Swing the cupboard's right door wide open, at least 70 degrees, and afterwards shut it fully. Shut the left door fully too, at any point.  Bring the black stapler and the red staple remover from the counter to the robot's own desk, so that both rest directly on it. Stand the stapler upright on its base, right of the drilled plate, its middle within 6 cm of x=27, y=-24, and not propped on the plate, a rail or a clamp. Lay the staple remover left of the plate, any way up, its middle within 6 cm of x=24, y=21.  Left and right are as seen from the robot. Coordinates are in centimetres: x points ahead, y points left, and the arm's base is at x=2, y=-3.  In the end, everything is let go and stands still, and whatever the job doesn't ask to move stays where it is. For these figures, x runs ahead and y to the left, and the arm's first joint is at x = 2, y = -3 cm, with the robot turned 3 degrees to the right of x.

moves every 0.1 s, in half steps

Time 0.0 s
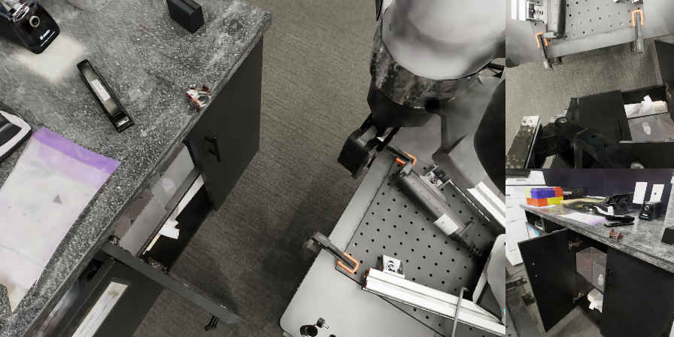C569 R541618305510599503430509430088e640524252

R477506510502500500469
R454512519501500502469
R408522538503502503472
R371530551505502505483
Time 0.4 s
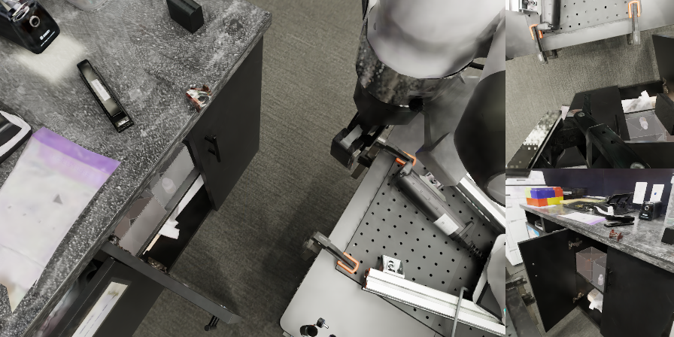C569 R537620306507600504430508429065e638523254

R340536566505504505493
R324544574505504505500
R316548581507504506500
R312550582507504506500
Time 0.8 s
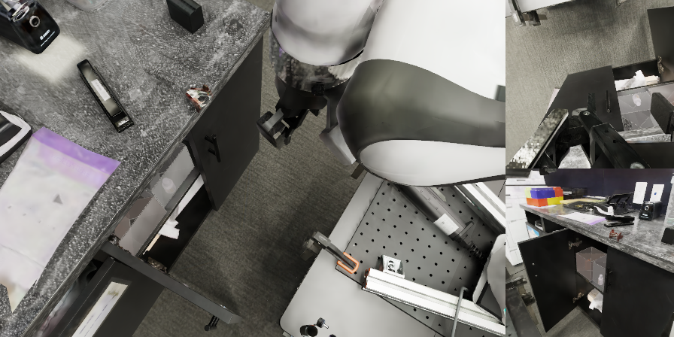C569 R512626316502600508429507430058e617521267

R312550580508504508500
R311550577508504510500
R311550577509506513500
R311552577509506515500
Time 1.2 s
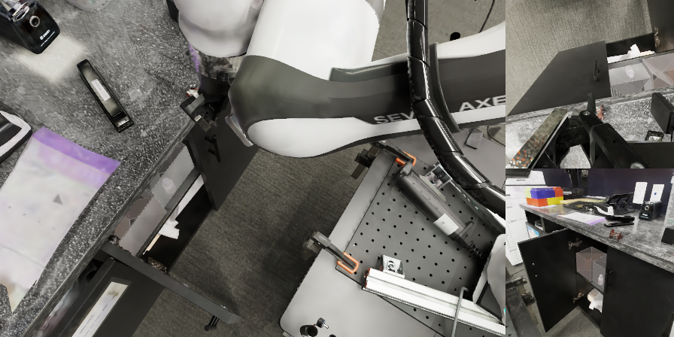C569 R491632326497599511428506431058e599526280

R311554575511506515500
R309556575512506516500
R309560575512506518500
R311562577514506518500
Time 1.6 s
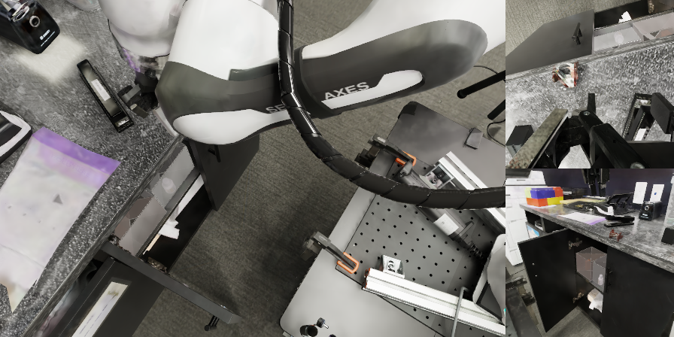C569 R466640335489598516427503432058e582536291

R317564579516506519500
R321564578518508519500
R340560568516506517500
R358556562515506514500
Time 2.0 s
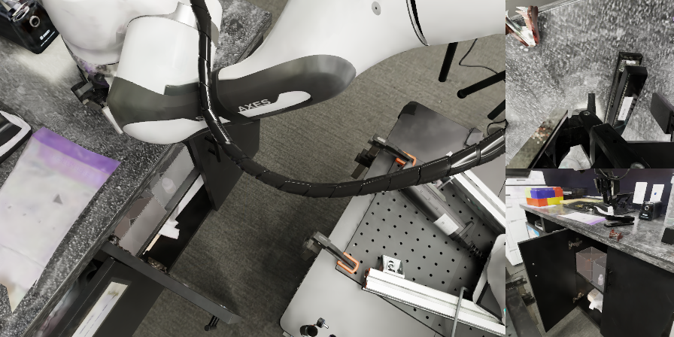C569 R443649344480595522425500434058e566553296

R390546550513506512500
R416538544510504509500
R444522533509504506500
R463508523507504504500
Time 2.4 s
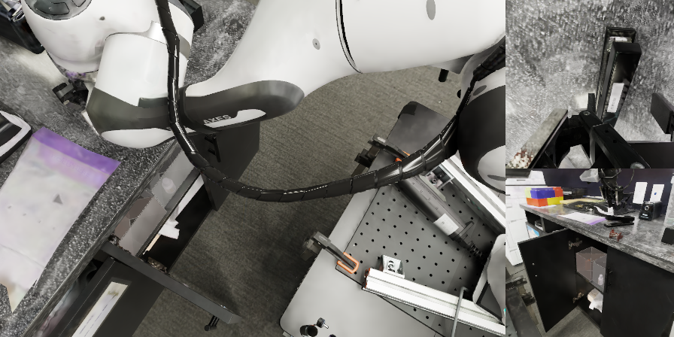C569 R430657349476594525424499435058e557567298

R477498519508502502500
R484494512506502501500
R489496512506502500500
R493498511506502500500
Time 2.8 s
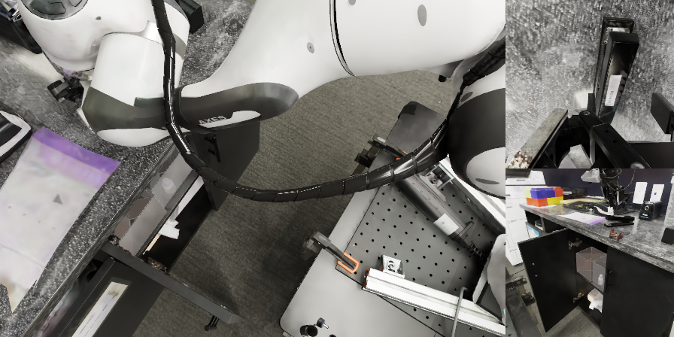C569 R429656350475593526424498435058e556568298

R496502509
R499504504
hold
hold
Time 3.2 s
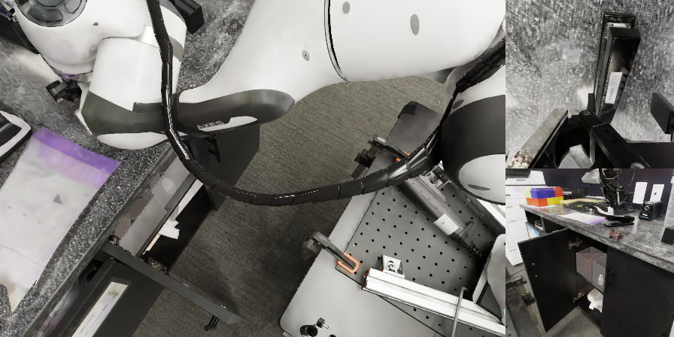C569 R428657351475593529424500435058e555570298

hold
hold
hold
hold
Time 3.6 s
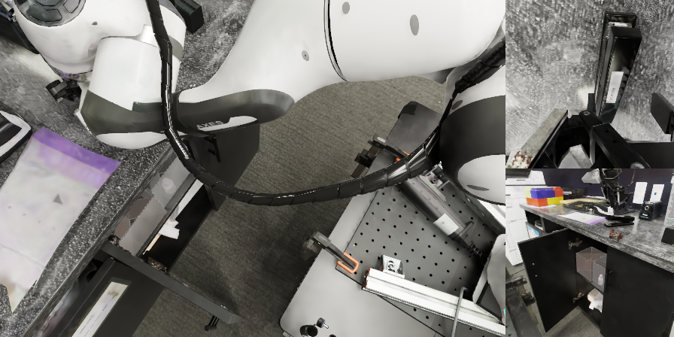C569 R428656351476593529424500436058e555570298

hold
R496522507498504500500
R492546514498508500500
R484574523500512500500
R474594528500514502500
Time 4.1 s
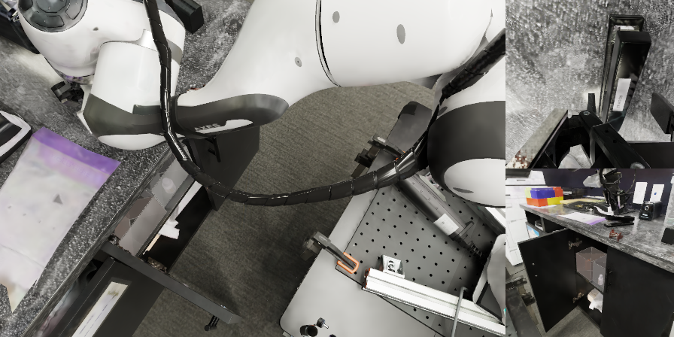C569 R428662353478593529421501439058e554574298

R473588526500512502500
R472574522500510502500
R476542514499506504500
R479516509
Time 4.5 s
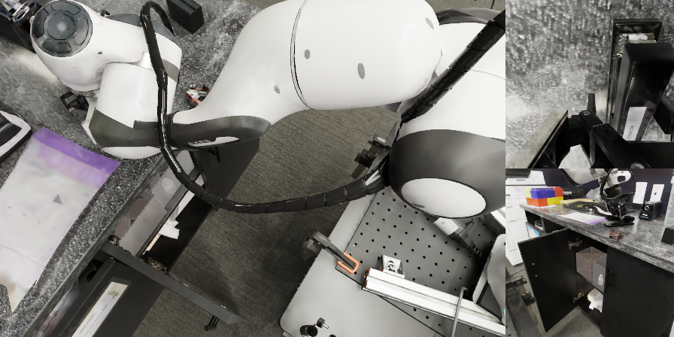C569 R426673356480593531418501442058e550585299

R484500504499502504460
R491496502500502502460
R494496500500502502460
R496500499500502502460
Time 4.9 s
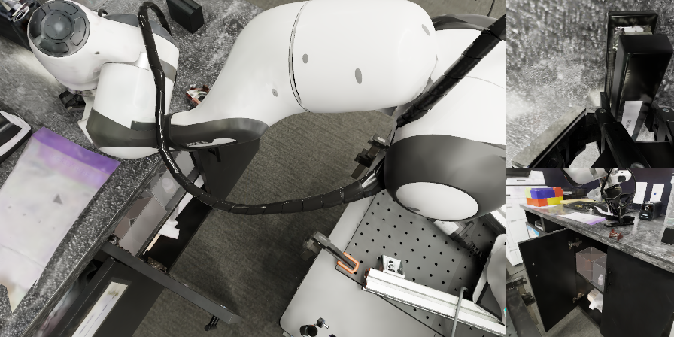C569 R425672357479593531418500443032e550587299

R498504500498500501465
R500506502498500500472
R500506502498500501472
R500506502498500500472
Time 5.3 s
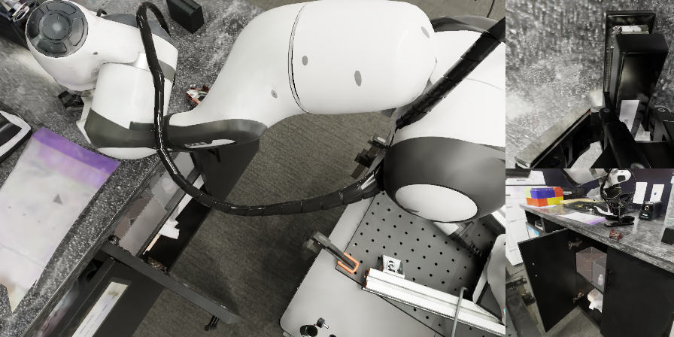C569 R424672356479593531418500443029e550587299

R500506502
R500506502
R500506502
R500506502
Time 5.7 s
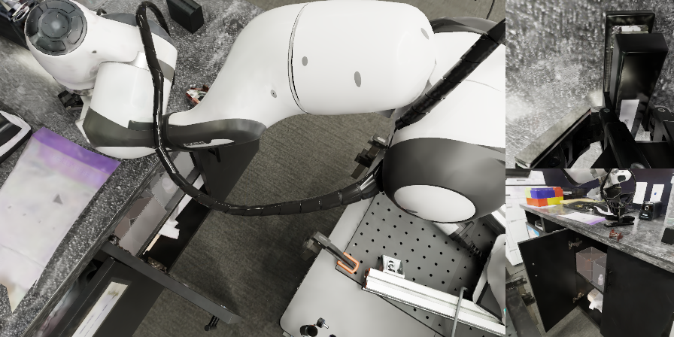C569 R424672356479593531417500444029e550588299

R502494500
R504484499
R504468499
R504452499
R504452499
R504452499
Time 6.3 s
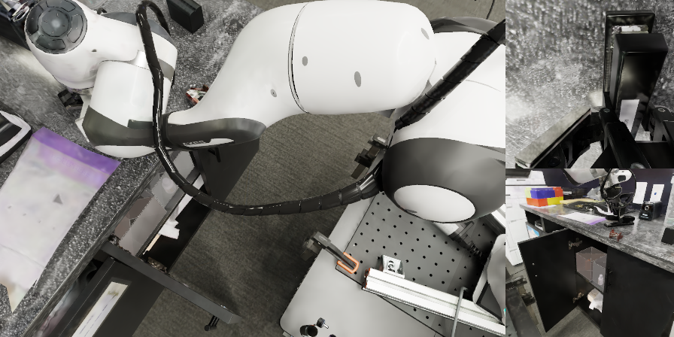C569 R424672357479593530417500444029e550587299

R504454499
R505454497
R505458497
R505470495
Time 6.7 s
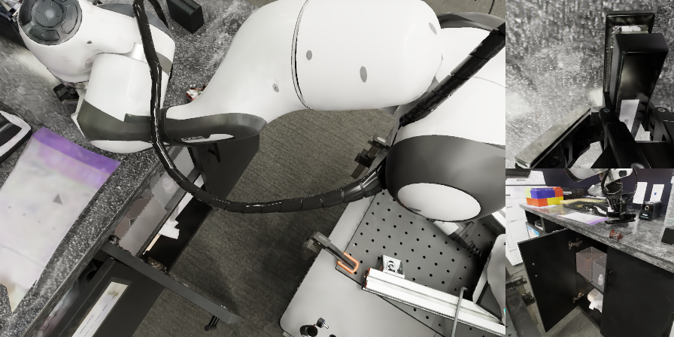C569 R424667357479593531417500444029e550586299

R506486493
R506500491
R506508493
R501510494
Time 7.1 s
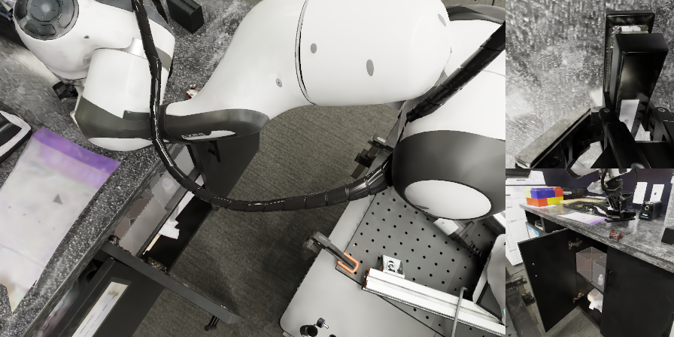C569 R425666357480593531418501443029e551583298

R499504498
R494500499
R494496500
R493496502
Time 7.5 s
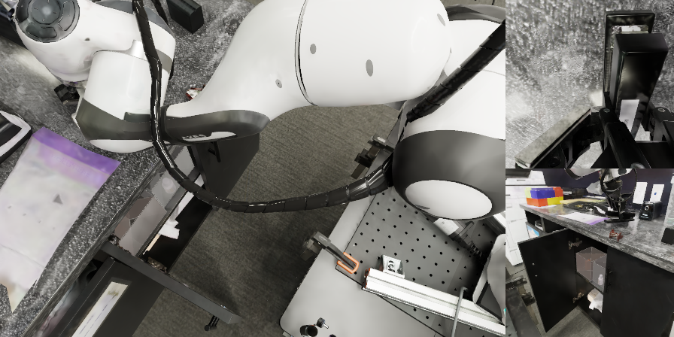C569 R426667356480593530418501443029e551583298

R493496502
R495498503
R495500503
hold
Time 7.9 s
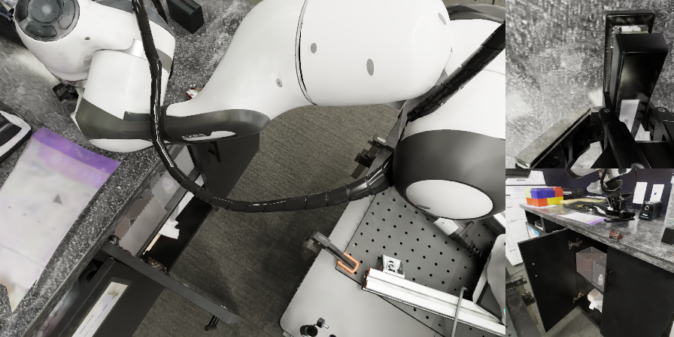C569 R425666356479593531418501443029e551583298

hold
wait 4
R511490499503500503490
R524476496507500506490
R550468492511500507490
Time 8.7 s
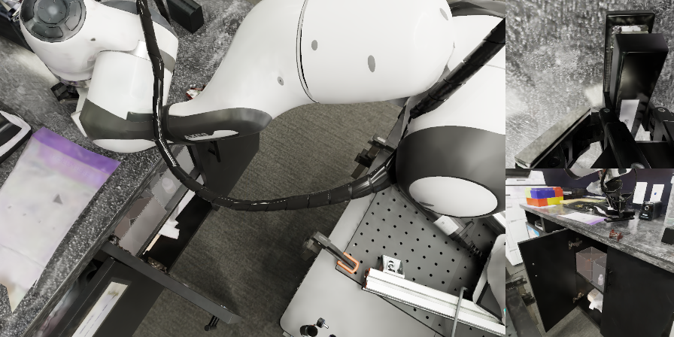C569 R424665356475592531419498442029e552580298

R577462491515502506490
R609458487519504507490
R631458482521504507490
R658458473519504507490
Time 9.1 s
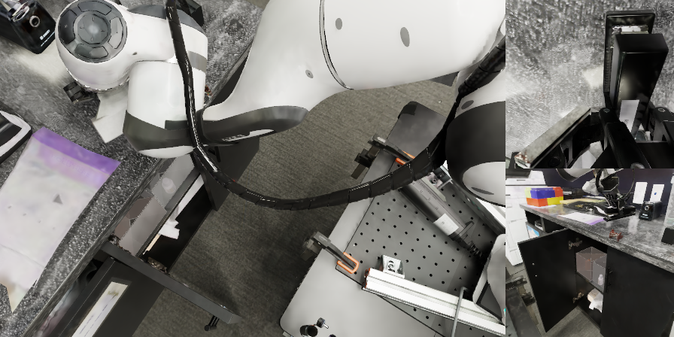C569 R430661355469587537419497441029e556567297

R678460465519504507490
R701458459514504508490
R715456452510504509490
R720452449504502509490
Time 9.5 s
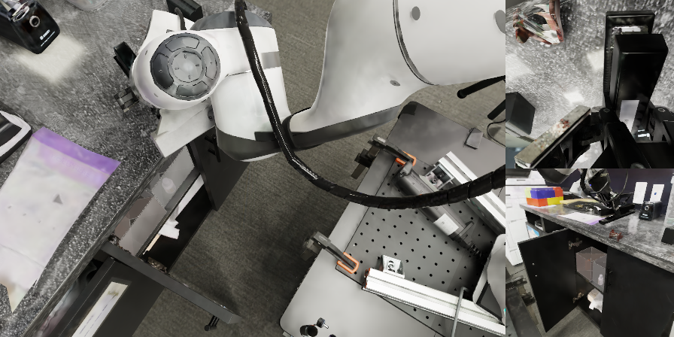C569 R454656352464581546420499440029e569546288

R721448445500500508490
R715448444494500509490
R709448444490498508490
R702450447487496509490
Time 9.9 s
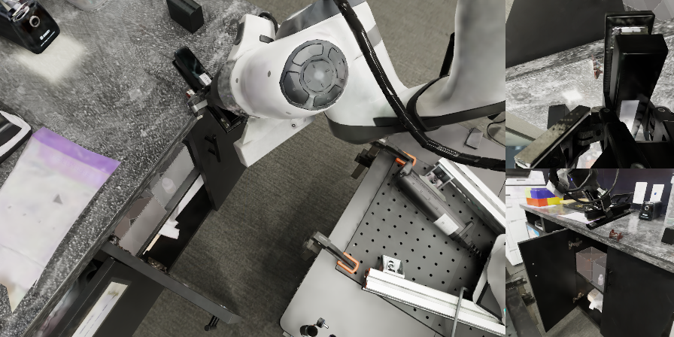C569 R483652346460580544421495438029e586532282

R695450449485494511490
R690452452484494514490
R685454455481492516490
R671458463483492516490
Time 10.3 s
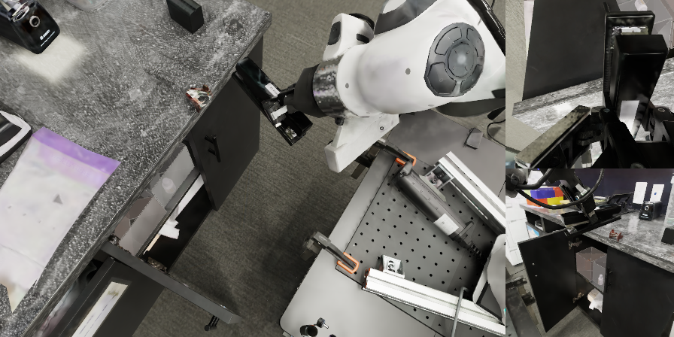C569 R511649339455583534425486435029e608524283

R656462472483492516490
R653470475483492518490
R652476477483490518490
R657488476482486520490
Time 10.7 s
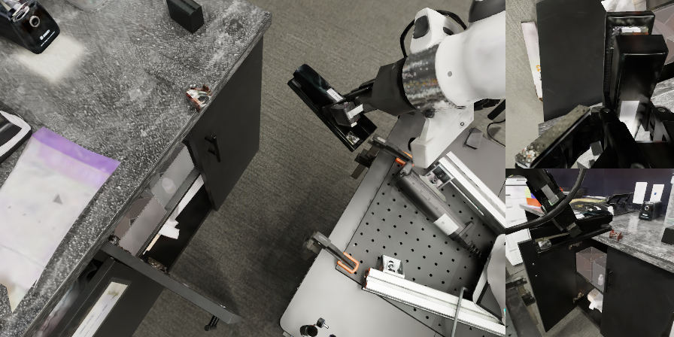C569 R537649335450584523429476434029e628523284

R662496480482482520490
R663510494487484517490
R661520507491484512490
R655536523499486504490
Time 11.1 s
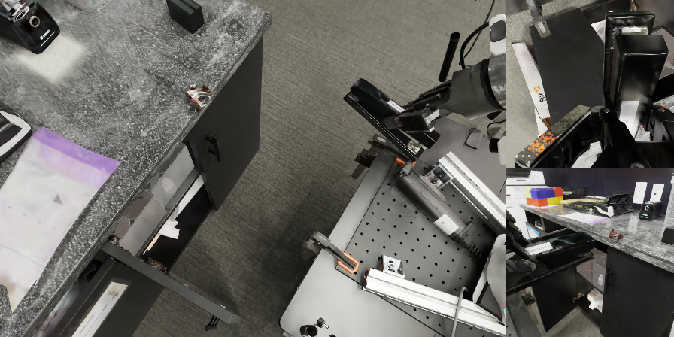C569 R563653332444582511436466431029e643525286

R650552535503488495490e545520532
R642572549511490482490e535522540
R634584564515492473490
R619586582523494467490
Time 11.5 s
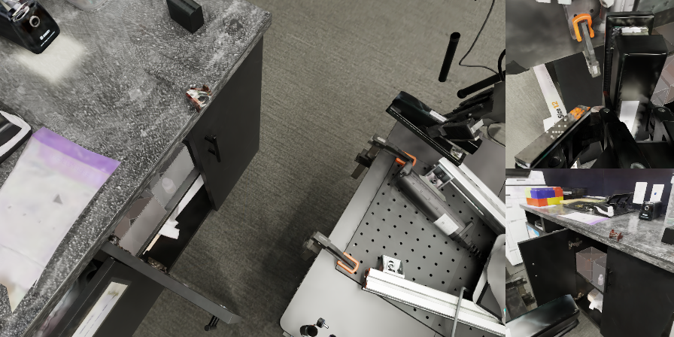C569 R585665334451586511436472428029e649528290

R608588594526496461490
R588578591527498466490
R571570586526498470490
R551556573522500479490
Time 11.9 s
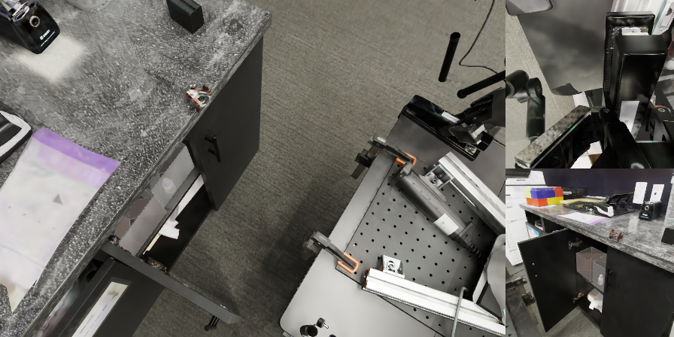C569 R597678341467593519433492426029e651530294

R539546564516500486490
R527528555512498493490
R520514551509498496490
R516504550509498498490
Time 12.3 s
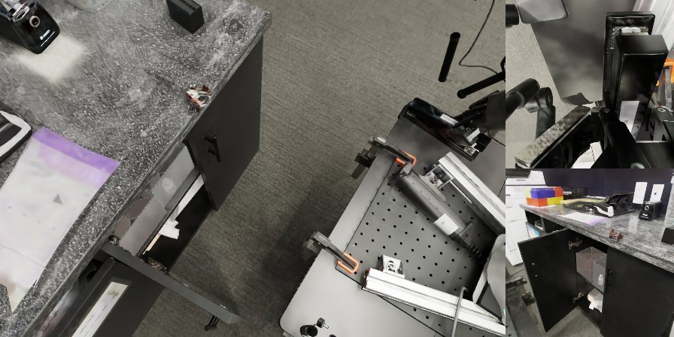C569 R599682343471593521432496426029e655533297

R519500548509498496490
R519500548509498496490
R519500546509500496490
R516500541509500498490
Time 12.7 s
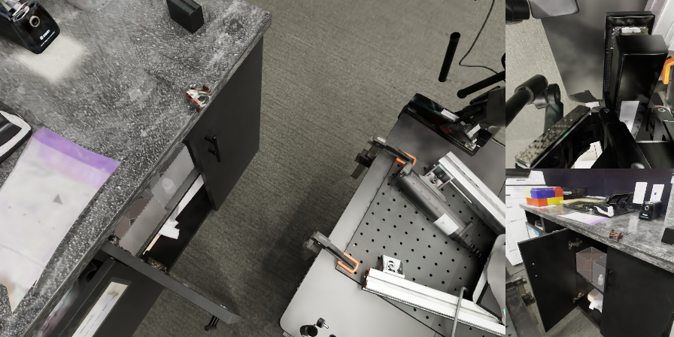C569 R601682346472593523433498426029e655533298

R509500527
R503500511
hold
hold
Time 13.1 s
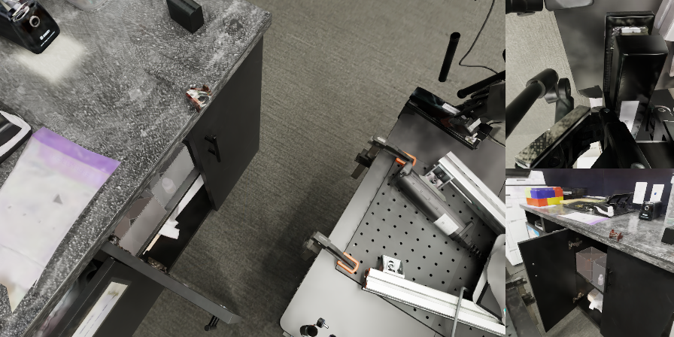C569 R601682349472592525433500426029e656534298

hold
hold
R503500497
R503500497
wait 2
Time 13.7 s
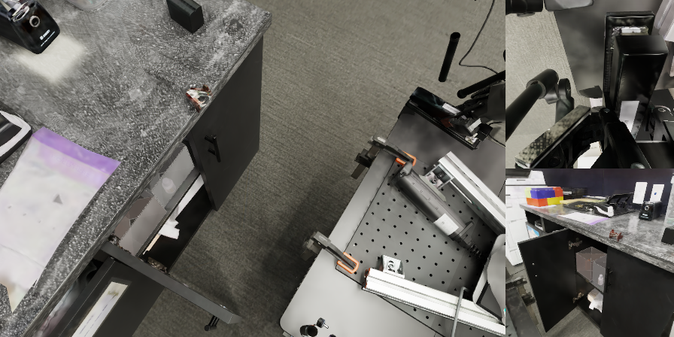C569 R602683349471592525433499426029e657534298

hold
hold
hold
hold
hold
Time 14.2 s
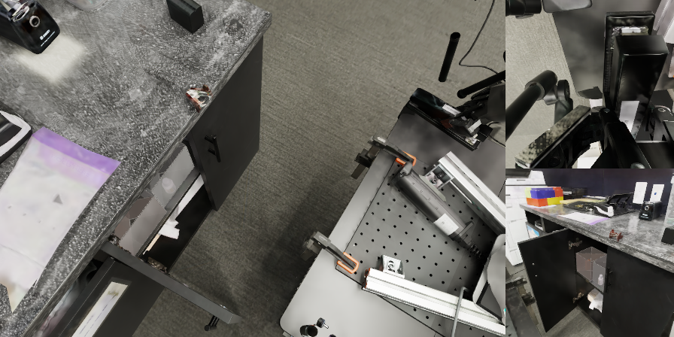C569 R602683349471592525433499426029e657534298

hold
hold
hold
R502528500
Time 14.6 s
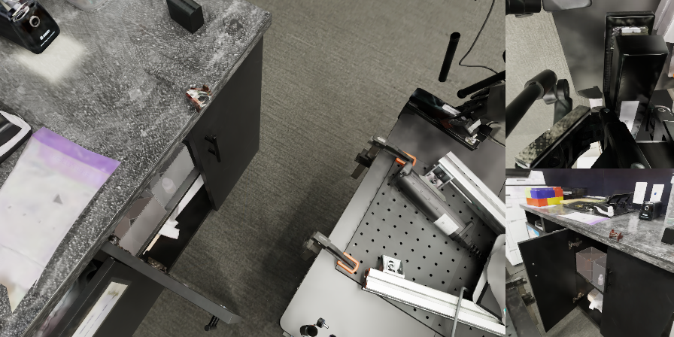C569 R602683349472592525433500426029e658535299

R502556500
R498578500
R489592495
R484584498496498507490
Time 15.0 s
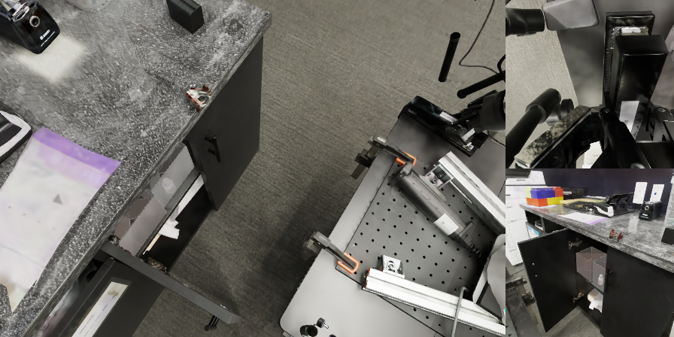C569 R604691348475593527432503427029e663540303

R483576502496496507490
R486552507496496507490e566574533
R489534510499496506490e544552520
R492520508499498504517
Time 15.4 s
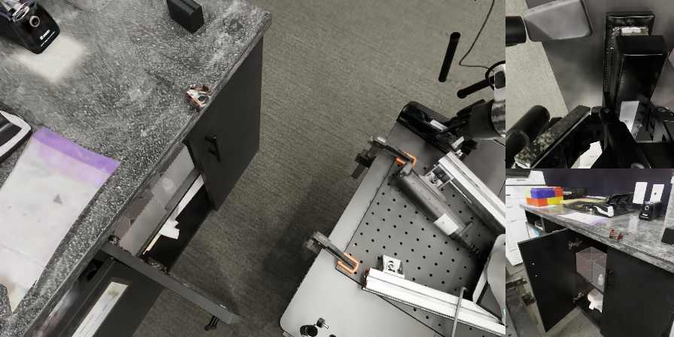C569 R602698348473593526433501426029e671548307

R499512506498500501517
R499510506498500501517
R499510506498500501511
R499510504
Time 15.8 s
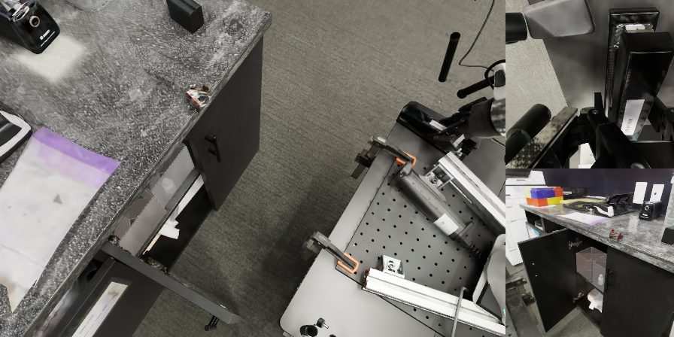C569 R602698349472592526433500426046e673550307

R500510498
R499508496
R499504496
hold
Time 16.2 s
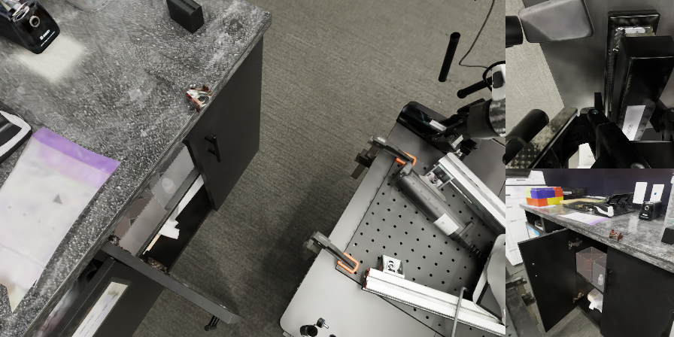C569 R601700349471593525433499426046e673551308

hold
hold
R502478500
R502458500
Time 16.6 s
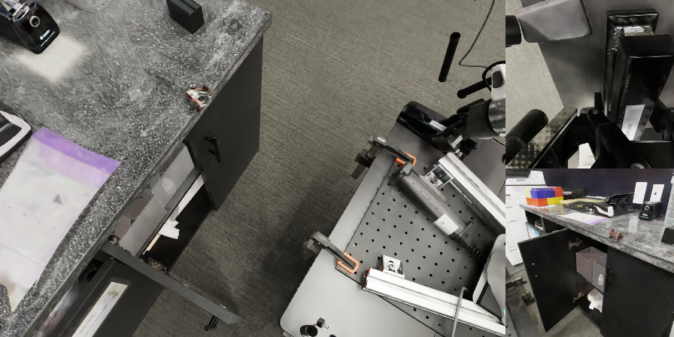C569 R601699349471593524432498426046e673550308

R504426501
R508398502
R517414498504498493500
R524444488503500488500
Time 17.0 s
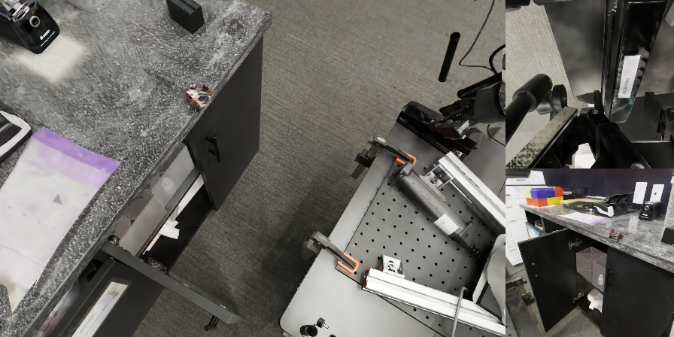C569 R599690352467591525433497426046e668544304

R522474477499502489500
R515488473498504493500
R508492475497504495500
R505492479
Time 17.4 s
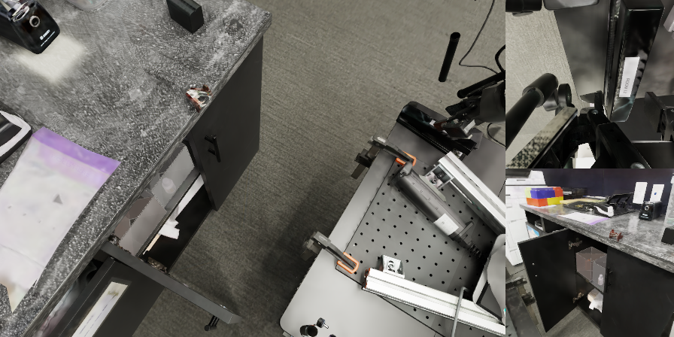C569 R601687351471592525434499425046e663539302

R504494483e491486485
R507494489e493490488
R505496495
R504500499
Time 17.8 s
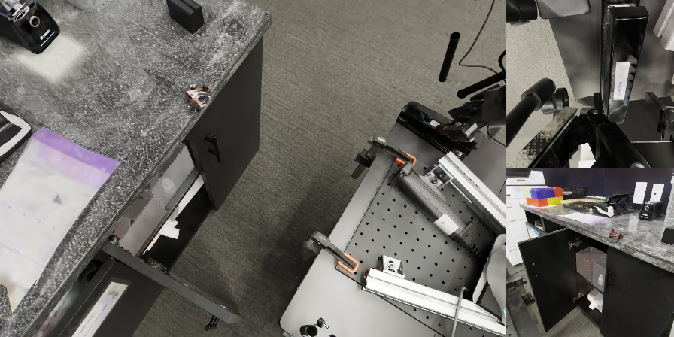C569 R602686349472593525432499427046e662537300

hold
R497502503
R497502503
R497502503
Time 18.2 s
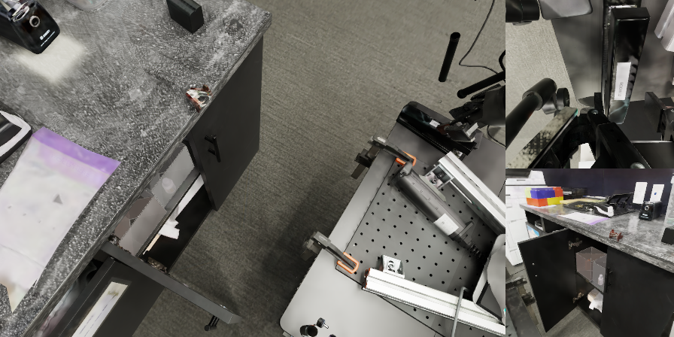C569 R602686349473593525432500426046e661537300

hold
hold
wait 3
R490482498498498508500
R482462491497496512500
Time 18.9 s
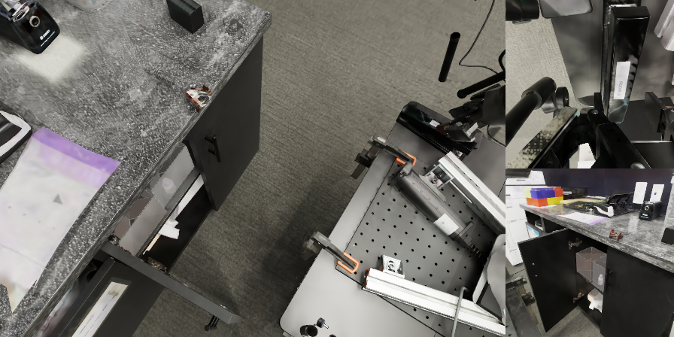C569 R601685348471593525433499426046e661537299

R458430477495488526500
R445404465493482535500
R424388451492476539500
R410382442490472541500
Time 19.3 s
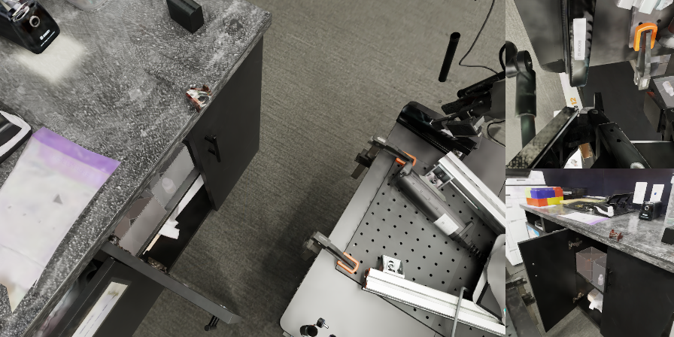C569 R590672344452586518442484420046e662535295

R388386436492472533500
R375392431493470527500
R363404430496472517500
R360416427498472508500
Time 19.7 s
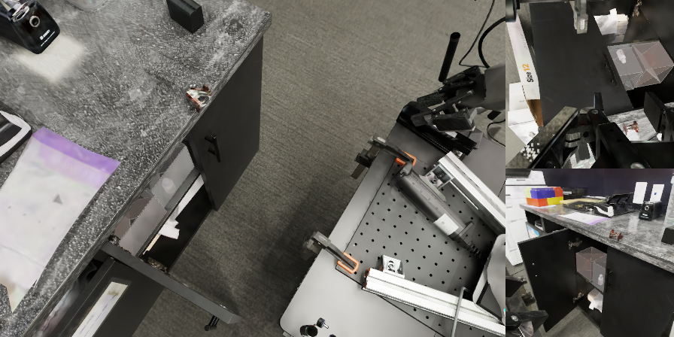C569 R572656338436577511456475414046e659533292

R356432434502478499524
R356446440504484493524
R352464456512494485522
R349480476520504478511
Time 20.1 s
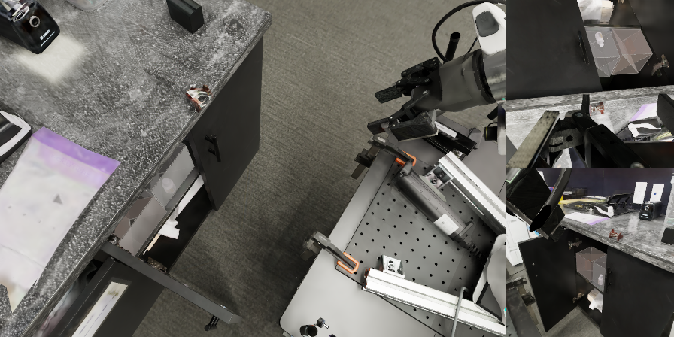C569 R545643330435575509465481408069e648527289

R350494498525512475500
R351506515527518476500
R370524524522520477500
R385538528516522477500
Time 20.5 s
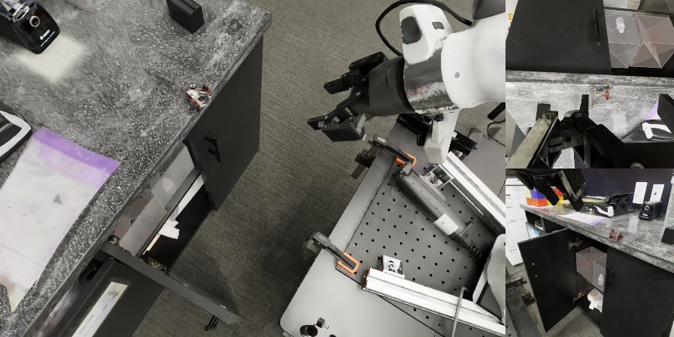C569 R525640331442578524458497409069e635523285

R397548529510520478500
R406554529507518479500
R415558532505516479500
R417558532503514480500
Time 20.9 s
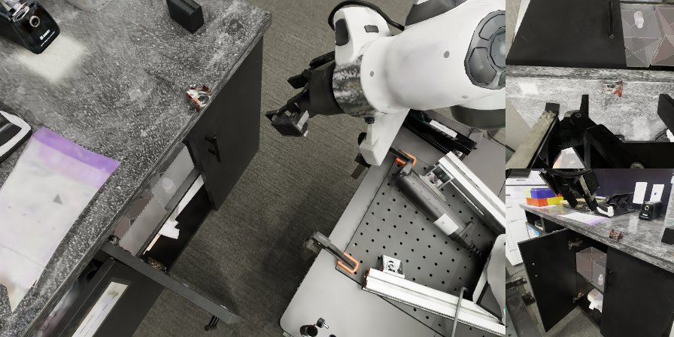C569 R509643337453581534447504415069e615523282

R416556528501514480500
R417554526501512482500
R419554525499510481500
R419554525497510481500
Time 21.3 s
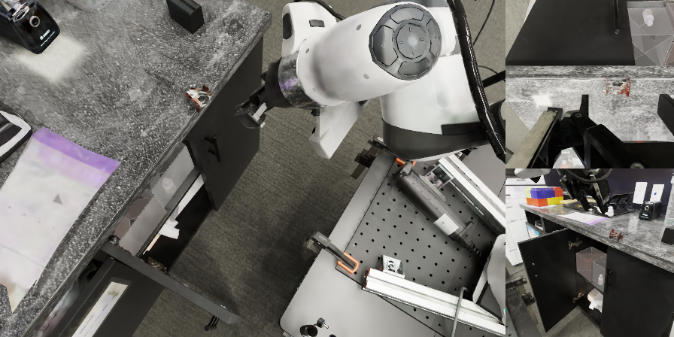C569 R497647342461585536441507420069e601525280

R418556530493512478500
R416556536490512477500
R408558544480512474500
R402560551470512474500
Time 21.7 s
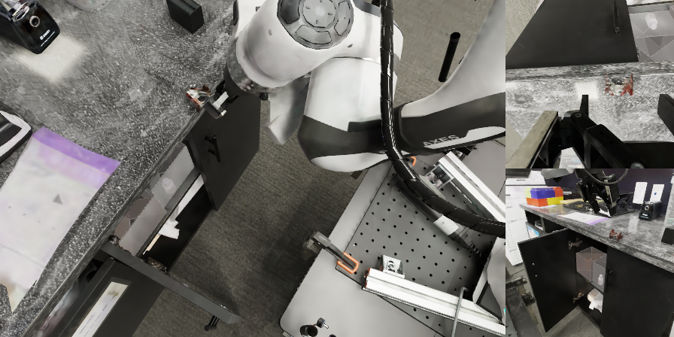C569 R488651346471590533436507423069e590529281

R405560550465510475500
R409560547463508474500
R427562535470504480500
R441564522475502483500
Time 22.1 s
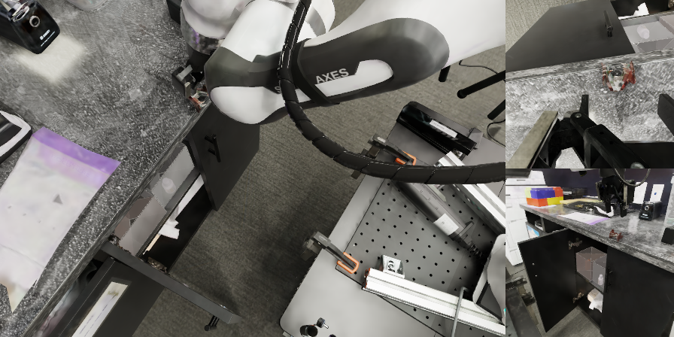C569 R477654354483597517433501426069e579538289

R459558508485502488500
R472550497490502491500
R482540491493502494500
R489534487495500495500
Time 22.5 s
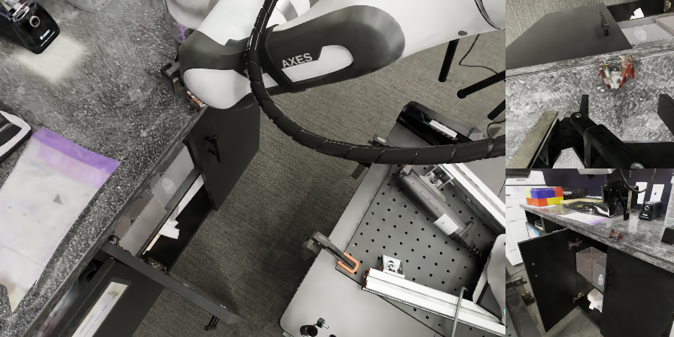C569 R473657356485598513433499426069e575542292

R495532488497500495500
R497530489497500495500
R498528491
R497522495
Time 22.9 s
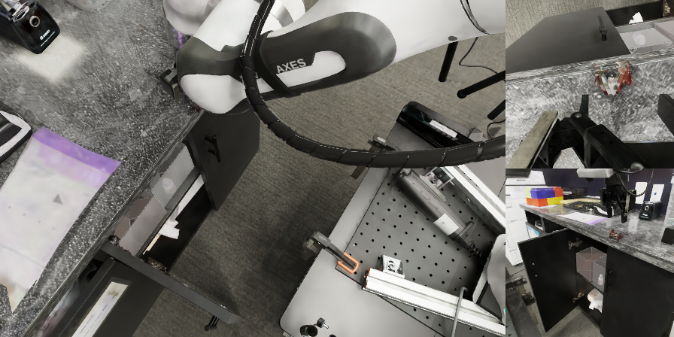C569 R472660355486598512434500425069e573543292

R498512500
hold
R500496500
R500494500
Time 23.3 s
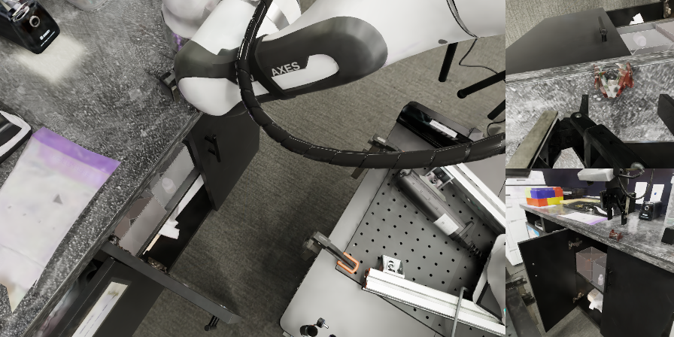C569 R472662355487598511434500425069e572544293

R502496499
R503496497
R505498497
R505498497
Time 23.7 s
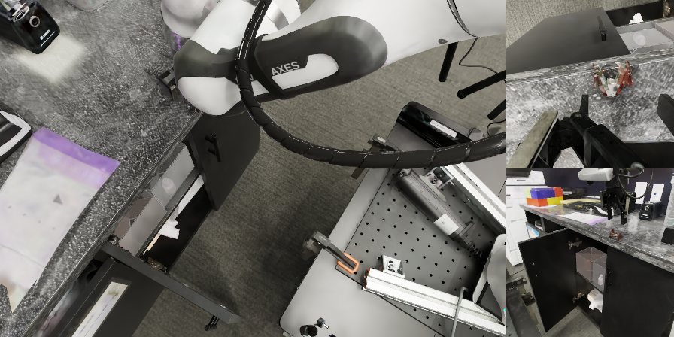C569 R472661355486598511433499426069e572545293

R505498497
R505498497
R505498497
R504520501500498498500
R505542503500494498500
R504570507500490498500
R501592513500486500500
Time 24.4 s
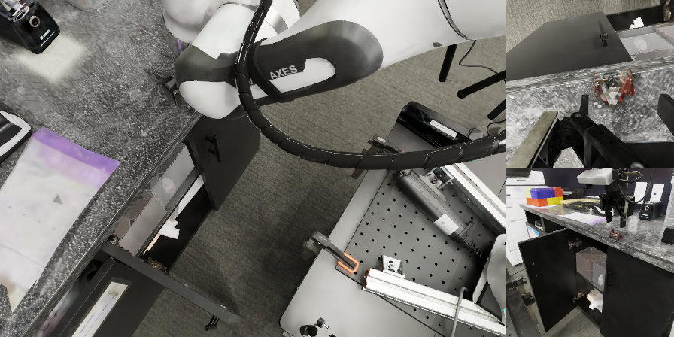C569 R473664354488599510433500426069e572545293

R496590517501486502500
R491578518503488505500
R488550515503490505500
R484526512503492505500
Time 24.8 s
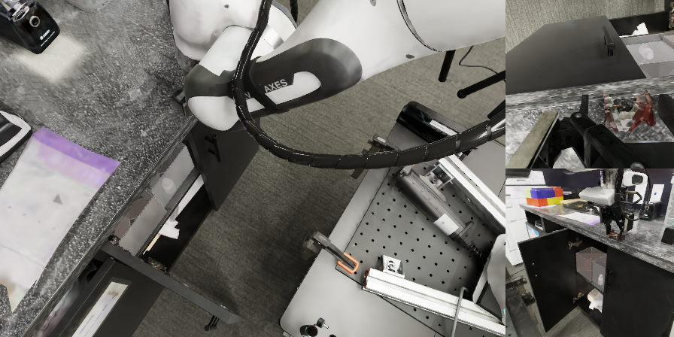C569 R474676355489599509436500423069e568550297

R483510510503492505460
R483502510503494505460
R482504512503494505460
R485504511503494505460
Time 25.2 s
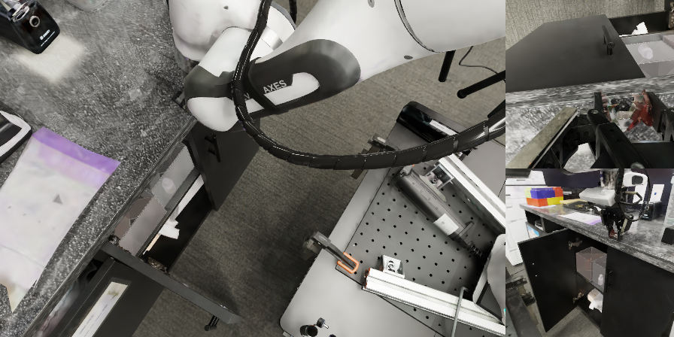C569 R474676355488599510437500422046e568550297

R487506509503496505460
R490508506501498502464
R495510505500498502471
R497510503500500500471
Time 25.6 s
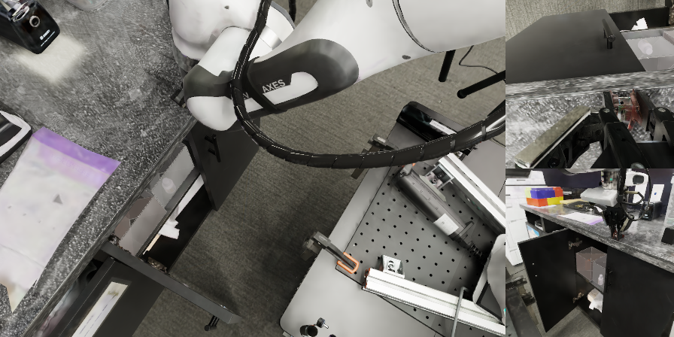C569 R472676357486598511438500421029e568551297

R500510502500500500471
R500510498
R502510499
R502510499
R502510499
R505498497
R505486495
R505468495
R505450495
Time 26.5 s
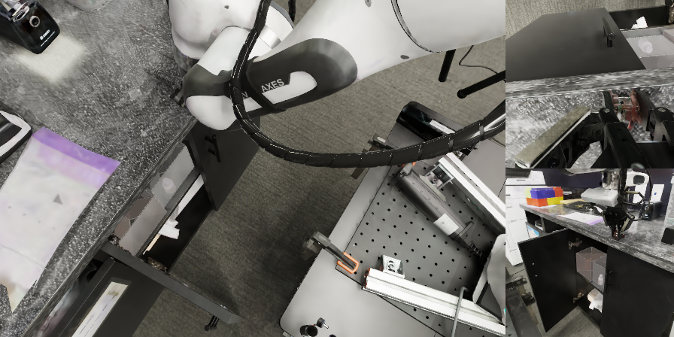C569 R472676357486598511439500421029e568551297

R505450495
R508452494
R512458493
R515462491
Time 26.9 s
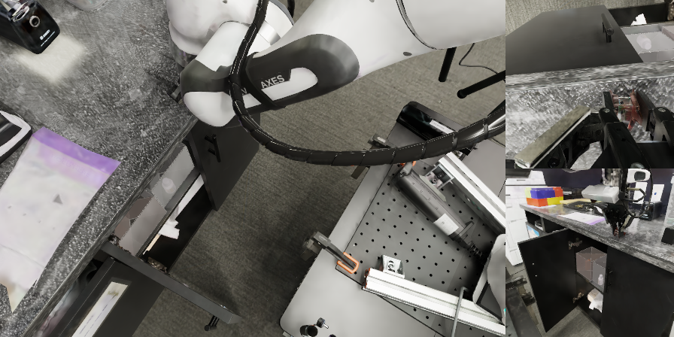C569 R471673357485598511439500421029e568550297

R515468491
R512478493
R512490495
R512502495
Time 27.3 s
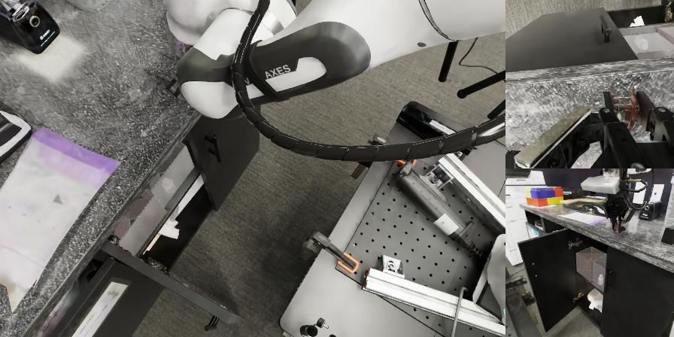C569 R471668357486598510439499421029e570548296

R509508496
R504508499
hold
R497500505
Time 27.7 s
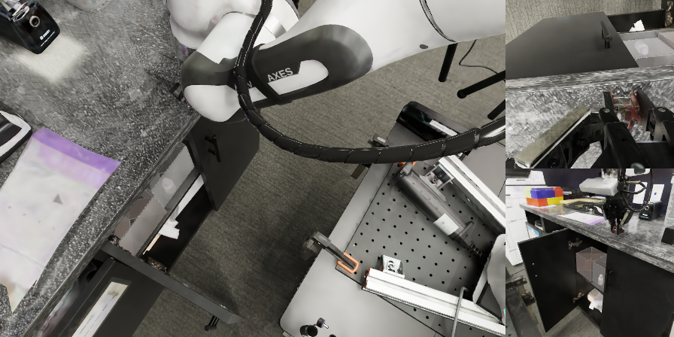C569 R473670356487599510439499421029e570547296

R497498505
R497498505
R497498505
R497500503
R497500503
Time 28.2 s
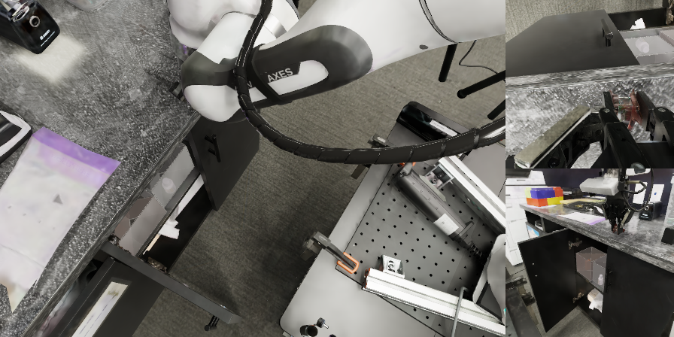C569 R473669356486599510439500421029e570547295

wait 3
R510494484498496500490
R523488469496490501490
R548490434493480502490
R568494404491468504490
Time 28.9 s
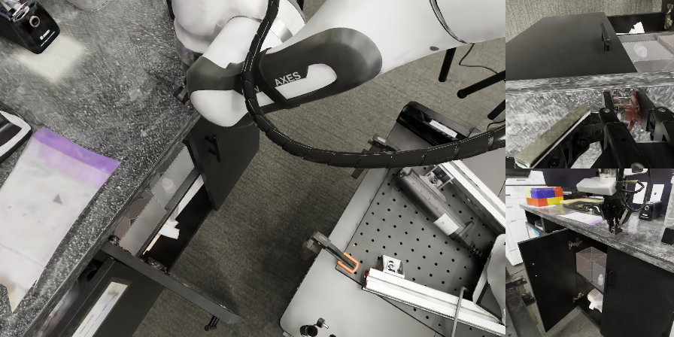C569 R475669352486599510443500418029e573545294

R591502371489460503490
R606506352486456505490
R617510342486454505490
R620512341488452505490
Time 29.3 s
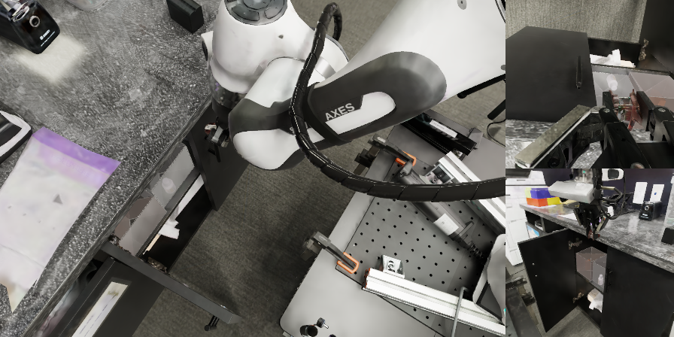C569 R487672335485599502459496409029e580538291

R619514345491452504490
R618514349495452505490
R613516351497452505490
R610518355499454506490
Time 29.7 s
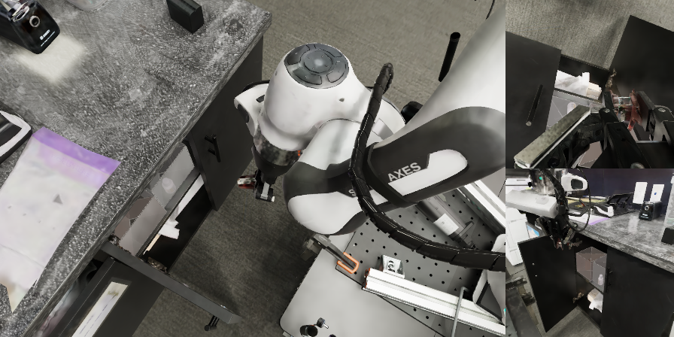C569 R505678308485599494485491402029e589531284

R607522358500454506490
R606526362503454505490
R601530365505456503490
R598534368505456503490
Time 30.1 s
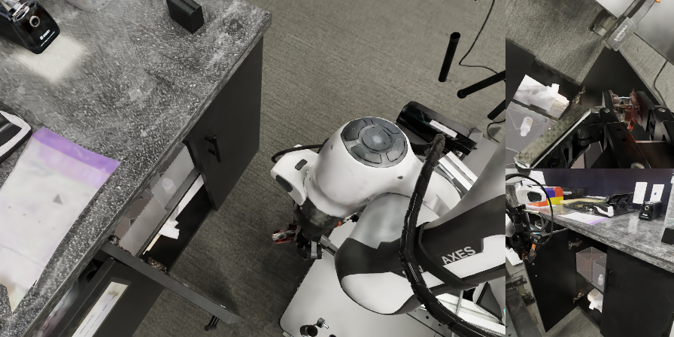C569 R522684285486599491508492401029e592528278

R588538368507458504490
R580540368507458506490
R566540379507464506490
R554542386507468506490
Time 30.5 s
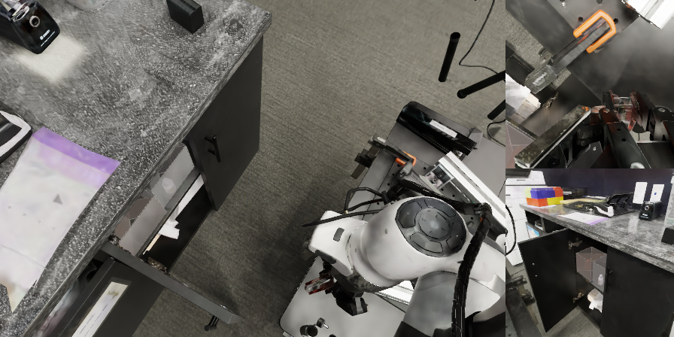C569 R536690265486599493528497404029e590529274

R540538407505476505490
R529536419503482505490
R523534434499490504490
R522532446500496502490
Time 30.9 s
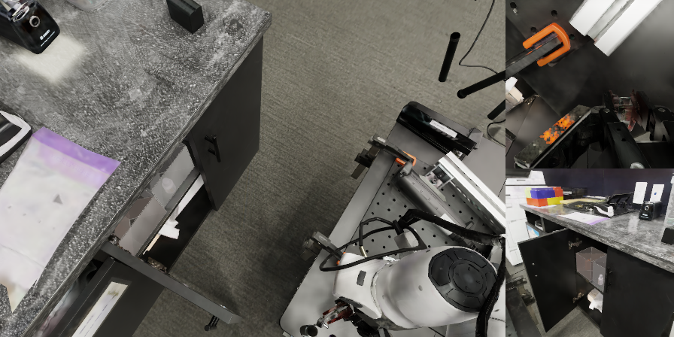C569 R542695256485599494539500408029e583532272

R512532462
R501532473
R492530483
R486530490e449540522
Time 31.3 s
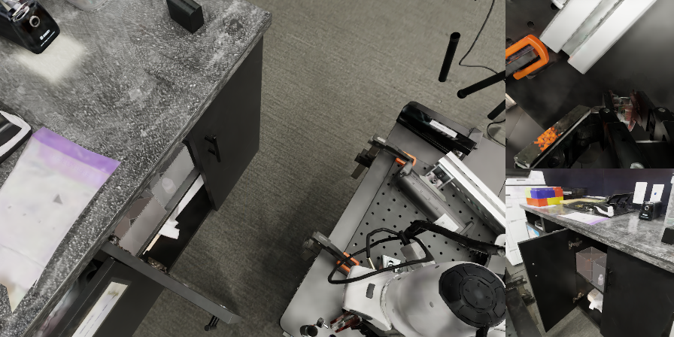C569 R546698252485599494541501409029e577536273

R480528491e455538521
R476526490
R476520490496502501540
R475514494498502501540
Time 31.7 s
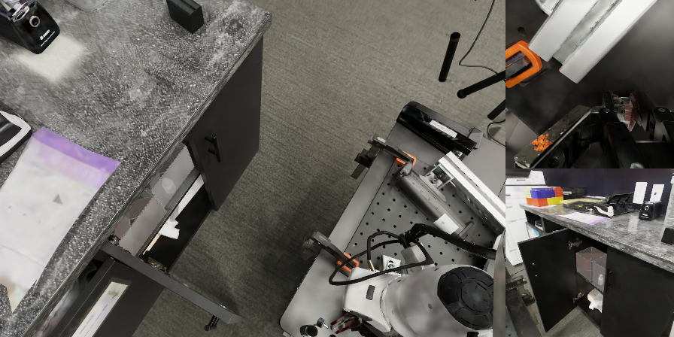C569 R547701251485599494539500408033e573539274

R476510496498502501540
R474508495498502501538
R476508498498500501529
R478506496498500501519
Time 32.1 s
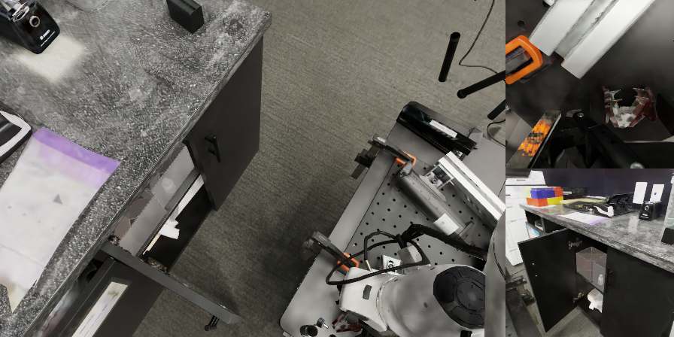C569 R545701251484599494539500408066e571540275

R486506497498500500509
R495504495
R500500494
R504498493
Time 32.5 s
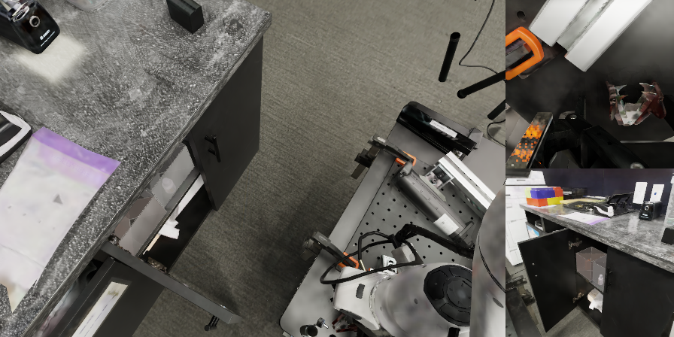C569 R543703251484598493539500408076e570542277

R503496497
R504496499
R503496503
R503498503
R503498503
R503498503
R503498503
R503498503
R503498503
R503498503
R501496502
R501496502
hold
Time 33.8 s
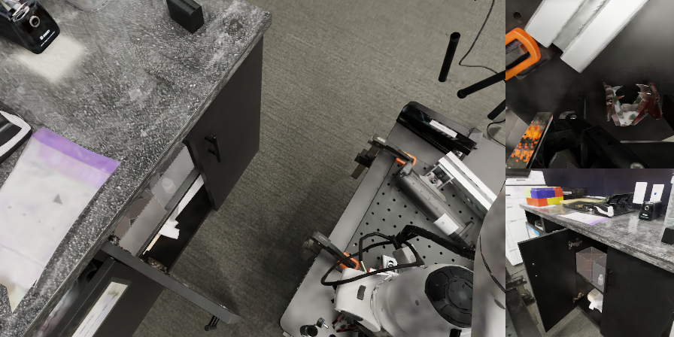C569 R544703251484598493539499408076e570542276

hold
hold
hold
hold
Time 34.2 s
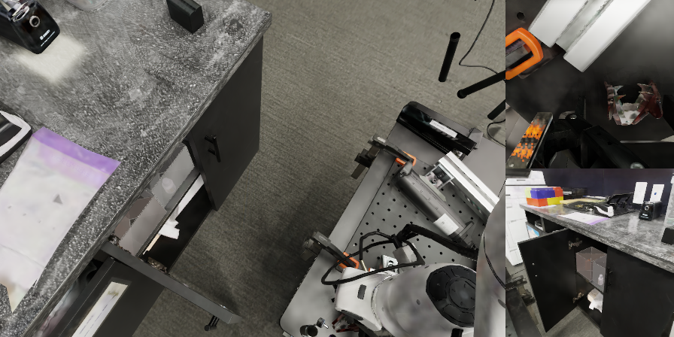C569 R544702251484598493539500408076e570541276

hold
hold
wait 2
R501478494
R503454488
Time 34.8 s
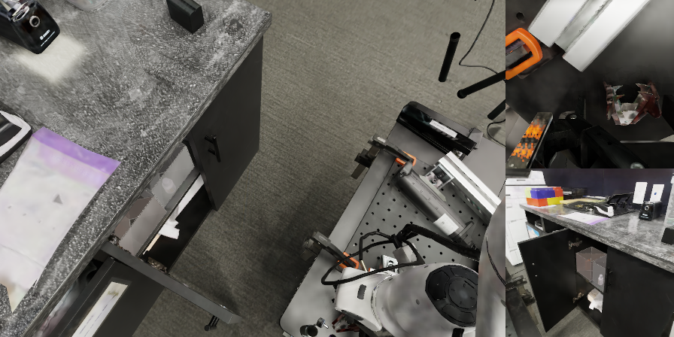C569 R544702251485599493540499408076e571541276

R499430496500502500500
R496412507500502498500
R487424536500504492500
R478442562499504487500
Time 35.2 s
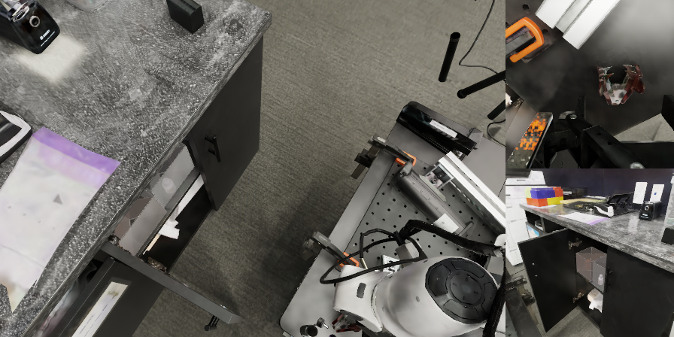C569 R543693251489599490539495408076e586530271

R464462582499506481500
R450476588495506478500
R430476585492512475500
R416474584490518475500
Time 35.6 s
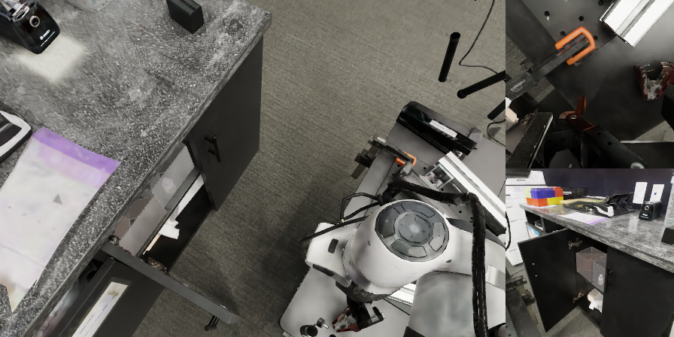C569 R538687265500599488534489407076e596526270

R397458562492528482460
R383446544495536488460
R363450518496544491460
R348460504496548491460
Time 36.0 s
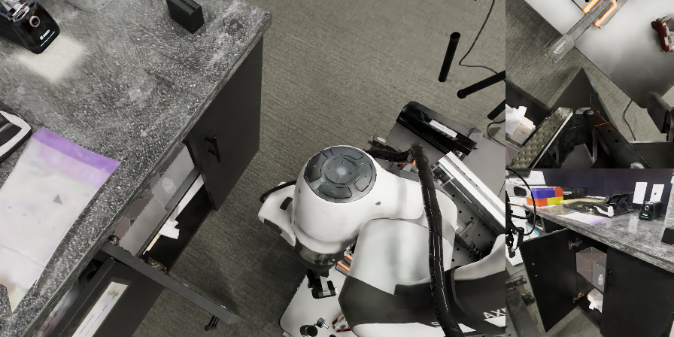C569 R525680272504599484518484403052e597526273

R330486495498548485460
R316516492497548481460
R308540483500550477468
R303558478503552474479
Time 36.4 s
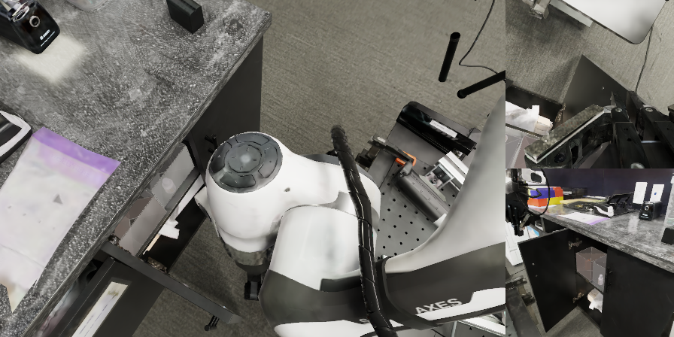C569 R502671269505598482492482402011e589529274

R304564466508552475489
R305562456514554477500
R317560451520550480500
R329558450521546483500
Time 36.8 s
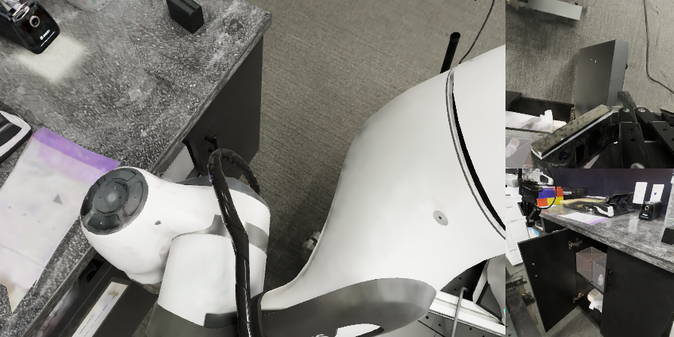C569 R474672260511598484461489408000e569543273

R353570462520536487500
R370580475519530489500
R406610494515520491500
R432632509512512495500
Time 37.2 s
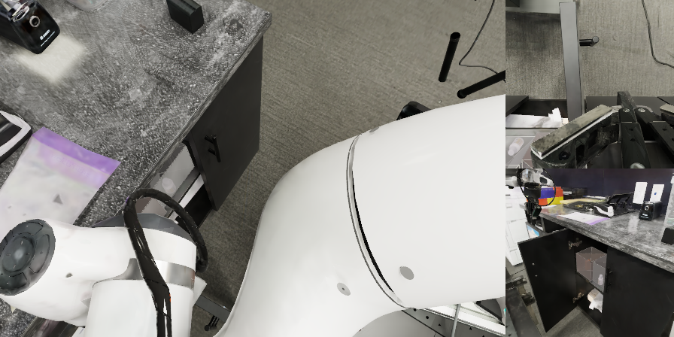C569 R459676253513598487448496415000e558555268

R465638530509506496500
R486630546507502496500
R501602560506502500500
R507576568506500501500
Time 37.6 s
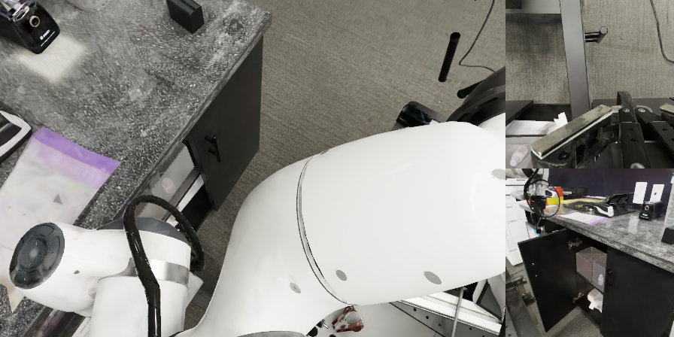C569 R459687256516598488446499416000e553562268

R513556576507498506500
R525548579508496508500
R537544596513494514500
R551542616516494519500
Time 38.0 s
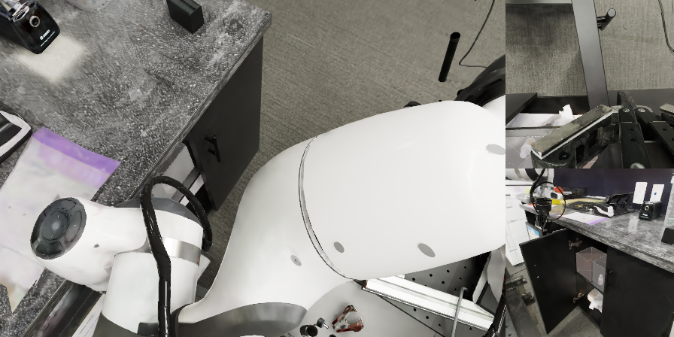C569 R459689266511599490445498417000e554560271

R551540656522494526500
R549538686527494532500
R529538708534496538500
R509540715537496542500
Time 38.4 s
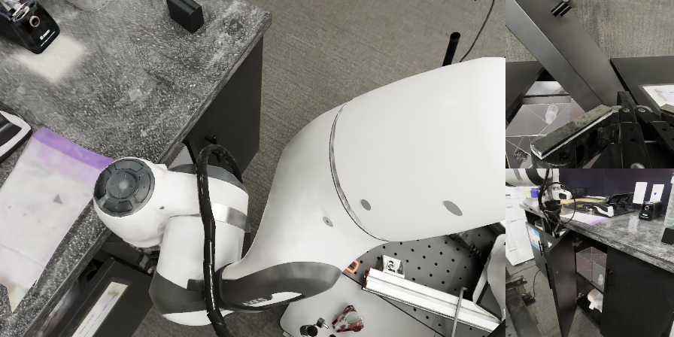C569 R461689284496600499444497417000e558554274

R484542696539494547500
R468544671539494549500
R463544629537492547500
R458546592536492544500
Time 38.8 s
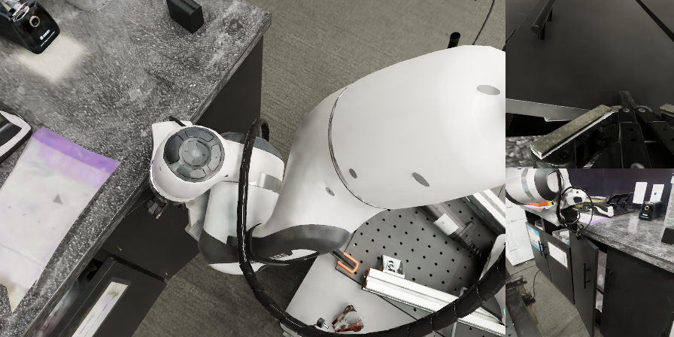C569 R456690313468593518444497417000e557556276

R461546554532494537500
R467544531527494532500
R472540520519494521500
R476536521513496512500
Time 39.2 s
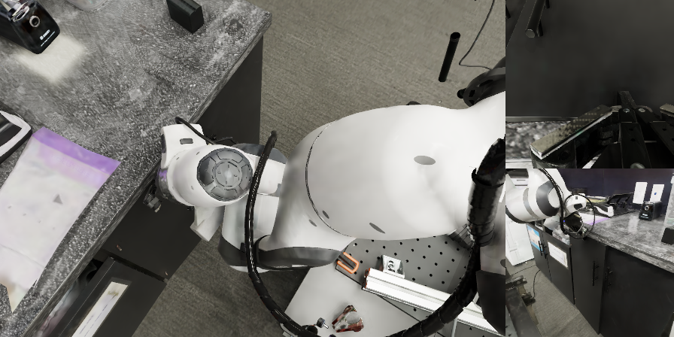C569 R451691317455585527446498416000e553562271

R479532526509496506500
R477528527507496504500
R477528527507496504500
R475530526507496504500
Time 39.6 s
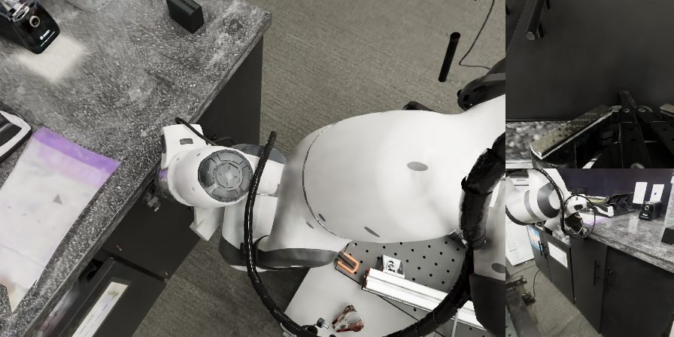C569 R450692318454584528446498416000e552563271

R475530526507496504500
R475528525507496504500
R477526525507496504500
R478526523507496504500
R478524523507496504500
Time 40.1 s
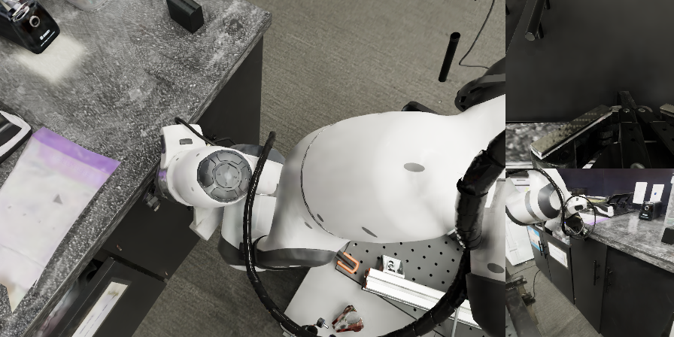C569 R450692318454584528446498416000e552563271

R478524523507496504500
R478524523505496503500
R480520522505496503500
R480516520505496503500
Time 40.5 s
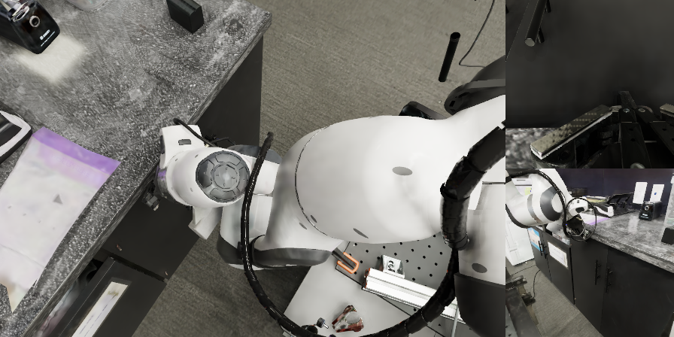C569 R449694319454584528446499416000e551565271

R483510516505498503500
R487502511
R490496508
R490494508
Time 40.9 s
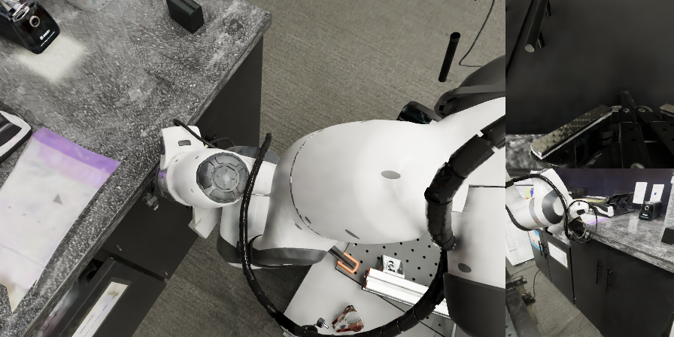C569 R448696320453584529447499416000e550568271

R490494508
R490494508
R490494508
R490494508
R490494508
R490494508
R490494508
R490494508
R513498505502498500500
R537502501500498498500
R568506507497498495540
R598512513494500490540
R631522536490500481540
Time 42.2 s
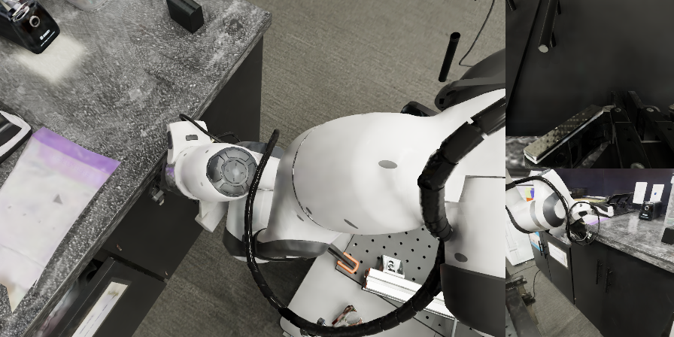C569 R451696323452583530447500415012e550568273

R651526547484500475539
R654528558480496472530
R650526568480496472520
R633524561480494472510
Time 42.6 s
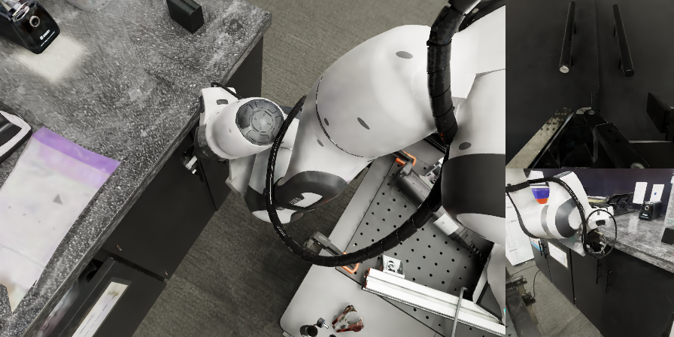C569 R466702341459587527445500417051e554565289

R615524544482494475500
R579538512483492479500
R546552489486492482500
R511572472489492485500
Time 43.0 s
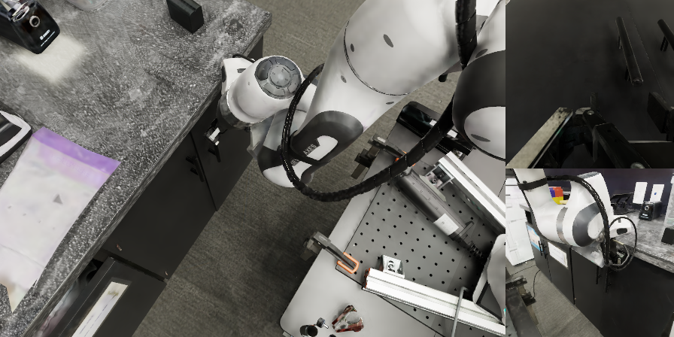C569 R478706357466591523444500417052e561566305

R488594468491492487500
R481594462492492490500
R482586464492494490500
R493560465492494492460
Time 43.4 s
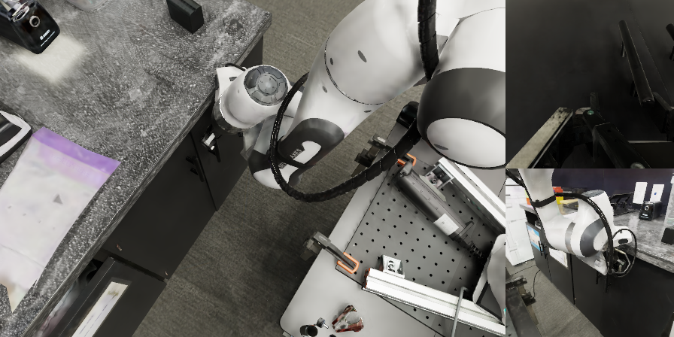C569 R475717358467592522445500416051e558575307

R501536463492494492460
R506520460492496492460
R509510465494496492461
R515508473496498491471
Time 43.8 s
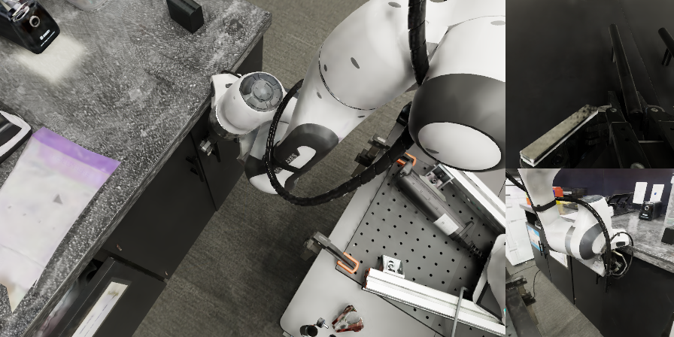C569 R472719355466592520446499416015e557577308

R521508483496498491481
R526508488496498491488e506490501
R526508488496498491488
R526508488496498491488
R526508488496498491490
R526508488496498491490
R526508488496498491490
R526508488496498491490
R547504477496492491490
R571500465496484491490
R610500452499472489490
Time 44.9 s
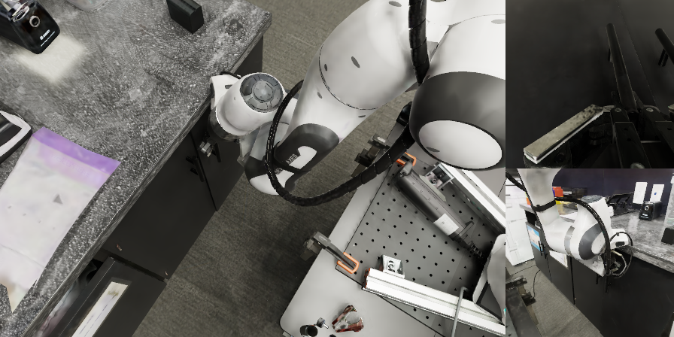C569 R473719354465592520448499414012e558577309

R649500441497462489490
R680502441497456489490
R700500444497454489490
R705500458497458487490
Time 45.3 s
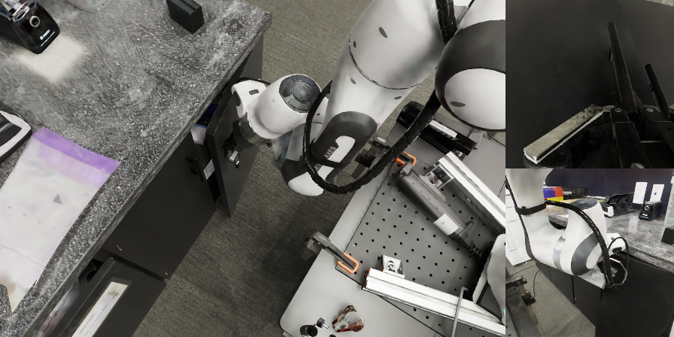C569 R487719349460591513467499405012e565572315

R704502470497462487490
R680500482496472484490
R657500491496478484490
R619500496498488485523
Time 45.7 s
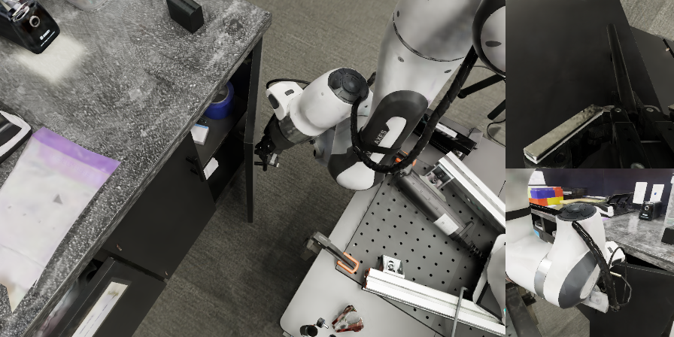C569 R505719346460591506483499402012e574569323

R585500497499494487523
R561500497499498489523
R545498487499496489513
R537498477499496489500
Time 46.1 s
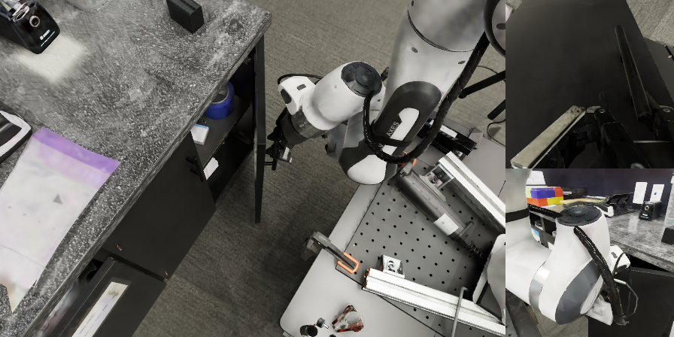C569 R510719350461592507482500402036e578568326

R532498473499496489500
R532498473499496489500
R532498473499496489500
R532498473499496489500
R532498473499496489500
R532498473499496489500
R532498473499496489500
R532474473497498487500
R532452473496502483500
R532408481494508474500
R530364487492516467500
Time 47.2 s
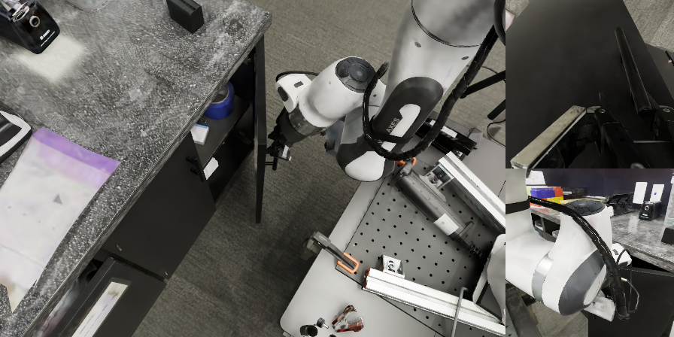C569 R510718350465593506481500402035e579566325

R527322501491522465500
R500500500500500500500
R500500500500500500500
hold
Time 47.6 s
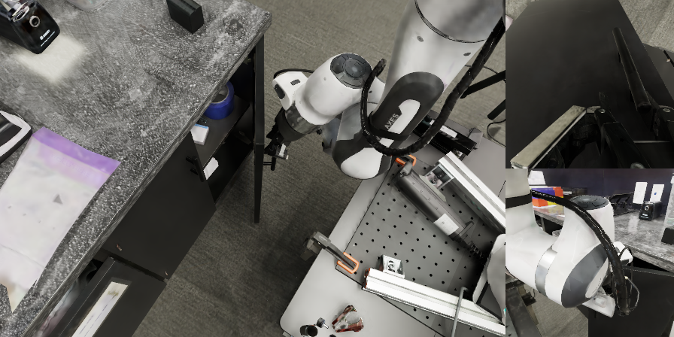C569 R509717350465594505480498402035e580565326

hold
R506500501
R508500502
R508500502
R510500492502498499506
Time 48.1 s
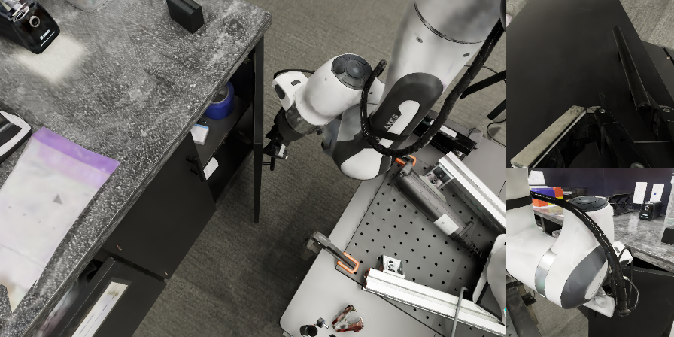C569 R509717350464593505480498402035e580566326

R514500485502498499507
R522496479502498499512
R531492469501498496509
R536480464499498496506
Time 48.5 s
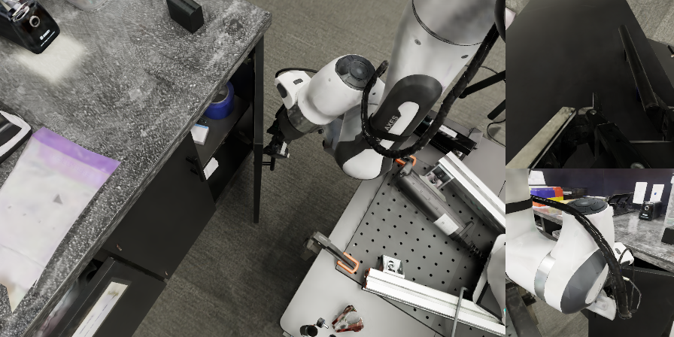C569 R509717351463593507479499402048e579566325

R540470457498498493500
R544456456498498493500
R549440455498496493500
R551426455498496493500
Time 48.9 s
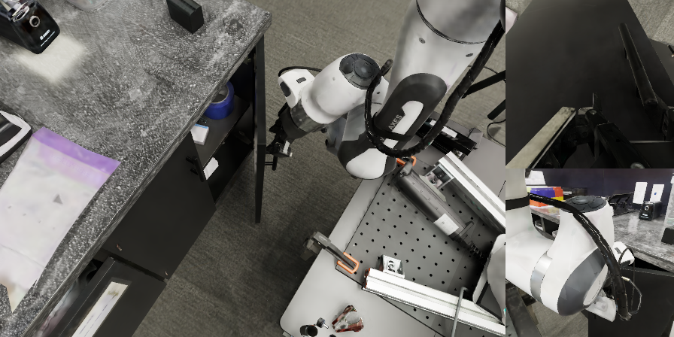C569 R511715352463592508479500402048e580564325

R551418455498496493500
R544428456498496493500
R539444452496496493500
R536464441494494490500
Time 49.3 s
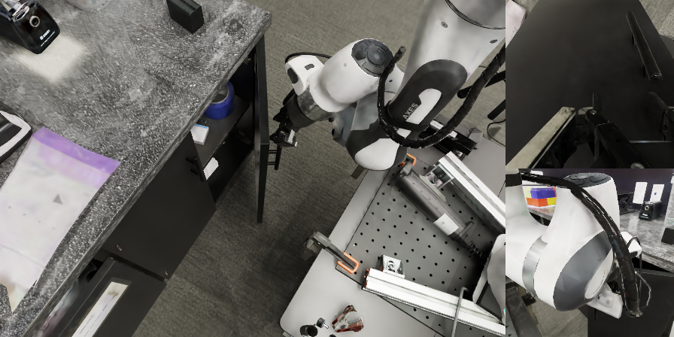C569 R512708355461592510478501403048e584559324

R535482428492492490500
R532490424492492490500
R532492426492492490500
R532490434492494490500
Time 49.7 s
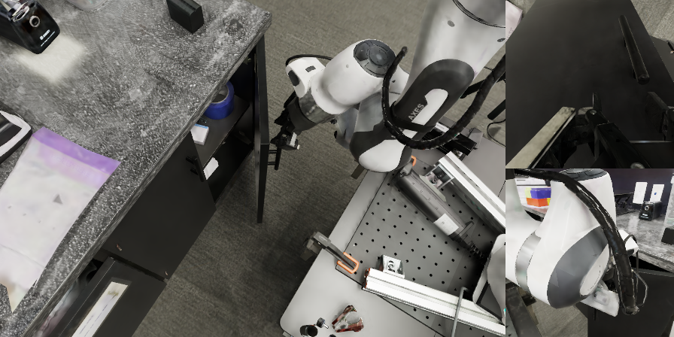C569 R513707352462592509479501402048e585557323

R528490449494498490500
R523492467496500493500
R518498480
R511502490
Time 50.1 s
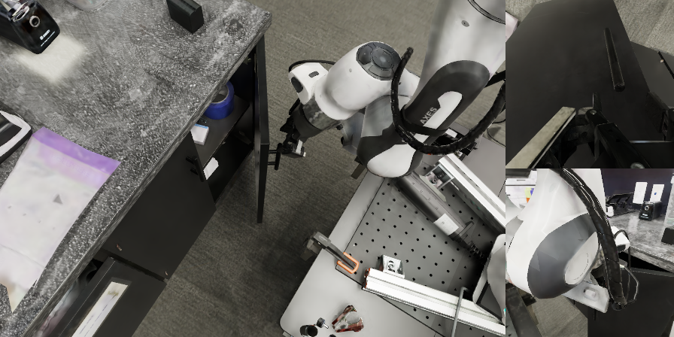C569 R516705346466594506481499402048e586553321

R503506497
R497506503
R495506505
R494506507
R494506507
R494506507
R494506507
R495506505
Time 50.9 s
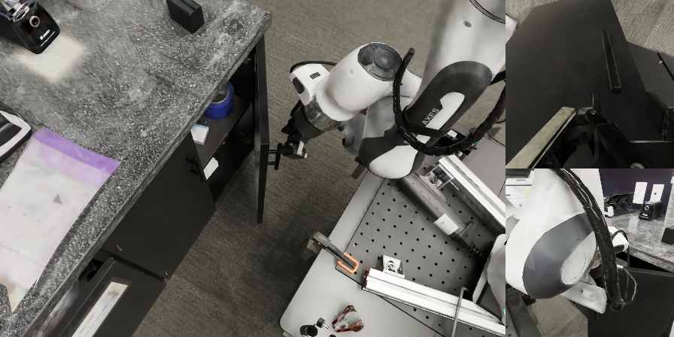C569 R517705346466594506481499402048e586553320

R497506505
R497506503
R498506501
R498504500
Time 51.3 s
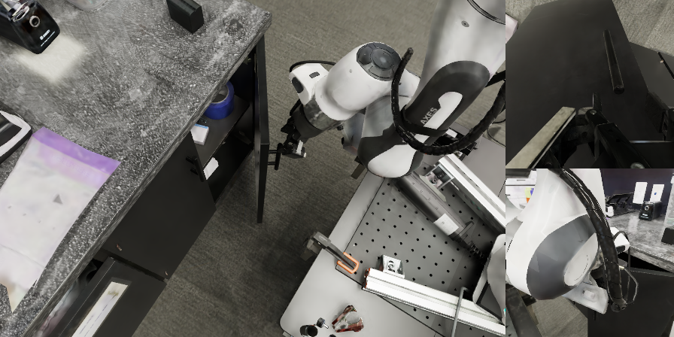C569 R517705346466594506480499402048e586553321

hold
hold
hold
hold
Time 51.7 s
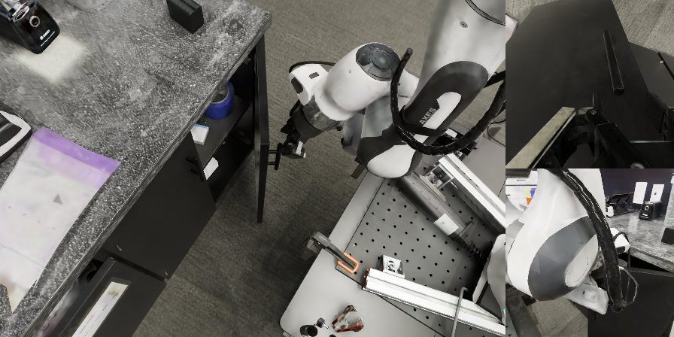C569 R516706346466594506481499402048e586553321

R500478506499504496460
R502460515497508487460
R503422528496514476460
R505386538496520468465
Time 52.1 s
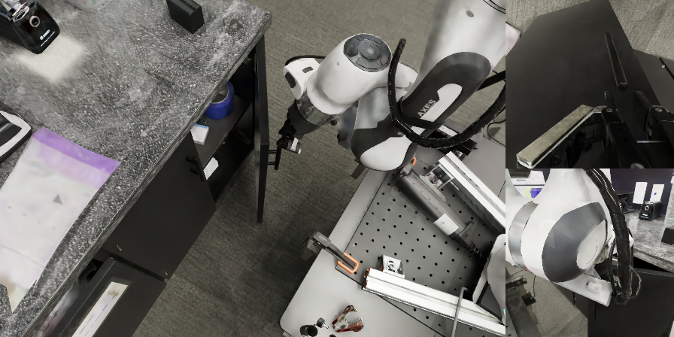C569 R516703348473596505477498403020e589551320

R498360547494524466475
R490352545494526466486
R468372537493524471500
R449400530490522477500
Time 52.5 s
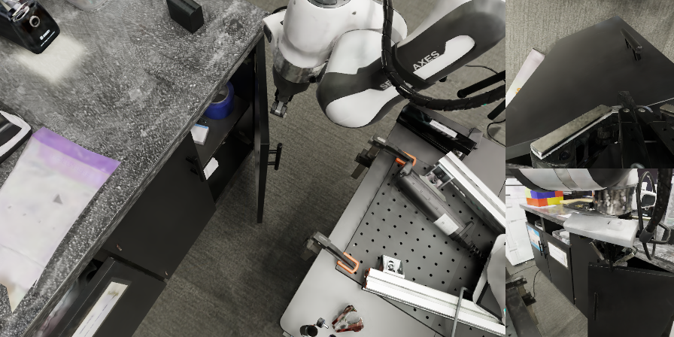C569 R513685357489599507466502406000e595541314

R423444526489520481500
R403480523488518484500
R398524517486514490500
R403560514487512493500
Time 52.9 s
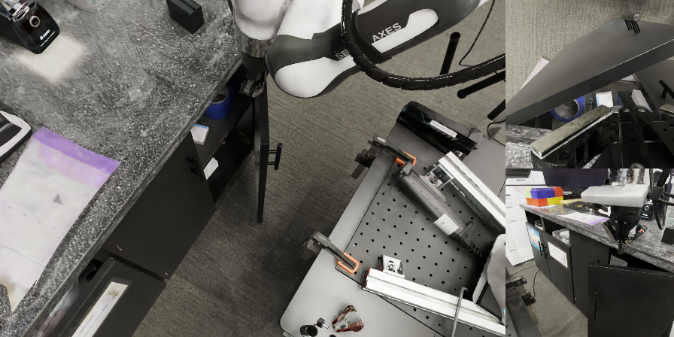C569 R502676362498600506458505409000e591543313

R437594511488508497500
R465612509490504498500
R507594506492502498500
R531568506
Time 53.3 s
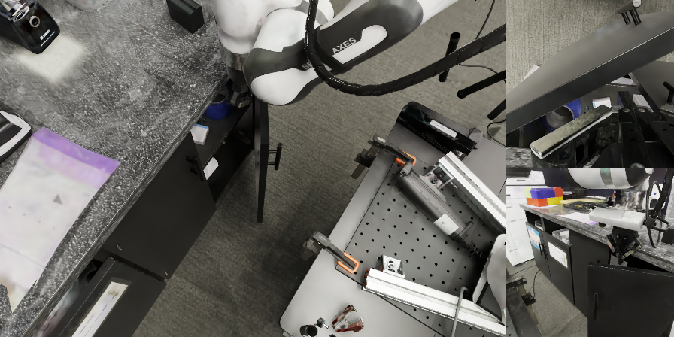C569 R497691363502600501455502411000e583555320

R550534505496496501500
R564510500496494499500
R596498498495488497500
R629492498494482492500
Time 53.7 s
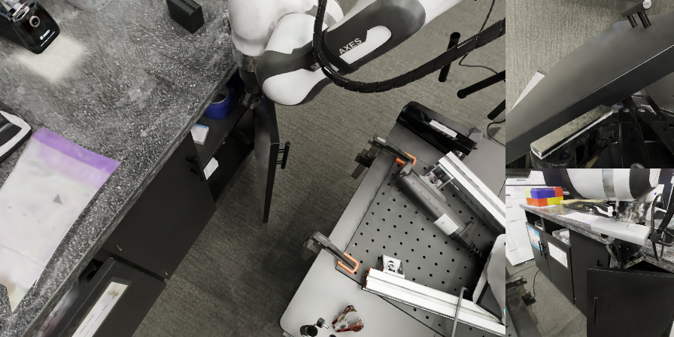C569 R504695366504600500456502410000e585556322

R660488510493478488500
R682486524491476485500
R672484536491476485500
R657482540492478483500
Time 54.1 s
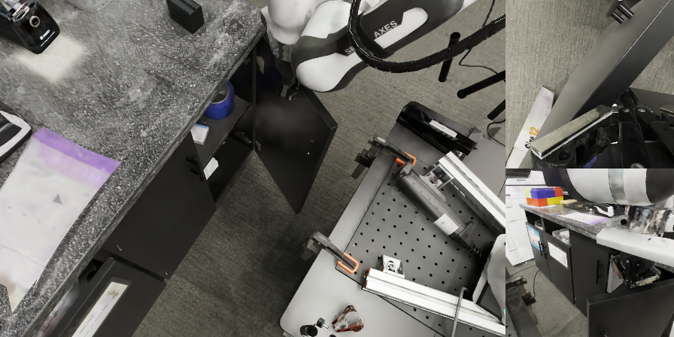C569 R525695371510600498464501407000e592552323

R622482533493482486500
R588482519495484488500
R552484499495488495500
R529484485497490497500
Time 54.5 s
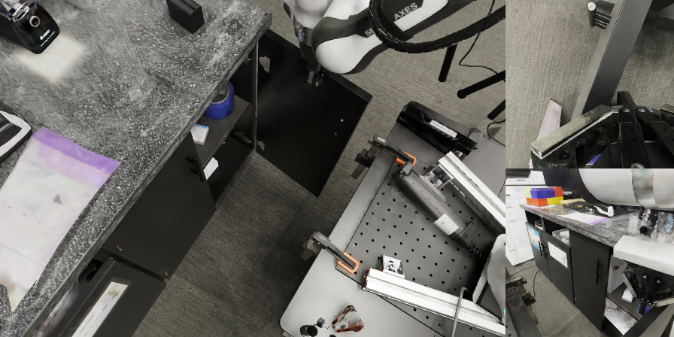C569 R537695378515599497468502405000e596550324

R516486477496492499500
R514486477496492499500
R514486479496492499500
R514486479496494499500
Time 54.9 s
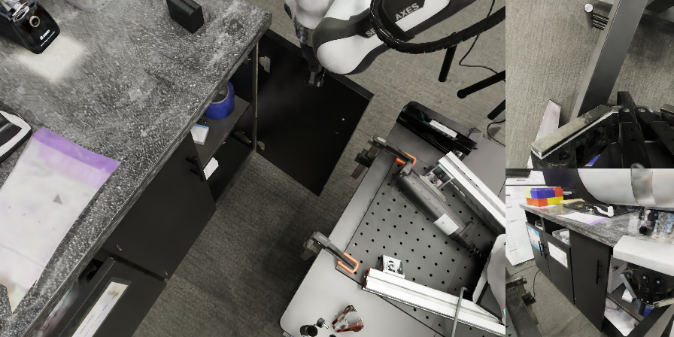C569 R538695377515599497470502405000e597550324

R511486480
R508488486
R502492490
R500498494
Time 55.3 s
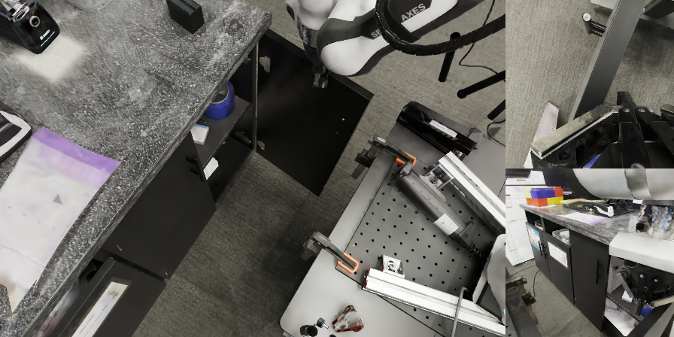C569 R539693376516599497472502404000e597548322

R497502497
R496504499
R496504501
R496504501
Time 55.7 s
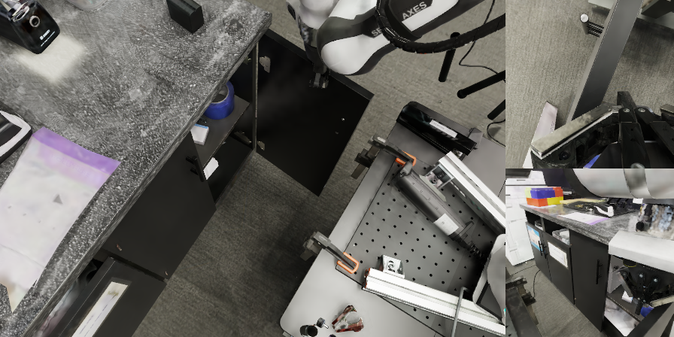C569 R539692375515599496471501404000e598548322

R496504501
R496504501
R498504501
R498504501
R498504501
R503480505
R508456510
R516426519
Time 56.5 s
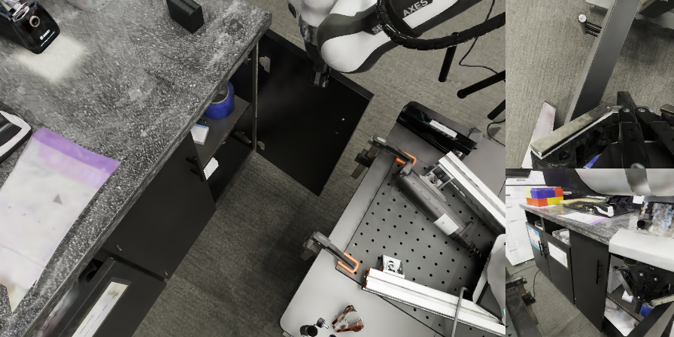C569 R539691375515599495471499404000e599547322

R524400529
R539408549
R553426565
R562472574
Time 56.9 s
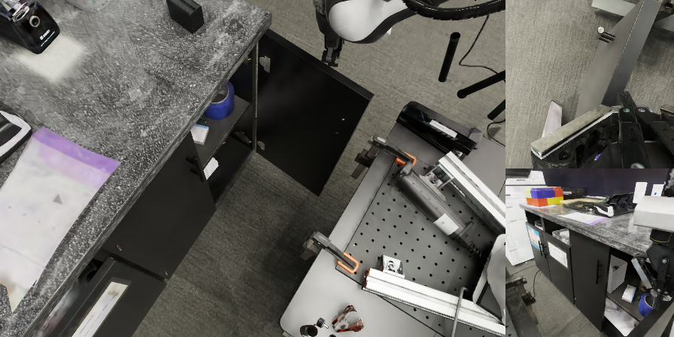C569 R543680381515599495471500404000e602542318

R564512579
R548554562
R529584549
R496588522
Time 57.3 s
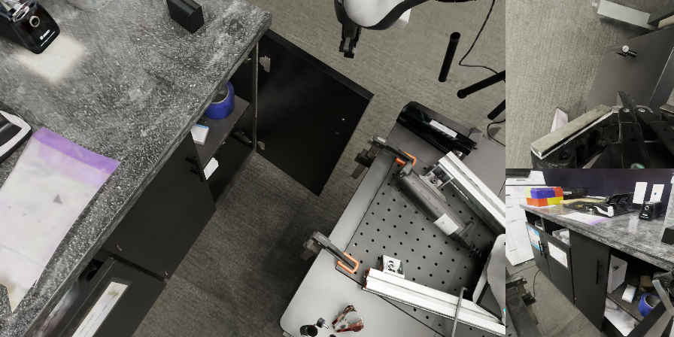C569 R554684388515599493470498405000e605544322

R474580504
R458554487508498500500
R452528479510502501500
R446510470512506503500
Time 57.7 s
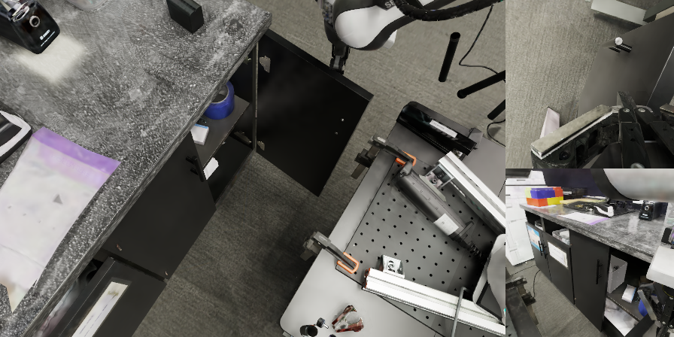C569 R550693384514599492471496404000e603549326

R444502461513508507500
R423502439516512519500
R403500419519516530500
R375494408522518541500
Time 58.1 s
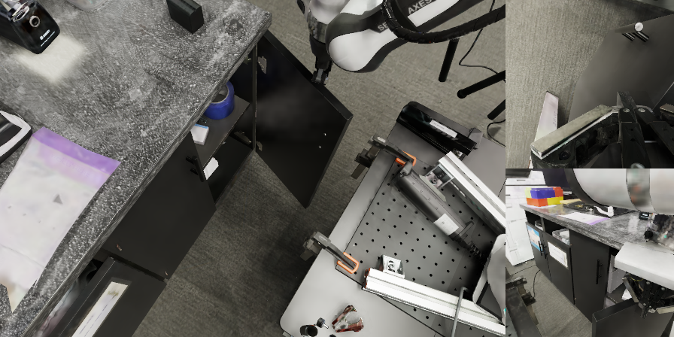C569 R539694379507600496467499406000e600548324

R354490402523520545500
R336488416524522550500
R325490432526522552500
R330494462528520551500
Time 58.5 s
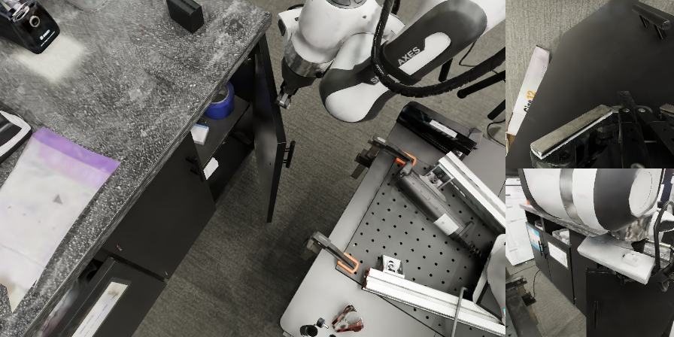C569 R513694366479597510457500410000e591548319

R334502486528518551500
R353508508527514546500
R368512522524512541500
R393510532520510534500
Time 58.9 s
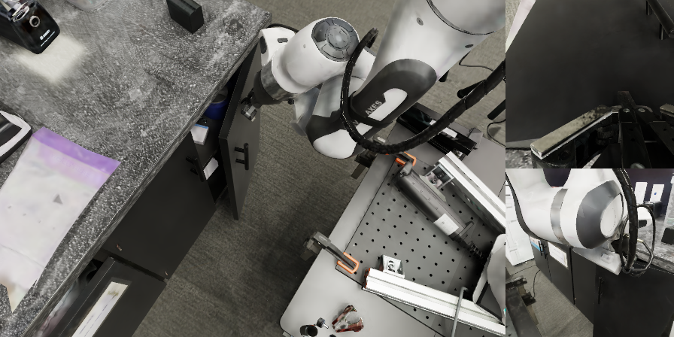C569 R495694364462590522451500413000e577553313

R408508536516508527500
R429504533511506519500
R443500531507504512500
R456498528506502508500
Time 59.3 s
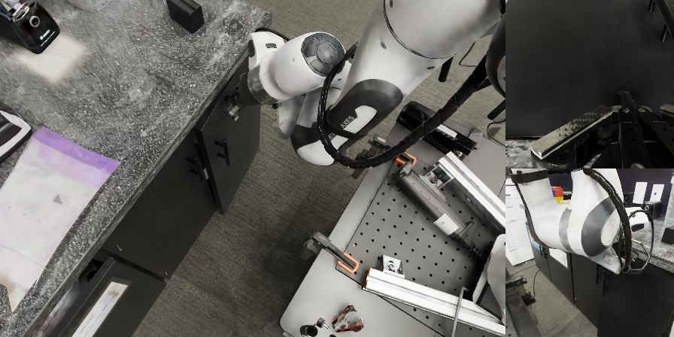C569 R485695367454585528448500414000e569560311

R463496523504502507500
R468498521503502505500
R473498518
R478500513
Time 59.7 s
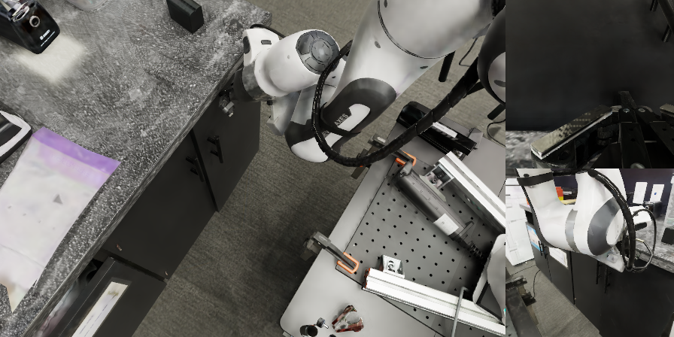C569 R482695369453584529448501414000e568562312

R481502510
R486502507
R486502505
R488502505
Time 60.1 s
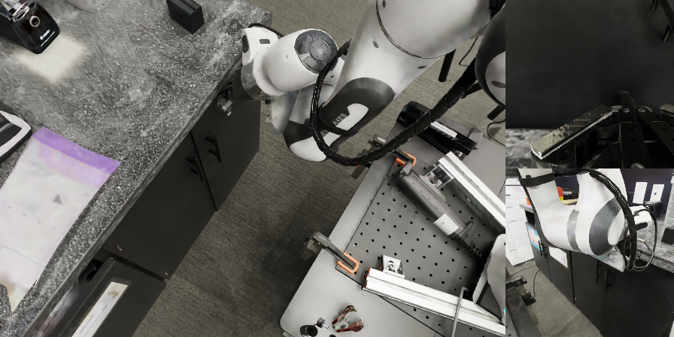C569 R481695370453583529448500415000e568562312

R488502505
R491502502
R491500502
R491500502
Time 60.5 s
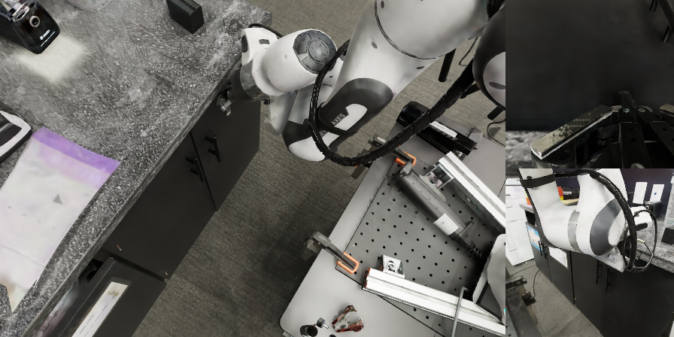C569 R481695370453583529447500415000e568563312

R491498504
R491498504
R491498504
R491498504
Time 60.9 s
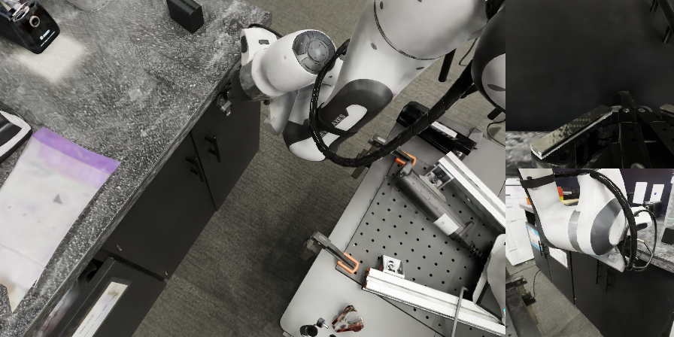C569 R481695370453583529447500415000e568563312

R491498504
R491498504
R491498504
R513494489500500500500
R535492476499500498500
R559478447496500493540
R585464419493500488540
R596446399489500485540
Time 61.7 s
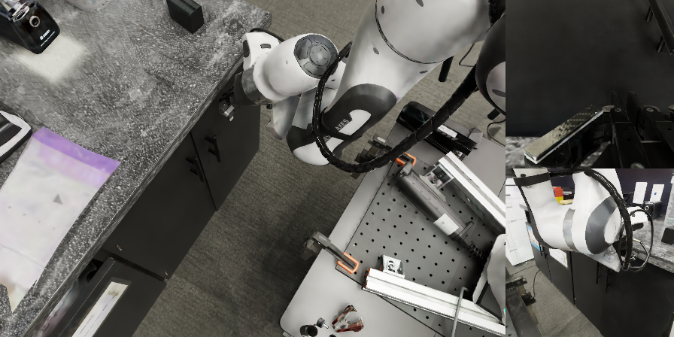C569 R484695366455585528448501415017e568560309

R599430389488500482540
R591434402488500482540
R584442414489502485540
R570458436493502488540
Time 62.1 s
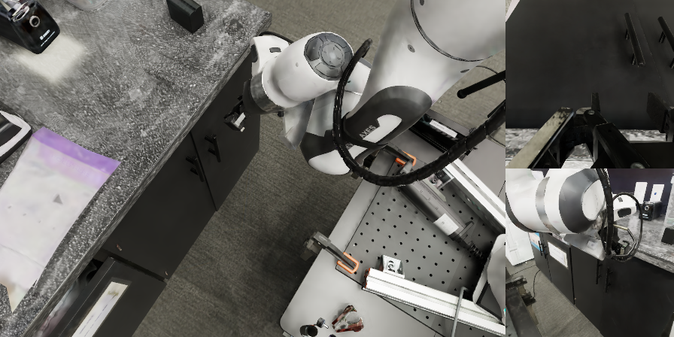C569 R490688357459588526448501415051e572550303

R560476451494500492537
R551488464496500493527
R546494473495500495518
R543494476497500495508
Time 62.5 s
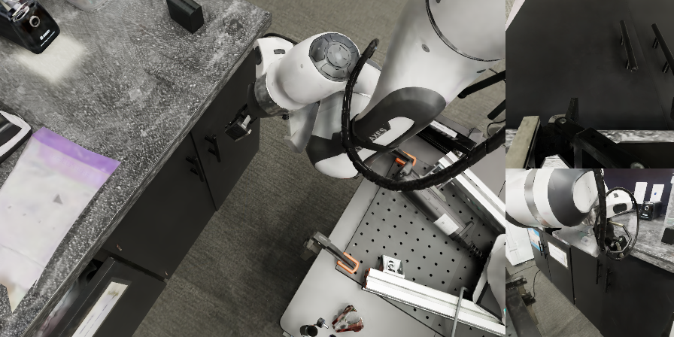C569 R492686354461589525448501415089e575547301

R541492478497500495500
R536492480
R531494483
R524498488
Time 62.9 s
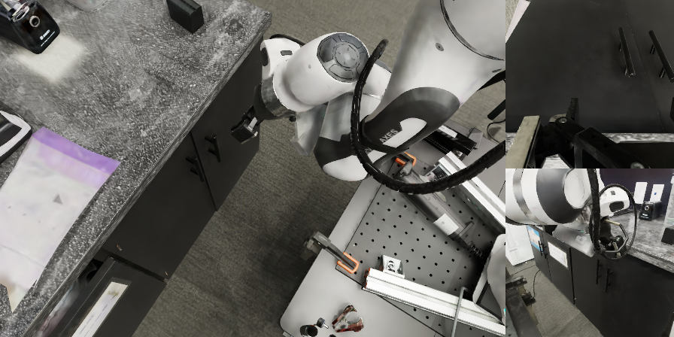C569 R496685351462589524447500415088e576544300

R514502493
R504504499
R499504504
R495504505
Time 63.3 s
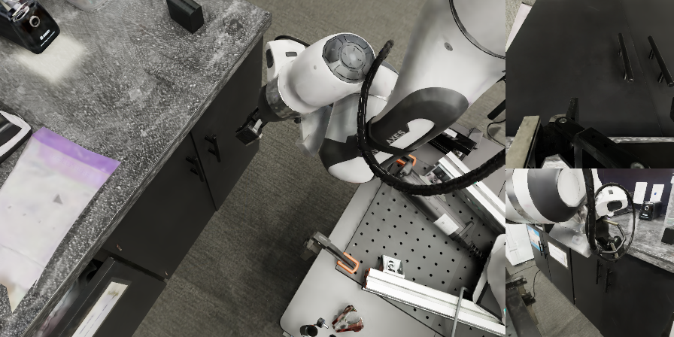C569 R498685351463590523447500415088e577543300

R495504505
R493504502
R493504502
R493504502
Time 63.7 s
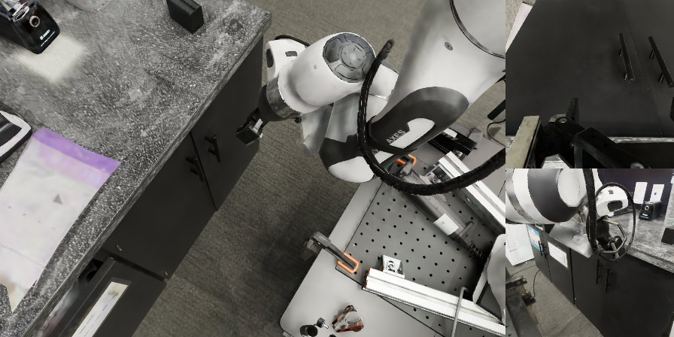C569 R498685351463590524448501415088e577543300

R493504502
R493504502
R493504502
R493504502
R493504502
R496504501
R496504499
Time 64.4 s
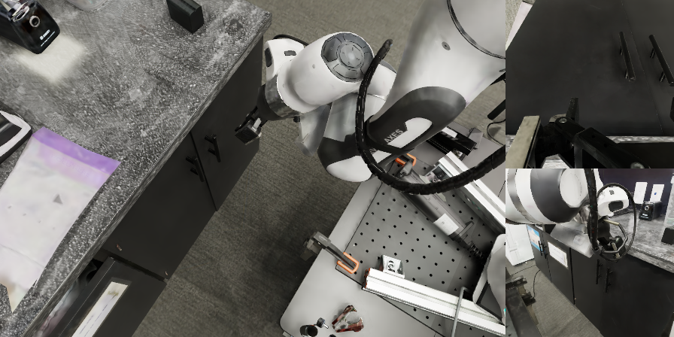C569 R497685351463590524448501415088e577544300

hold
hold
hold
hold
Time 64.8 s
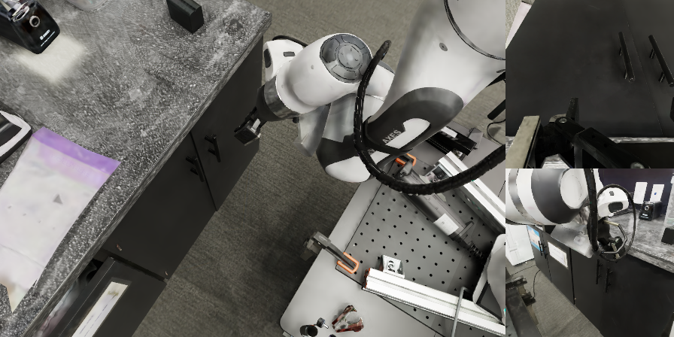C569 R497685351463590524448501415088e577544300

hold
hold
hold
hold
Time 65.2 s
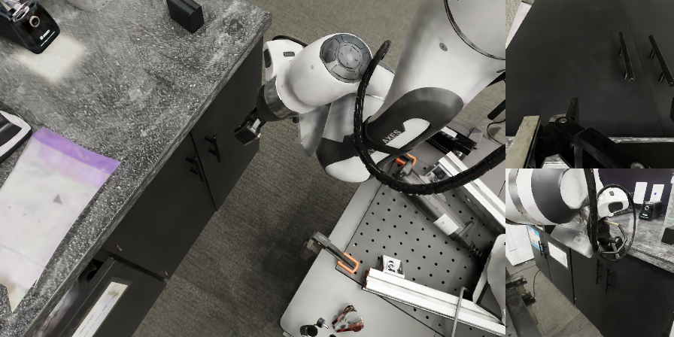C569 R497685351463590524448501415088e577544300

done
